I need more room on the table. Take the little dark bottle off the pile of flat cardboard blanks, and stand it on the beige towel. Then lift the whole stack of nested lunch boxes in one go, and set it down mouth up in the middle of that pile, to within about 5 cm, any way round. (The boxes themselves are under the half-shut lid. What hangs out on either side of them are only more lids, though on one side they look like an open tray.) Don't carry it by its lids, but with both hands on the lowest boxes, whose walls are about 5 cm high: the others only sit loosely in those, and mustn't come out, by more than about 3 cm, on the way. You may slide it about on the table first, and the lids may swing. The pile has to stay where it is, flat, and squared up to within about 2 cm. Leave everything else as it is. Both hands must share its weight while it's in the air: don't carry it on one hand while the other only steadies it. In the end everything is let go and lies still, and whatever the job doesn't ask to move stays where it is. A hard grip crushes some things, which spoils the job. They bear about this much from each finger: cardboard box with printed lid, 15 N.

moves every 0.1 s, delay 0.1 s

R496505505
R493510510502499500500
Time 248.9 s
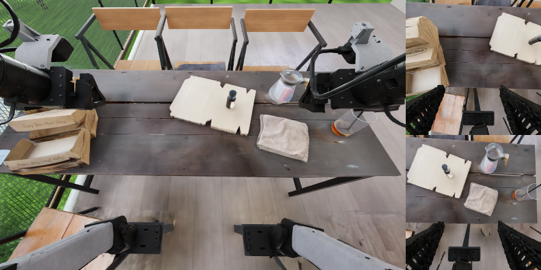C561 R568568310500589546600499501094 L431565312501588547600499498094

R487518519503499500500
R482521527506499500500
R482518530509500500500
R483516534511501499500
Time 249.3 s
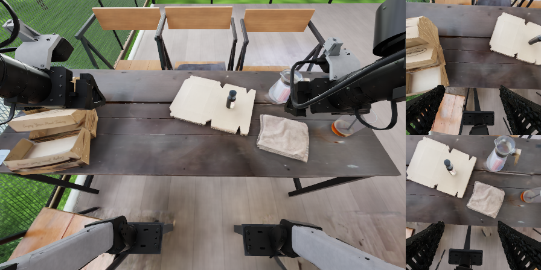C561 R561578315497590544600501506094 L431565312501588547600499498094

R484515536512502499500
R482514538513502499500
R489507530511503500500
R489509532511503500500
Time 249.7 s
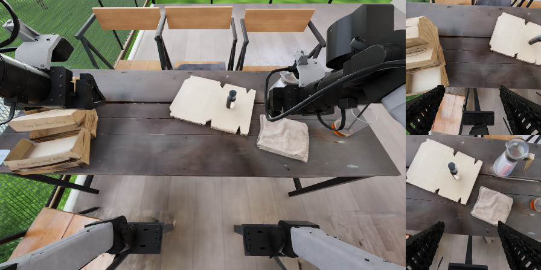C561 R555585322496587549600500507094 L431565312501588547600499498094

R488513535510503500500
R482522538509501500500
R487516530507501500500
R488514531509502500500
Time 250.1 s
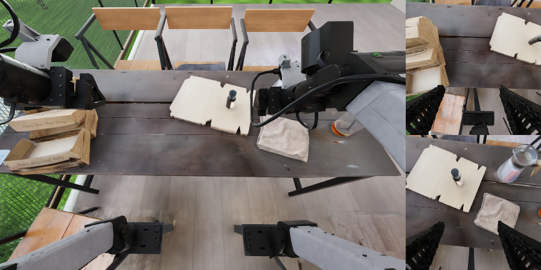C561 R551591328495585552600500508094 L431565312501588547600499498094

R486513534511502500500
R481520538510501500500
R486515531508501500500
R486514532509502500500
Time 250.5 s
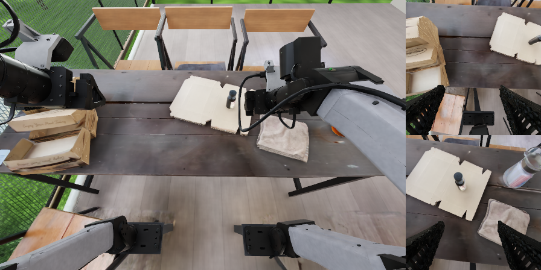C561 R546598335495583556600500510094 L431565312501588547600499498094

R485513533510502500500
R480519537510501500500
R485516529508501500500
R488513527508502500500
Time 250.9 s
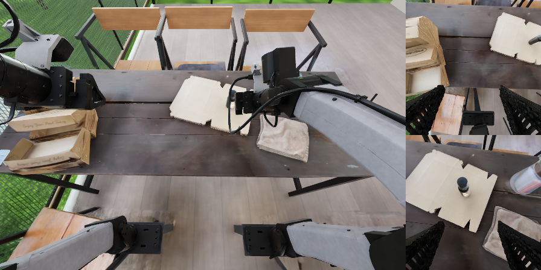C561 R540605343494580559599499511094 L431565312501588547600499498094

R489508526509502500500
R488508527509502501500
R488511524507501500500
R491509520506501500500
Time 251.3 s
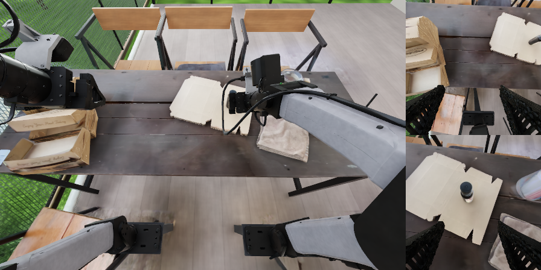C561 R537610349494578563599499511094 L431565312501588547600499498094

R493506518506502500500
R494504515506502500500
R494504514505502500500
R494505512505501500500
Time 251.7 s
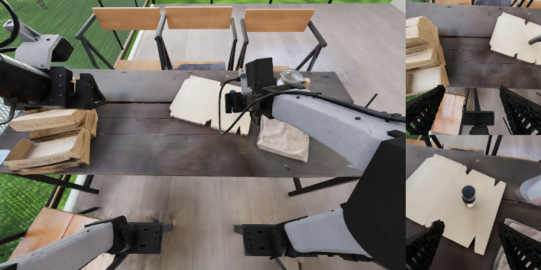C561 R535612352493576565599499512094 L431565312501588547600499498094

R494506512504501500500
R494506512504501500500
R495504510503502500500
R497502508503502500500
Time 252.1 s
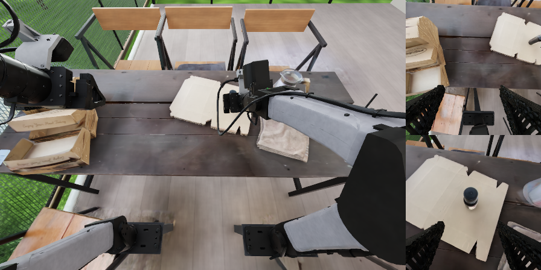C561 R533614354493575566599499512094 L431565312501588547600499498094

R498499507503502500500
R499498507503502500500
R498499507503502500500
R499499507503502500500
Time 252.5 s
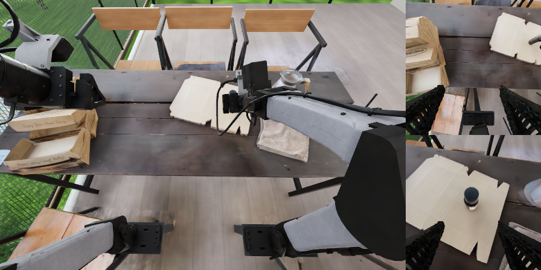C561 R533615354493575566599498512094 L431565312501588547600499498094

R498499506503501500500
R499499504
R500498502
hold
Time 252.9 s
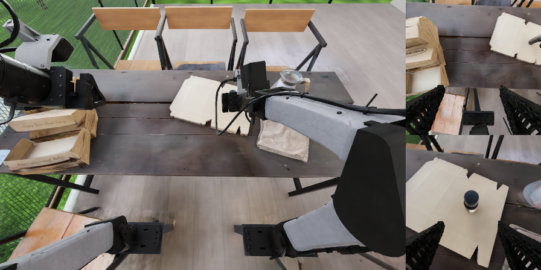C561 R533614356494573568599498511094 L431565312501588547600499498094

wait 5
R500502499
hold
hold
hold
R499504503500500500478
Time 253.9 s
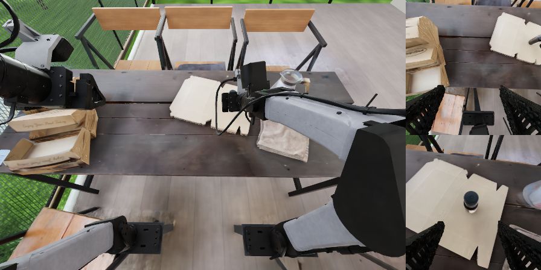C561 R533614356494573568599498511094 L431565312501588547600499498094

R499507507500500500478
R498516516500500500488
R497521523
R498513523
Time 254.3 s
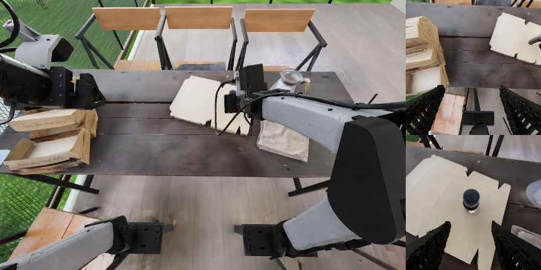C561 R533619357495575566599498511072 L431565312501588547600499498094

R497504526504500501500
R497494528506500502500
R497493530506500502500
R498497526505500502500
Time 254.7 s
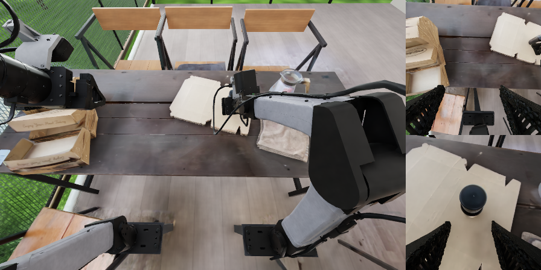C561 R532627361495576565599497511072 L431565312501588547600499498094

R498498521504500501500
R498496518504499501500
R499494518504499502500
R499493518504499502500
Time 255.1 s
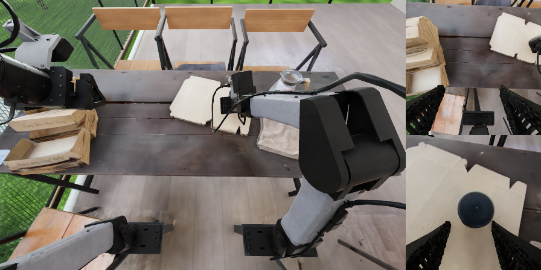C561 R531630365495576565599497511072 L431565312501588547600499498094

R499494518504500502500
R499495518503499501500
R500494515503499501460
R500491513503499501460
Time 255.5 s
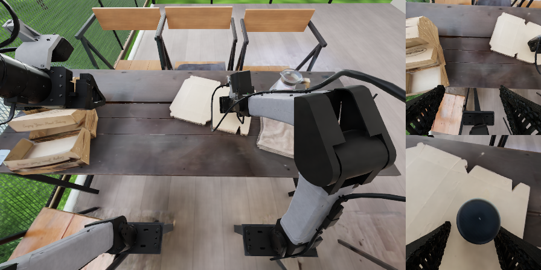C561 R530631367495575566599498511063 L431565312501588547600499498094

R501490511503500502479
R501490511503500502494
R501490511503499501494
R501490511503499501494
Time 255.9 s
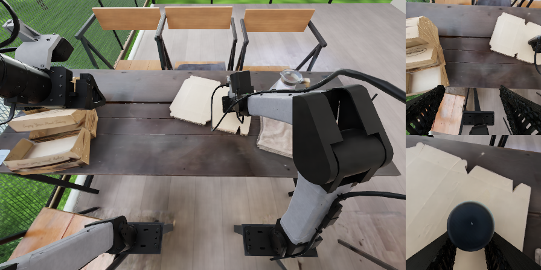C561 R530631368495575566599497511039 L431565312501588547600499498094

R501490509503499501504
R501492506
R500495503
R499497502
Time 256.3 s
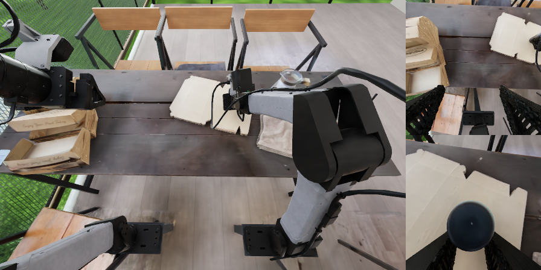C561 R531630370495574567599498510039 L431565312501588547600499498094

R498497502
R499497501
R499498501
hold
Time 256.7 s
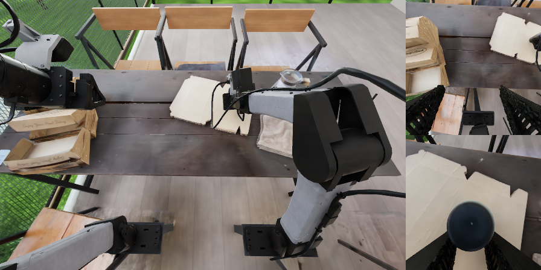C561 R531629370494574567599498511039 L431565312501588547600499498094

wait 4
R500493500
R500487500
R504471497
R509458492
R521461480
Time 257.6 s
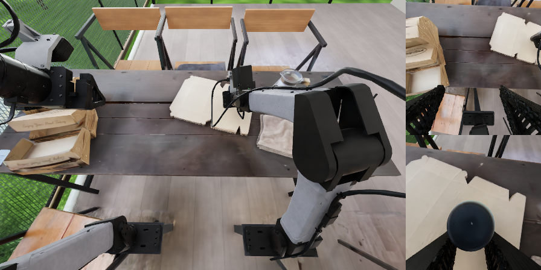C561 R531627371494573568599498511039 L431565312501588547600499498094

R531464472499499500500
R536473466499497500500
R526491467496497500500
R523505465494495499500
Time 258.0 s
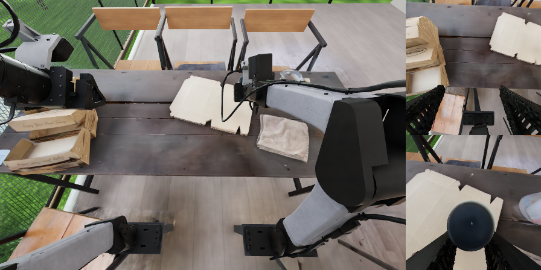C561 R543614367494569572600498510039 L431565312501588547600499498094

R522510463494494499500
R527508458495493500500
R523500467497495500500
R522495470499494500500
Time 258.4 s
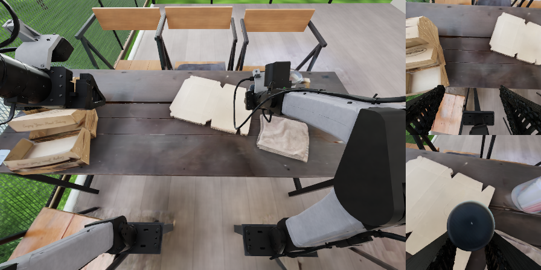C561 R550618360493573568599498512039 L431565312501588547600499498094

R520497468499493501500
R524502462498492501500
R520502468498494501500
R518501469499493501500
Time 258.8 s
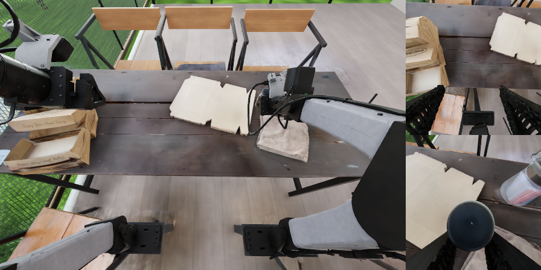C561 R561617353491572569599498515039 L431565312501588547600499498094

R516501467498491501500
R520503461498491501500
R516502467497493501500
R513505466497492502500
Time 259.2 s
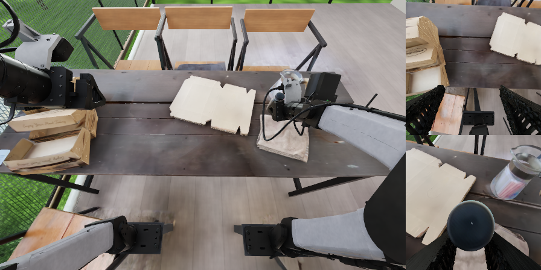C561 R573616346490571570598497517039 L431565312501588547600499498094

R512508464496491503500
R517510459496491503500
R512508464496493503500
R505513467496492503500
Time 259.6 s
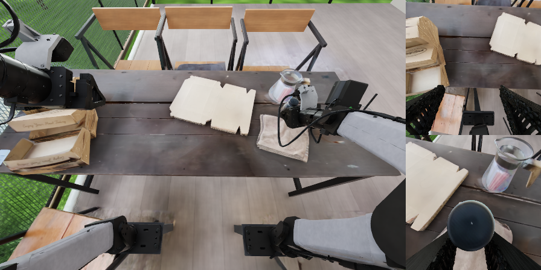C561 R582617341489571569598496520039 L431565312501588547600499498094

R498517470496491504500
R497520471496491505500
R496523475496493505500
R490526480496494505500
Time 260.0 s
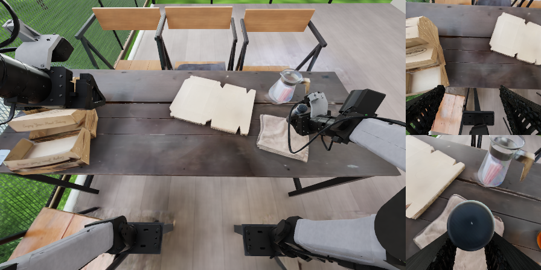C561 R588619335487570570597494524039 L431565312501588547600499498094

R485529483495495506500
R486527486496496506500
R489523488497497505500
R491519490497497505500
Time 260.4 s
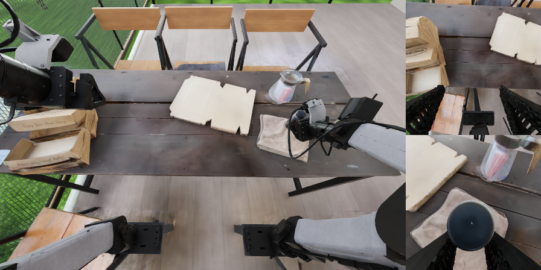C561 R587623333484572568596496526039 L431565312501588547600499498094

R490519491497498505500
R489520491497498505500
R488521490497498505500
R488519490497498505500
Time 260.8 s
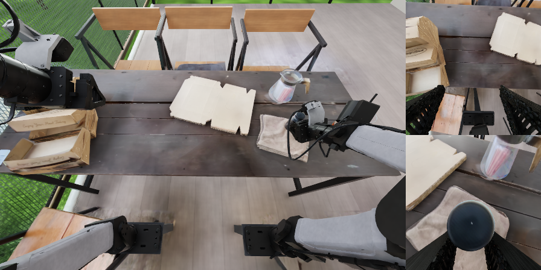C561 R588626333485571568596495527039 L431565312501588547600499498094

R488516490497498505500
R488513490497498505500
R488512490497498506500
R488512489496498506500
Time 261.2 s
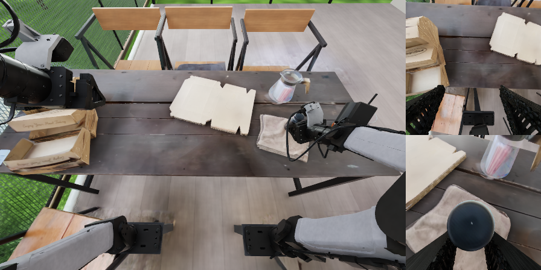C561 R588627333485571569596495527039 L431565312501588547600499498094

R487513489496498506500
R489512490496498505500
R492509492497499504500
R495504495498499503500
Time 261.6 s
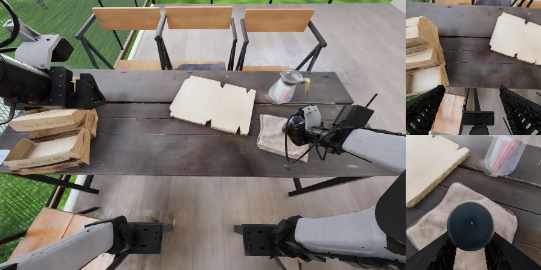C561 R586629331482572567596498528039 L431565312501588547600499498094

R497502497
R498501497
R499502498
R499501498
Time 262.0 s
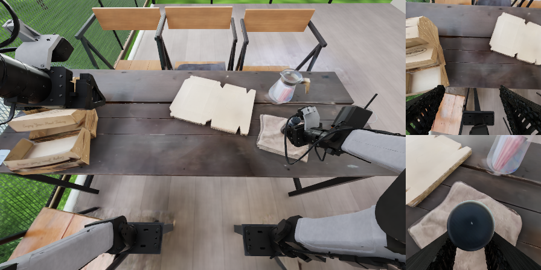C561 R585630331480572567596500529039 L431565312501588547600499498094

hold
hold
hold
hold
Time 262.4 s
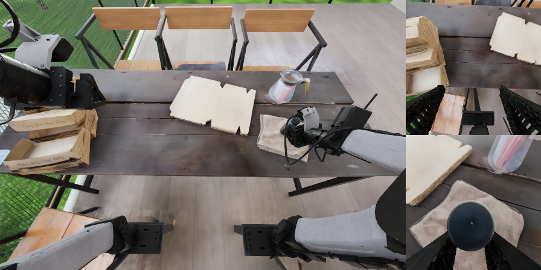C561 R585630330479572566596501529039 L431565312501588547600499498094

hold
R501499501500500499537
R501499501500500499537
R501499501500500499522
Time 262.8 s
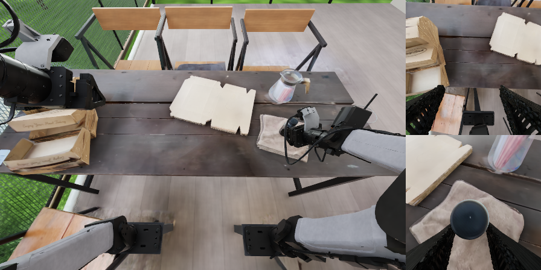C561 R584630330479572566596501529064 L431565312501588547600499498094

hold
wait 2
R502493496 L493501501501500500500
R504488492 L485502501502500499500
R506476484 L472504503504500498500
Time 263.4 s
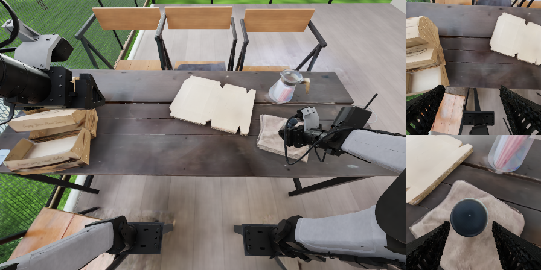C561 R585630329479573565596501529075 L430565311501588547600500499094

R508462479 L464505505506501497500
R507455479503500499500 L465504508508503497500
R496455480503498500500 L466503511510505498464
R484462478502496501500 L466503513511507498464
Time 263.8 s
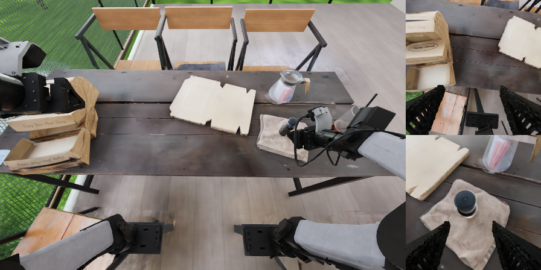C561 R588622324482573566596500527075 L417567310499587549600497506085

R476465476501494502500 L463502514511507497482
R482474483501496502500 L476500513509507498500
R473482490502493503500 L477500513510507498500
R464489495502490503500 L473498513511507499500
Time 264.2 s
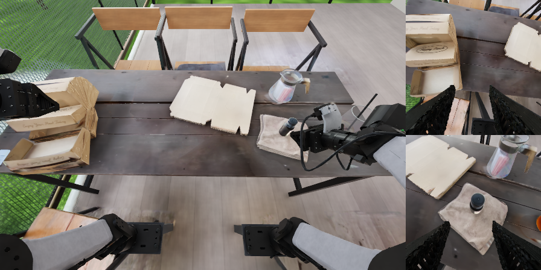C561 R584613318479572566595500530075 L405570311502584553600494506059

R453490497504486503500 L464499512512505498500
R461492497504489502500 L472500511509505499500
R460496496503489503500 L474497513511506500500
R458498497503489503500 L471494513513506500500
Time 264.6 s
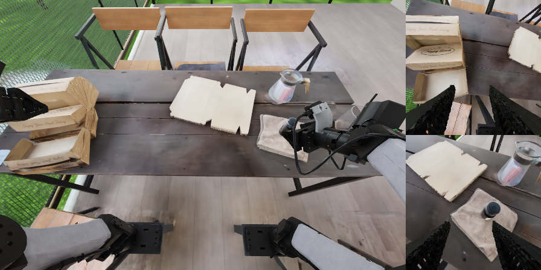C561 R574610318471569566592499540075 L394574313505582557599490505059

R449498499504486504500 L461494512514504500500
R447497501505486504500 L455497512513503500500
R450495505507487504500 L457497513514504500500
R452495507508487504500 L459497514514505501500
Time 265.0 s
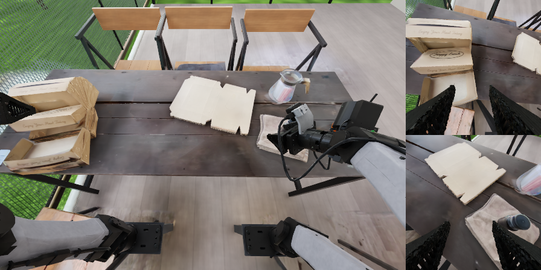C561 R559611317460568561585501553075 L382577313506578562599487507059

R468494506507492503500 L473493512512505501500
R468494508507492503500 L473494512512505501500
R464495509508491503500 L470495511513504501500
R454497510508488504500 L460499511514503501500
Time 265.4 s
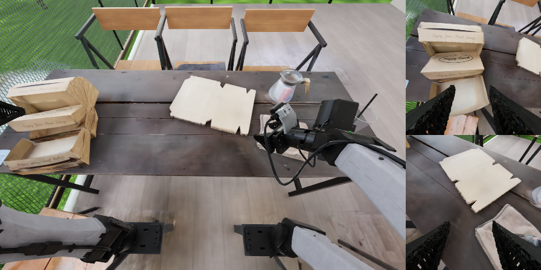C561 R548611318452565559578500563075 L372579315508574567599485505059

R467498508506492504500 L470499508511503501500
R469499510506493504500 L471499510511503501500
R465502511505492504500 L470498511512504501500
R455505512505488504500 L461500511514503500500
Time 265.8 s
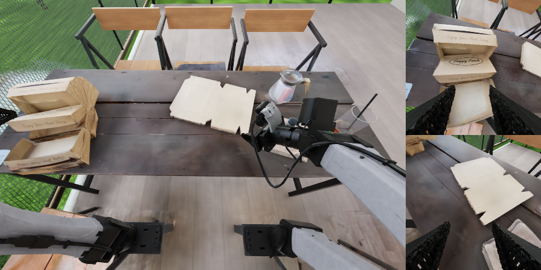C561 R536611320444561556569498572075 L360583316509569572598483505059

R467504509504492504500 L470501507511503500500
R469502511505493504500 L471504507511502499500
R465500513507491504500 L471502508512503500500
R455503513507488504500 L462504510513503500500
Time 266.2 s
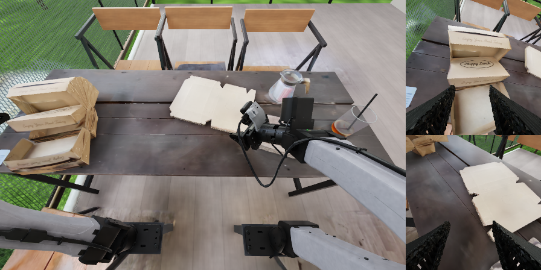C561 R527614322438559551562498578075 L351587317509565575598480505059

R466501511506491504500 L471503507511502500500
R467496514508492505500 L472506506511502499500
R463492518509491505500 L472504507511503499500
R453494519509488505500 L463506508513503500500
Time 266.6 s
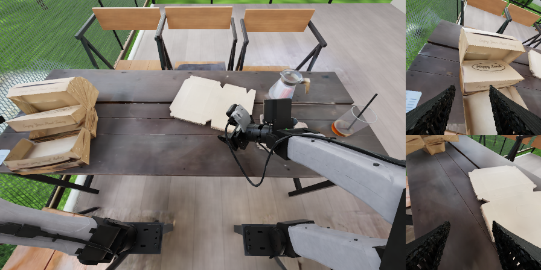C561 R515619324431558544552497585075 L339592319509560580598479504059

R464491516508491505500 L473506505511502499500
R465490517509491505500 L479512505510502497500
R462491517509490506500 L479512509511502497500
R452494519509487506500 L471515514512502498500
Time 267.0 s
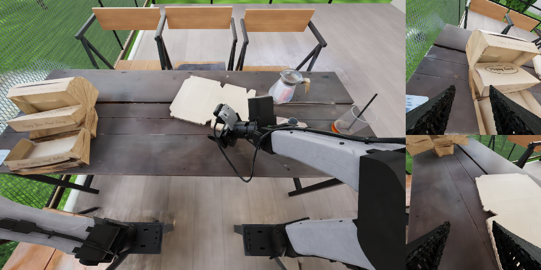C561 R505620327426555539543495590075 L330597320509555583598478503059

R448497517509485506500 L476522515512501497500
R449496517509485506500 L483525516511501496500
R450495516510485506500 L489524518511500496500
R450495515510485505500 L493526521509501497500
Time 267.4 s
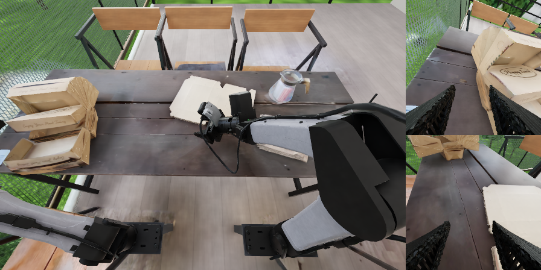C561 R492623331420552530532494595075 L323605323509550586597478503059

R449497514510484505500 L498533523507501496500
R449499513510484505500 L501536526506502497500
R451500511509484505500 L505536528505503497500
R456501508508486505500 L504531527505503498500
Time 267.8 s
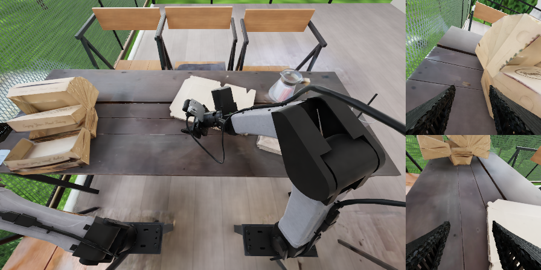C561 R478624336415548521518489598075 L321614328508547588597476503059

R461500506507487504500 L503527522504502498500
R467501504505489504500 L502524517504501498500
R473501502504491503500 L502521513503501498500
R477504499502492502500 L502520511503501497500
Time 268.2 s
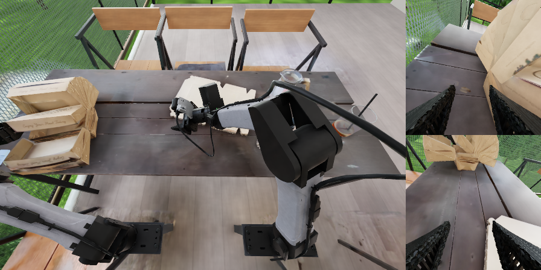C561 R468625339411544515508483598075 L322621334509546589597477502059

R480505497501493501500 L503519510502501497500
R482506497500493501500 L504518509502501497500
R484506496500494501500 L505518509501502497500
R485507496500494501500 L505518509501502497500
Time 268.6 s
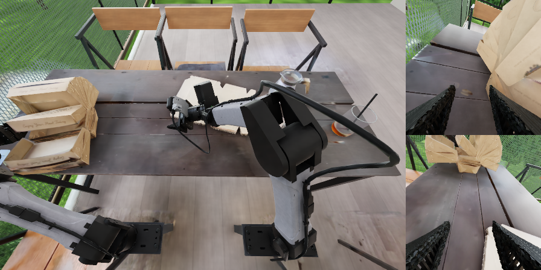C561 R463625341410542512503480598075 L321623336509545589597477502059

R484507495500495500500 L505518509501501497500
R484507496499495500500 L503515508
R487506495499495500500 L503511507
R490505495499496500500 L503510505
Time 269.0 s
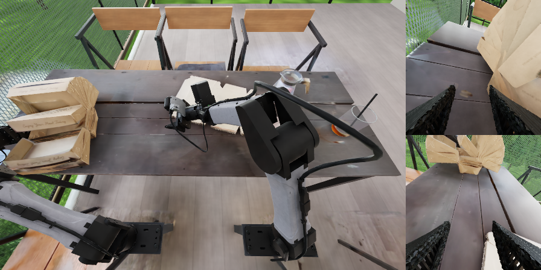C561 R460625341409541509500479598075 L322626337509544589597477502059

R493506494498497500500 L504511504501501497500
R493506494498498500500 L505512503500502497500
R493506494 L505512503500502497500
R493506494 L505512503500502497500
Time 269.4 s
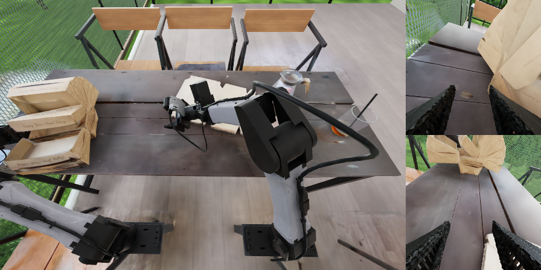C561 R460625341409542509500479598075 L322626337509544589597477502059

R494505495 L504508503501501497500
R496502497 L503501503
R498499500 L502496502
R499497501 L501496501
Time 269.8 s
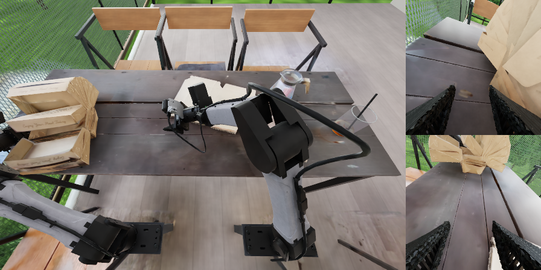C561 R459627339410542506498481598075 L322630338510545589597474502059

R500498501 L501496501
L501496501
L501498500
hold
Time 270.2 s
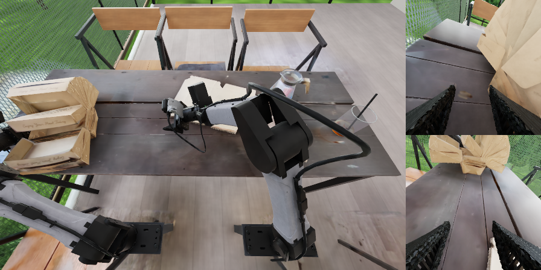C561 R459627339409542506498480598075 L322629338511543589597474501059

hold
hold
L500497500
L499497500
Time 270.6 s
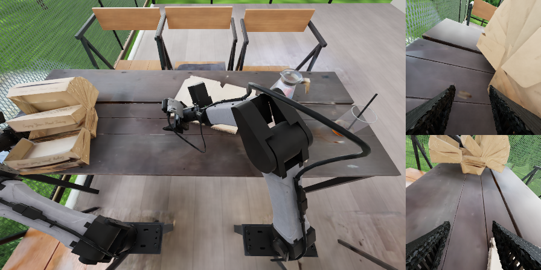C561 R459627339409542506498481598075 L323629338511543589596474501059

L499497500
L501498501
L503498503
L509500507
L513498511500501502500
L522492513500502503500
L525480514501503505500
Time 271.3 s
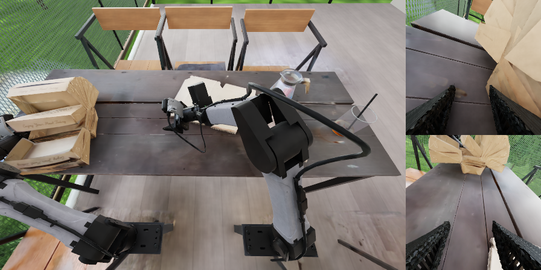C561 R459627339409542506498481598075 L328635340514544589595470500059

L533479514501503505500
L537479516501504505500
L540481516501505505500
L539480516502505506500
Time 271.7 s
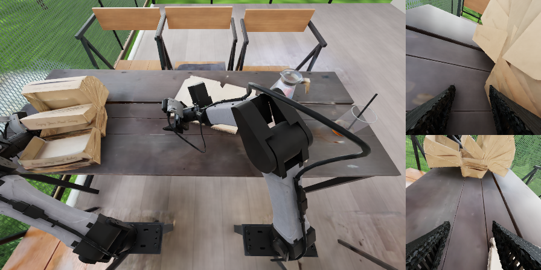C561 R459627339409542506498481598075 L339635342518544588595469496059

L538480514502504506500
L539481512502504505500
L538481512502504506500
L538481512502504506500
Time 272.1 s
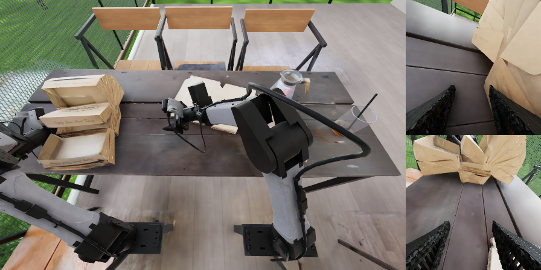C561 R459627339409542506498481598075 L356634346524544586595470489059

L538482511502504505500
L539483511502504505500
L524484508502502505500
L521484507502501505500
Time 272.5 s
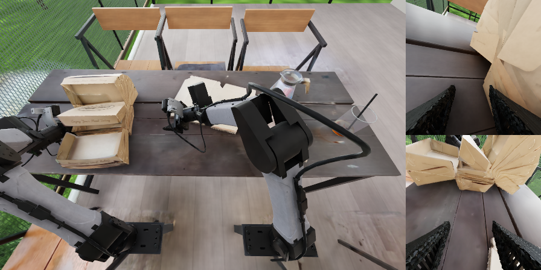C561 R459626340409542506498481598075 L368633348528544585594470484059

L518485506502501505500
L521485505502501504500
L515485506502501504500
L513485506502501504500
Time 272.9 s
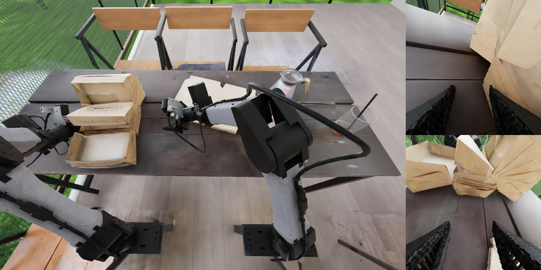C561 R459626340409542506498481598075 L376633349530544585594470482059

L510485505502500504500
L510486504502500504500
L510486505502501504500
L509486505502501504500
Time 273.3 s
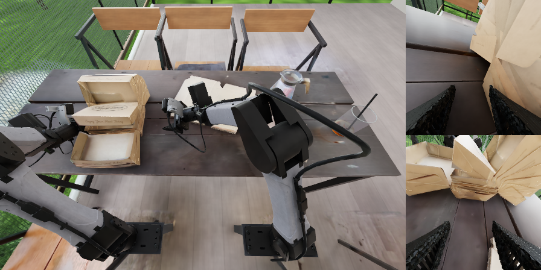C561 R459626340409542506498481598075 L380633349531544584594471481059

L507486504502500504500
L507486503501500504500
L507486504501500504500
L506486504502500504500
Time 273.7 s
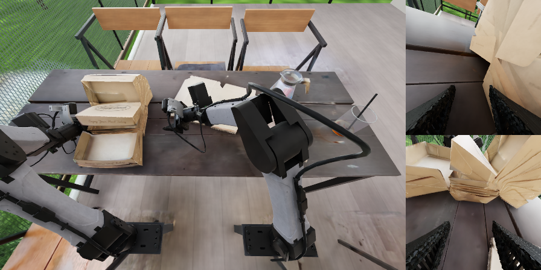C561 R459627339409542506498481598075 L383633349532544584594471480059

L504487503502500504500
L501487503502500504500
L499487503501500504500
L499487503501500503500
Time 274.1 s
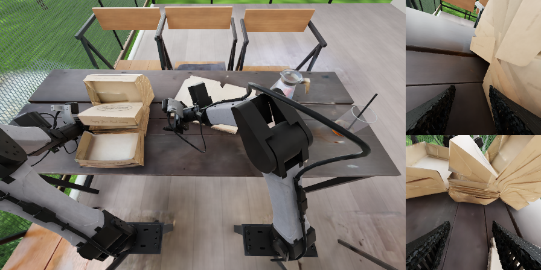C561 R459627339409542506498481598075 L384632350532544584594472479059

L499487503501500503500
L499488503501500503500
L499492502
L499497501
hold
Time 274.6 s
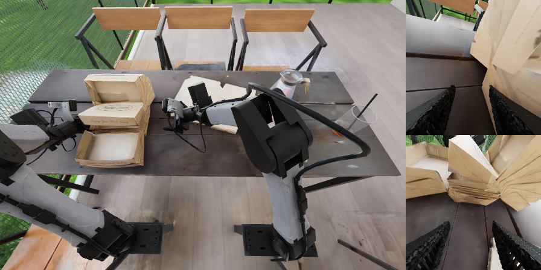C561 R459627339409542506498481598075 L384629350531543585594475479059

hold
hold
L495500499499499500471
L491497499499499499471
L483493498496497495485
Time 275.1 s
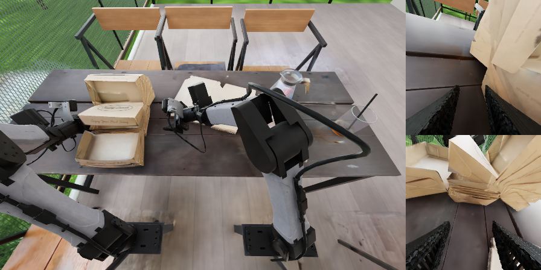C561 R459627339409542506498481598075 L384629350531544584594473479030

L476490497493494491500
L478493495489491487500
L482500490485488482500
L488506487481487479500
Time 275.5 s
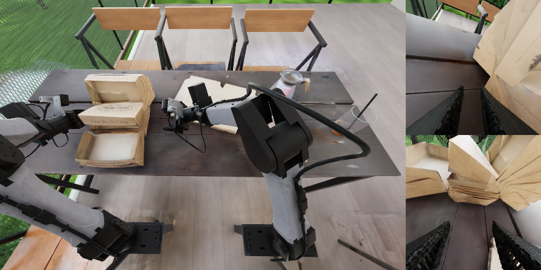C561 R459627339409542506498481598075 L379624351531547583593466485030

L490507488480486478500
L489506488480486478500
L489508487480485477500
L491510486480485477500
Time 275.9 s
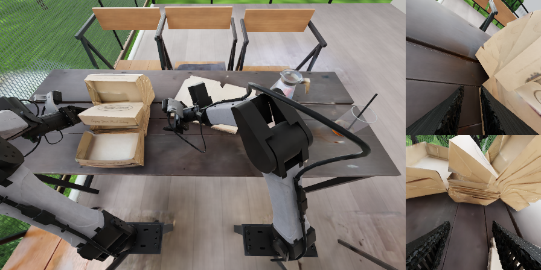C561 R459627339409542506498481598075 L378622350532553578587451498030

L492514485479484476500
L494517485478484476500
L495518485478484476500
L495520485478485475500
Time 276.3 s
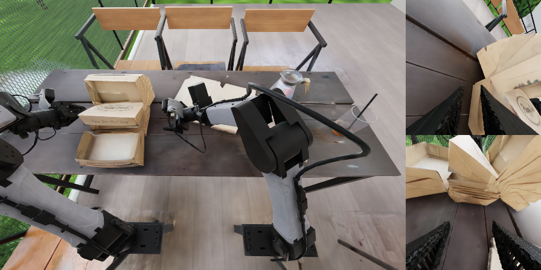C561 R459627339409542506498481598075 L377619349533559574576437516030

L497524485477485475500
L498526485476485474500
L499526484476484474500
L500525484476484474500
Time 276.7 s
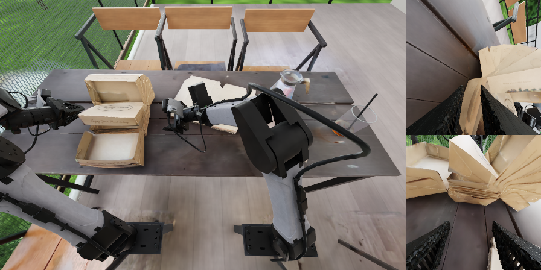C561 R459627339409542506498481598075 L377619347537564567559428537030

L501524484477485475500
L502524485477485475500
L503524485476485475500
L503524486476485474500
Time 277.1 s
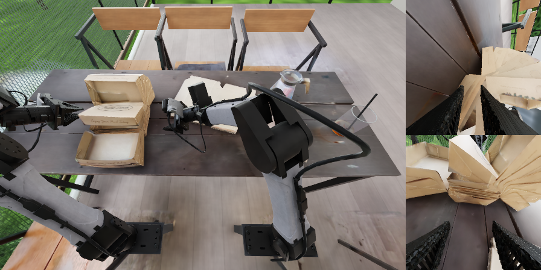C561 R459627339409542506498481598075 L378619345541567562542426552030

L504524486476485474500
R497501502 L506524486476485474500
R494501503 L507524486476485474500
R489502506 L506523487478487476500
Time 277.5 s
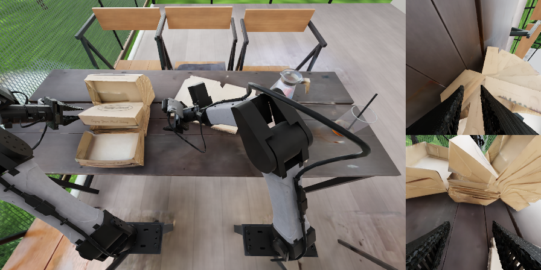C561 R459627339409542506498481598075 L379619344547569556522430568030

R485503508500499500500 L506522489480489478500
R483505509 L506522490483490480500
R484509507 L506521490485491482500
R488513503497500498500 L505520491487493485500
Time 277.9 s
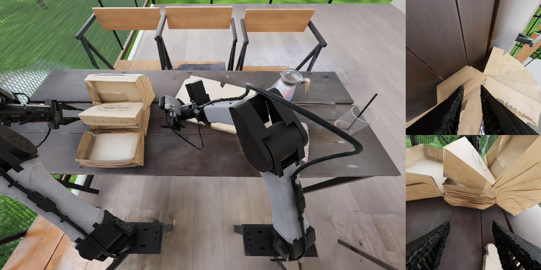C561 R456625342409540507497478597075 L380620343551569551507437578030

R489513503497500498500 L504519493488494486500
R489513504497500498500 L503519494489494486500
R488513505497501498500 L504520493489494486500
R490513504496501498500 L504521493490494487500
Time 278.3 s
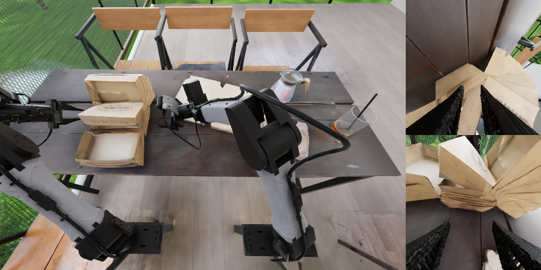C561 R453625343408539506496477597075 L380620342553569549500442581030

R492513502496501497500 L504520494491495488500
R494512502497501497500 L503519495493496489500
R496511502497501497500 L502519495494497490500
R496512502497501497500 L502519495494497491500
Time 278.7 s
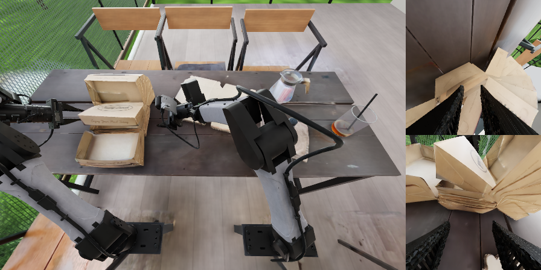C561 R452625343408539506496477597075 L381621342555569548496445583030

R496512502496501497500 L502519495494497491500
R497512501497501497500 L502517495495498492500
R499510500497501498500 L501511496497498495500
R500505500 L499503497
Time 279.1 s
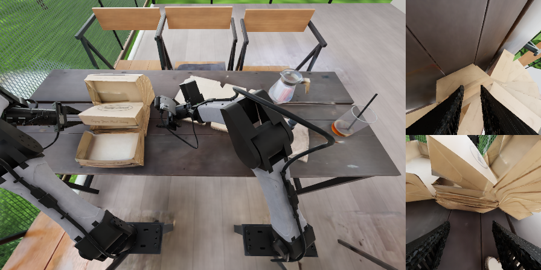C561 R451628343409541504496480598075 L382626341559567545491449586030

L498498498
R500499502 L499498499
R500498501
R500498501
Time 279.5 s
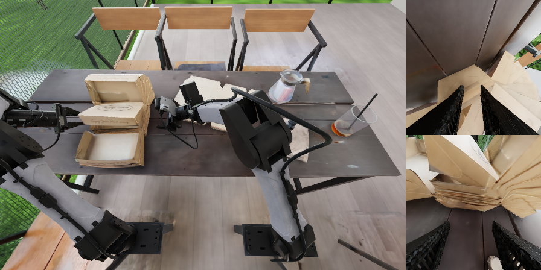C561 R451629343409542505496481598075 L381626340559566546490450586030

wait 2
R497500501 L503501500
R495501501 L505502501
R488503501 L510506503
R483505500 L511505506503500503500
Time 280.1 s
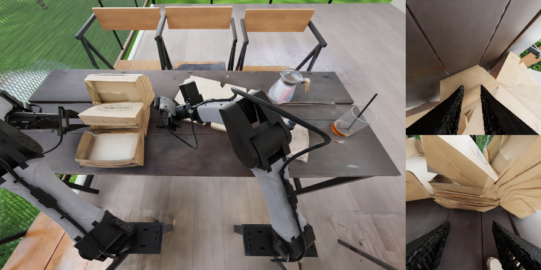C561 R450629344409541505497481598075 L383629339561566544488453587030

R484505500 L508500508505500505500
R486504500 L506496513506501507500
R489502502 L505493514507501507500
R491501503 L505494513506501507500
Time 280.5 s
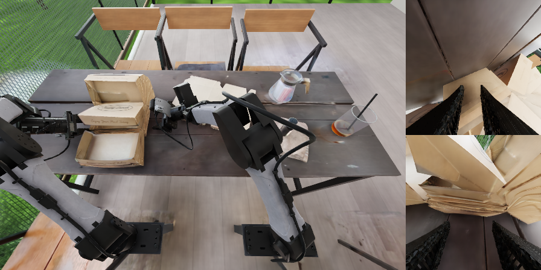C561 R445631343409542504496481598075 L387634338562566543486455588030

R491501503 L505495511506501506500
R491502501 L503495511506500506500
R493502501 L501492511506500506500
R493502501 L501492511506501506500
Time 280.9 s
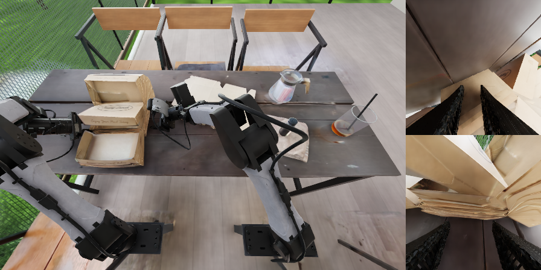C561 R443631344409542504496481598075 L390636338561566544486455588030

R493502501 L502492512506501506500
R494501502 L502491511505501505500
R496500501 L501490510505501505500
R497500501 L499489510506501505500
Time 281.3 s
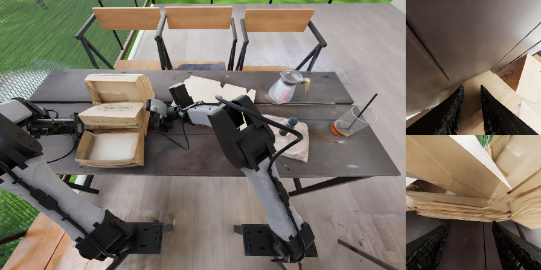C561 R441632344409542504496481598075 L391637338561566544486454588030

R498500501 L499489509505501505500
L499488509505501505500
L498488509505501505500
L499489507505501504500
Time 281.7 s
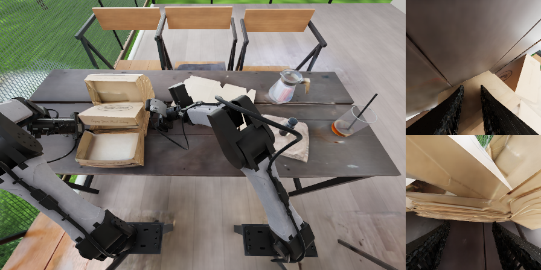C561 R441632344409542505496482598075 L391636340559566545487452587030

R498499500 L499494505503501503500
R499498501 L500499502
R499497501
R499497501 L500502500
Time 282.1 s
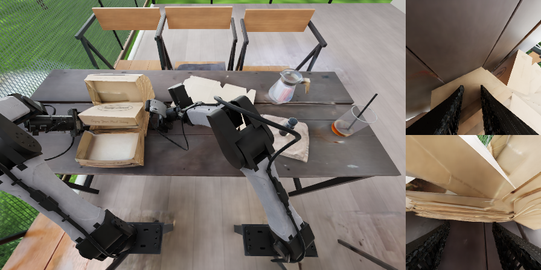C561 R441632344409542504496482598075 L390633341558567547489449585030

R500497501 L500502499
R500498501 L500502499
L500502499
L500502499
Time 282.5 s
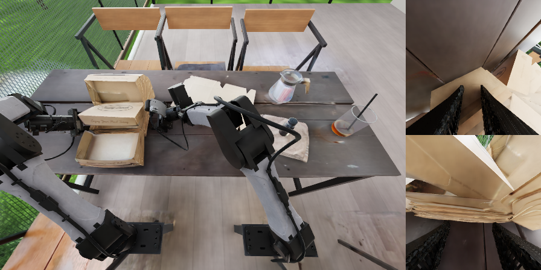C561 R441632344409542505496481598075 L390633341558567547489449585030

L500502499
L500502499
L500502499
L500502499
L500502499
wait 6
R495500496500499500500 L510502499498501496500
R490501491499497499500 L521501498497501492500
R486497487500496501500 L528500497495502490500
R481494483501494502500 L533499496495503487500
R479491479501492503500 L536495496495503486500
R476487478502491504500 L539493496495504485500
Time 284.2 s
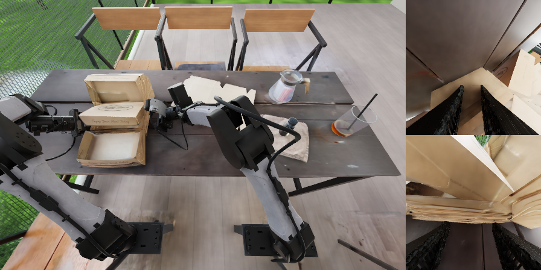C561 R441632345409542506497480598075 L391634341558566547488450586030

R476472478503491505500 L539486496495504484500
R476457478505490507500 L539479497495503484500
R476444479506490508500 L539473497495503483500
R476435477506490508500 L539462497495503483500
R476436477506490508500 L539462497495503483500
R477428476506490508500 L540455496495503483500
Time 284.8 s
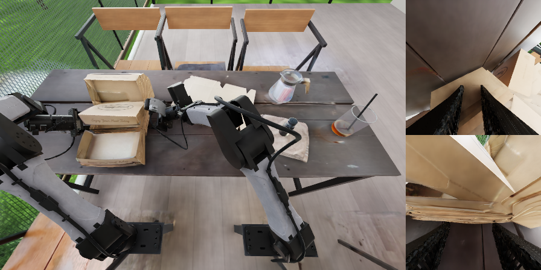C561 R441631345410543506497481598075 L391632341559566546488451586030

R477431477507490508500 L540459497496503484500
R477434477507490509500 L539462497497503484500
R476428477508490510500 L539455498498503485500
R476431477509490510500 L538458499498503485500
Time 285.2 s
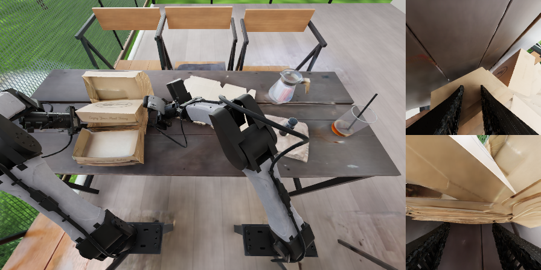C561 R441628344410544505497483599075 L391629340560566545487452587030

R476432478509490510500 L538459499498503485500
R476436478509490510500 L538463499498503486500
R476428478509490510500 L538456500499503486500
R476430478509490510500 L538457500499503486500
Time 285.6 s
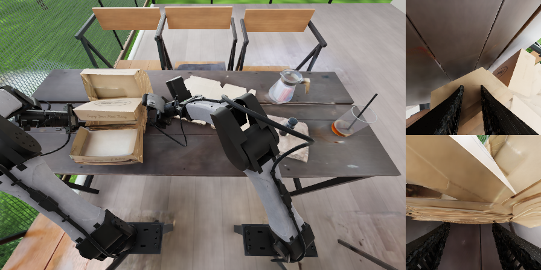C561 R441626344410544505497483599075 L391627340560566545487453587030

R476431478509490510500 L538458500499503486500
R477435477509490510500 L538463499499503486500
R477433477510490510500 L537463500499503486500
R477434477510490510500 L537464500499503486500
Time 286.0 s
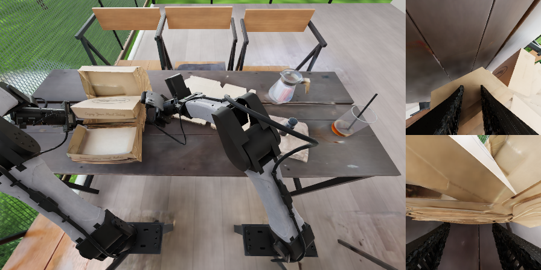C561 R441623344410544505497483599075 L391624340560567545488452587030

R476435477510490511500 L537465501499503486500
R476431478510490511500 L536463502500503487500
R476433478510490511500 L536464502500503487500
R476434478510490511500 L536465502500503487500
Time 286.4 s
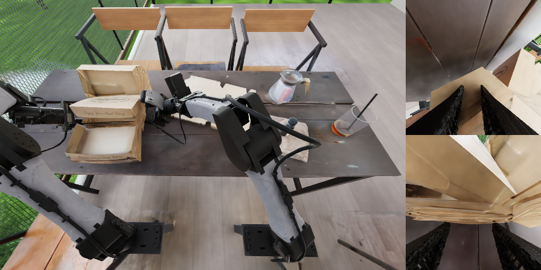C561 R441622345410544505497483598075 L391623341560567545488452587030

R477436477510490511500 L537467501500503487500
R477437477510490510500 L537468501500503487500
R477437477510490510500 L537468501500503487500
R477437477510490510500 L537468500500503487500
R477437477510490511500 L537468501500503487500
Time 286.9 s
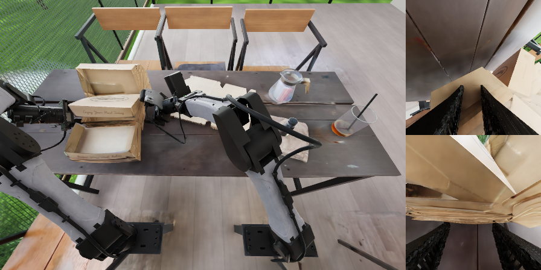C561 R441621345410543505497482598075 L391622341559567545488452587030

R477438477510490511500 L537468501500503487500
R477438477510490510500 L537469500500503487500
R477438477510490510500 L537469500500503487500
R483435478511490512500 L541467502501504488500
R489432480512489513500 L545466504503505489500
R497433481513489513500 L553467508503505489500
R505437481513488513500 L561470511502506488500
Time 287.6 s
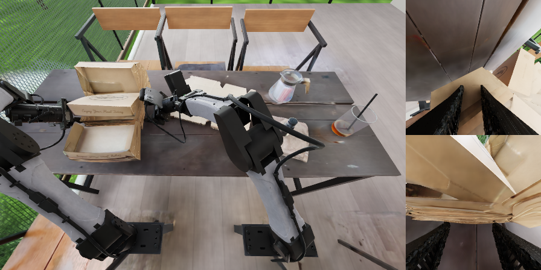C561 R441619345410543506498481598075 L391620341559567546489451586030

R515442484513489513500 L571474515502507487500
R520445486512490512500 L576476518502508487500
R508445483513489513500 L564476513502506487500
R508444483513489512500 L564475513502507488500
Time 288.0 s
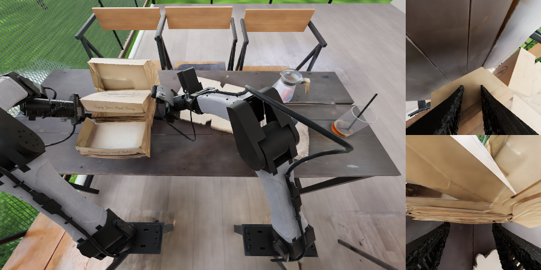C561 R454618348410543509501482598075 L404619346561567543492451587030

R510445483513489512500 L566475512502507488500
R505446481513489512500 L561476509502507488500
R510448483512489512500 L566477510502508489500
R512450484511489511500 L568478511501508489500
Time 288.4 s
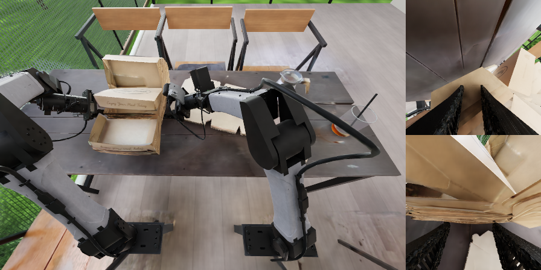C561 R463618350410543512505481598075 L413619350562567541495451587030

R505451481511488511500 L561478507501507489500
R509452482510489510500 L565477508501508490500
R512454481509489509500 L569478507501508490500
R506454479509489509500 L562479504501508490500
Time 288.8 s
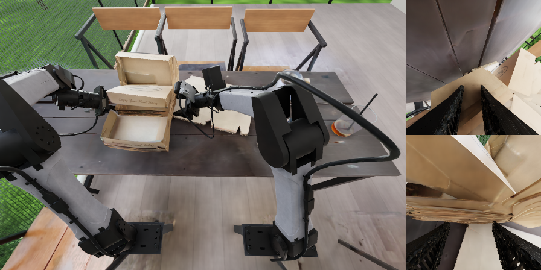C561 R472618352411542515508481598075 L423619354563567539498451587030

R510455480508489509500 L566479506500509490500
R511456481508489509500 L569480506500510490500
R505457480508489509500 L563481503500509490500
R508458481508489509500 L566486506499510490500
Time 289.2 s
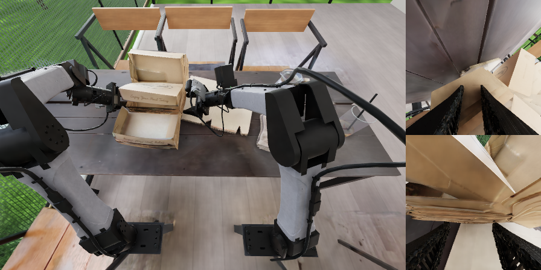C561 R481617354411542518511481598075 L432619357564567537500451587030

R508458481507489509500 L567492507498510489500
R505458480507489509500 L564494506498510489500
R509458482507489509500 L569493508498511489500
R512459483507490509500 L573494509498511489500
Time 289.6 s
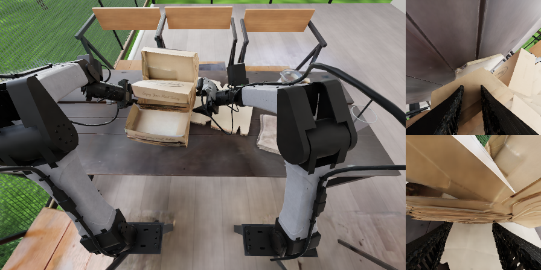C561 R491617356412542521514481597075 L441618360565567535503451587030

R505459482507489509500 L566494506498511489500
R507456485508490509500 L570494506498511490500
R507453488509490509500 L572493506498512490500
R502452488509489509500 L566493504498511490500
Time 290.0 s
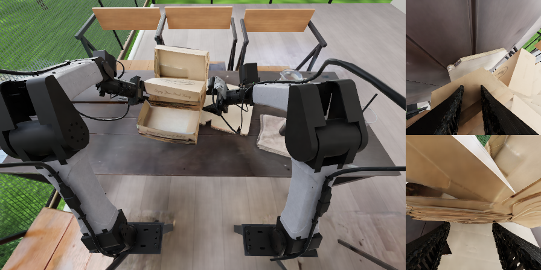C561 R501618358412542524517481597075 L451619364566567533506452587030

R503460489507490509500 L569493503499512489500
R502469490505489510500 L569492502498512489500
R501474490503490510500 L568493502498512489500
R506474492503490510500 L575494501497513490500
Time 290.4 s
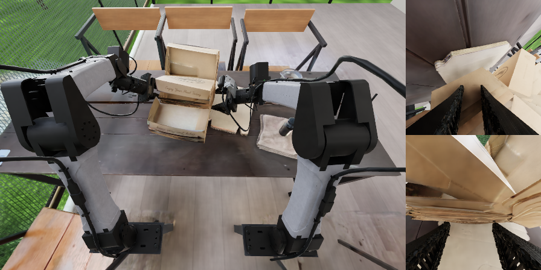C561 R510617360414542527520480596075 L461619368567567530509452587030

R509476492502491511500 L579495499496514490500
R501477490502490511500 L570495495496513490500
R503478490502490511500 L573496492495513490500
R504478491502490511500 L576497490494514491500
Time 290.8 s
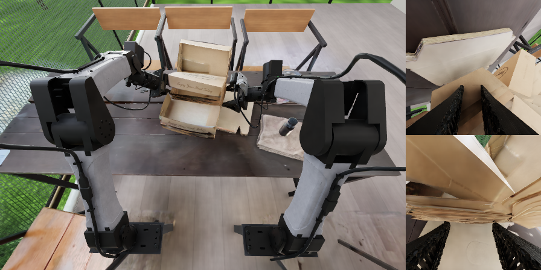C561 R521617363415542531524479595075 L472619372569567528512451587030

R498477491502490511500 L570497490494513491500
R502479492503491512500 L574498490496514491500
R502481494503491512500 L576500489496515491500
R497481495503491512500 L570500489497514491500
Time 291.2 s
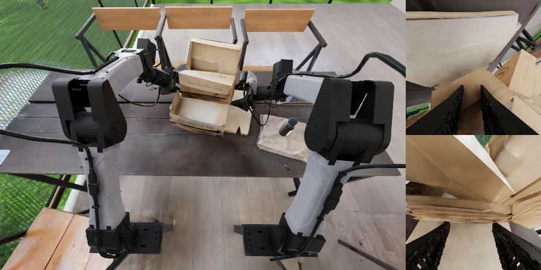C561 R530617365416542534526478594075 L481619376569567526515451586030

R490491492503491512500 L564509487498514490500
R482498488503490512500 L556516483498514490500
R477502489503490512500 L553520484499514490500
R476500488503490512500 L552518483499514490500
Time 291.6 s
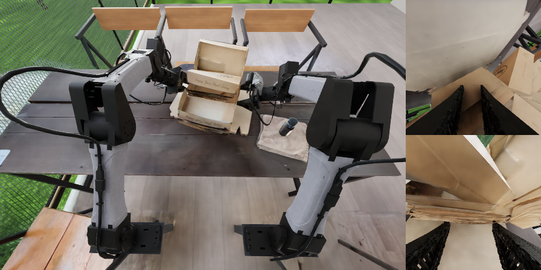C561 R535620367417542536528477593075 L487622378569567525516451586030

R476500487502490512500 L551517481499514490500
R475496487502489512500 L549513480499513490500
R474494487502489512500 L549512480499513490500
R474493486502489512500 L548510479498513490500
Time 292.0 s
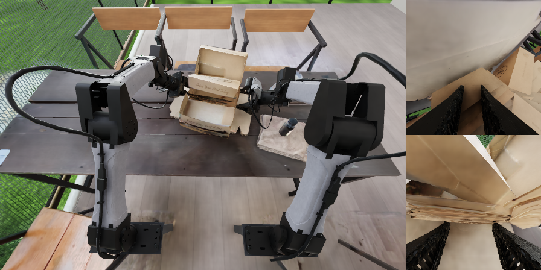C561 R536626367417542536528477593075 L487628378569568525516452586030

R474491486501490512500 L548508479498513491500
R474490485501490512500 L548508478497513491500
R474492485500490512500 L547511477497513491500
R474494484499490512500 L547513476496513491500
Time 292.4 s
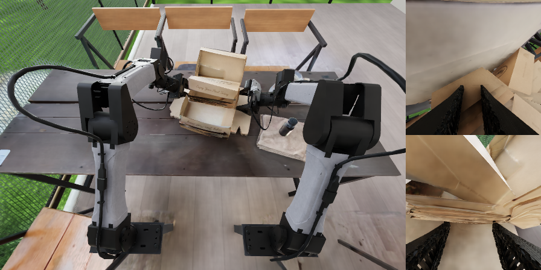C561 R536627367417542536528477593075 L487629378569568524516452586030

R474493484499490512500 L547512476496513491500
R474492485499490512500 L547509477496513491500
R474492484499491512500 L547509477496513491500
R475491485499491511500 L547509477496513491500
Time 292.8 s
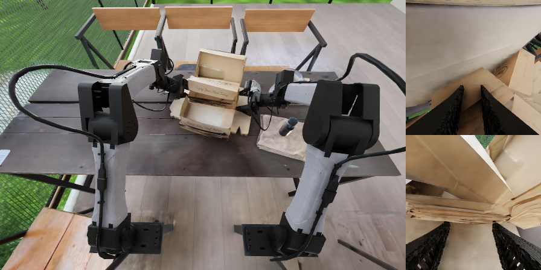C561 R536627367416542535528477593075 L487630378569568524516452586030

R475491485499491511500 L547509477496513491500
R475491485498491511500 L547509477496513491500
R475491484498491511500 L547509477496513491500
R475491484498491511500 L547509477496513491500
R474491485498491511500 L547509477496513491500
R482493485497493509500 L536512482496510494500
R489495486496495508500 L524515487496507497500
R496491486495497506500 L511515492497505499500
R503488487495498505500 L498515497497502502500
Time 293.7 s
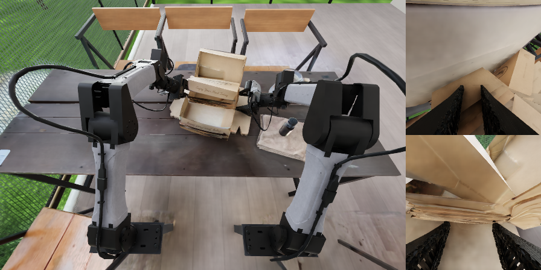C561 R536627367416541536528476593075 L487630378569568524516452586030

R504488487495498505500 L497515498498502502500
R509483485496498505500 L490510500498503500500
R514478484497498505500 L483504504500503499500
R518474479497498505500 L479487505504503498500
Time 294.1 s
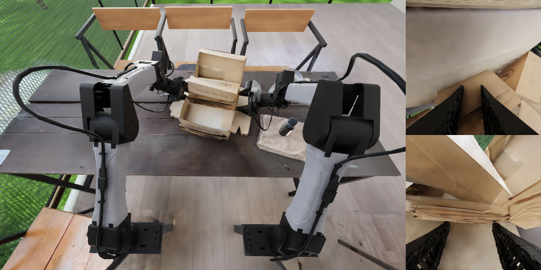C561 R537627366416542535527477593075 L487632376569569520519456588030

R518470475498498505500 L474475505506502498500
R512469473498498506500 L476470503506501499500
R506464468497498505518 L480464497506501499540
R502463465497498505518 L484460493507502499540
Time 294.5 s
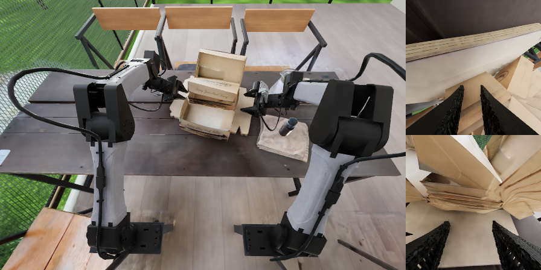C561 R543625363417542536528476593083 L479631376569569521518456588049

R500468466496498506510 L487460492507502499540
R498473468495499506500 L488463491507501499525
R497478470495499506500 L490471491505501499515
R496479471494499506500 L491476490504501500500
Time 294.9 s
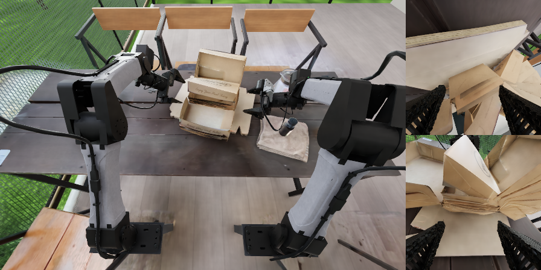C561 R544620359417543536527475593093 L476624374570568522518453587092

R496476474496499505500 L492477493505501500500
R497476476496499505500 L493477493505500500500
R497479476496499505500 L493477496505500499500
R497479477496500505500 L493475497506500499500
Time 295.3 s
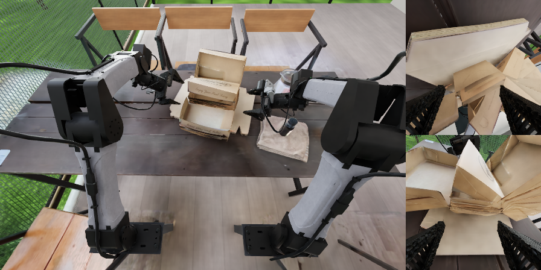C561 R543618356417543535527475593093 L475622371570569521518454587093

R496480476495500505500 L492475497506500500500
R497480478496500505500 L493477497505500500500
R498481482496500505500 L494479499506500500500
R498484483496500505500 L495482500505500500500
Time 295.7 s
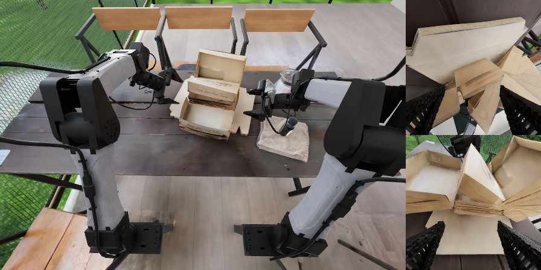C561 R543616354417543535527475593093 L475619370570568522518454587093

R498485483495500505500 L495484500505500500500
R498486483495500505500 L495484501505500500500
R498485483495500505500 L495484501505500500500
R498486485496500505500 L496485502505500500500
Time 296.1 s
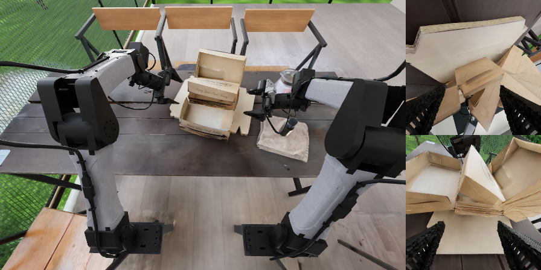C561 R543615353417543535527476593093 L474618369569568523518453586093

R498490488496499505500 L497489501504500500500
R497497491496499504500 L499496501
R498501494496499503500 L501502501
R499502497 L501503502
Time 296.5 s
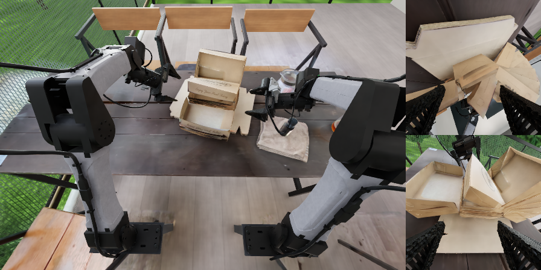C561 R543612351415541534528479594093 L473614369569568525517450585093

R499502499 L501503502
R500502501 L501503502
R501503502 L501503502
R501502502 L501502502
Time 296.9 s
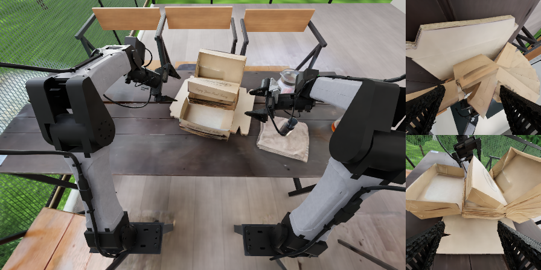C561 R542612350415540533528481594093 L473614369569568525518450585093

R501503502 L501502502
R501502502 L501502502
R501502502 L501502501
R501502502 L501502500
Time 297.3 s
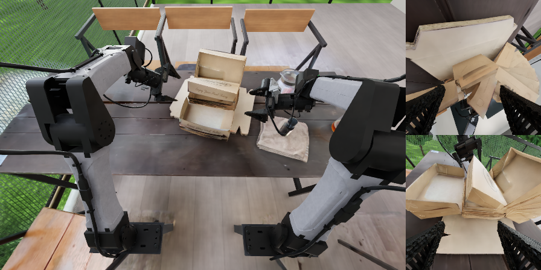C561 R542612350415540533527480594093 L473614370569567526518450585093

R501502502 L501502500
R500502502 L501502500
R501502502 L500502500
R501502502 L501502500
R500502502 L500502500
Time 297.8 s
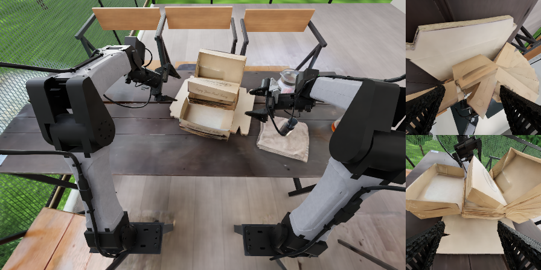C561 R542612350415540533527480594093 L473614370569567526517449584093

R500503501 L500502500
R500503500 L500502500
L500502500
hold
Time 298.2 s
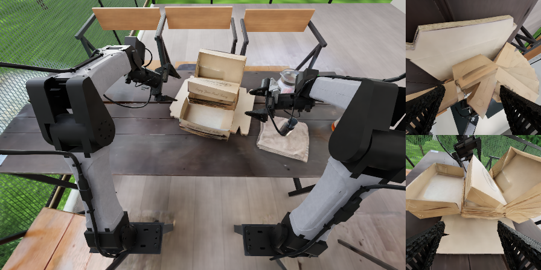C561 R542612350415540533528480594093 L473614370569567526517449584093

hold
L500502500
hold
hold
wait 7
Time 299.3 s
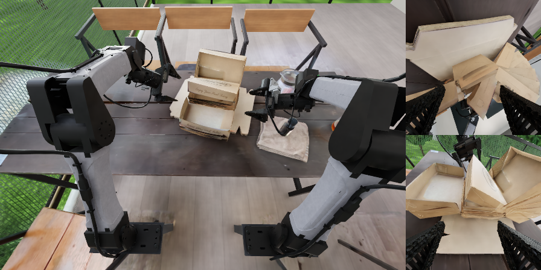C561 R542612350415540533528480594093 L473615370569567526517450585093

done
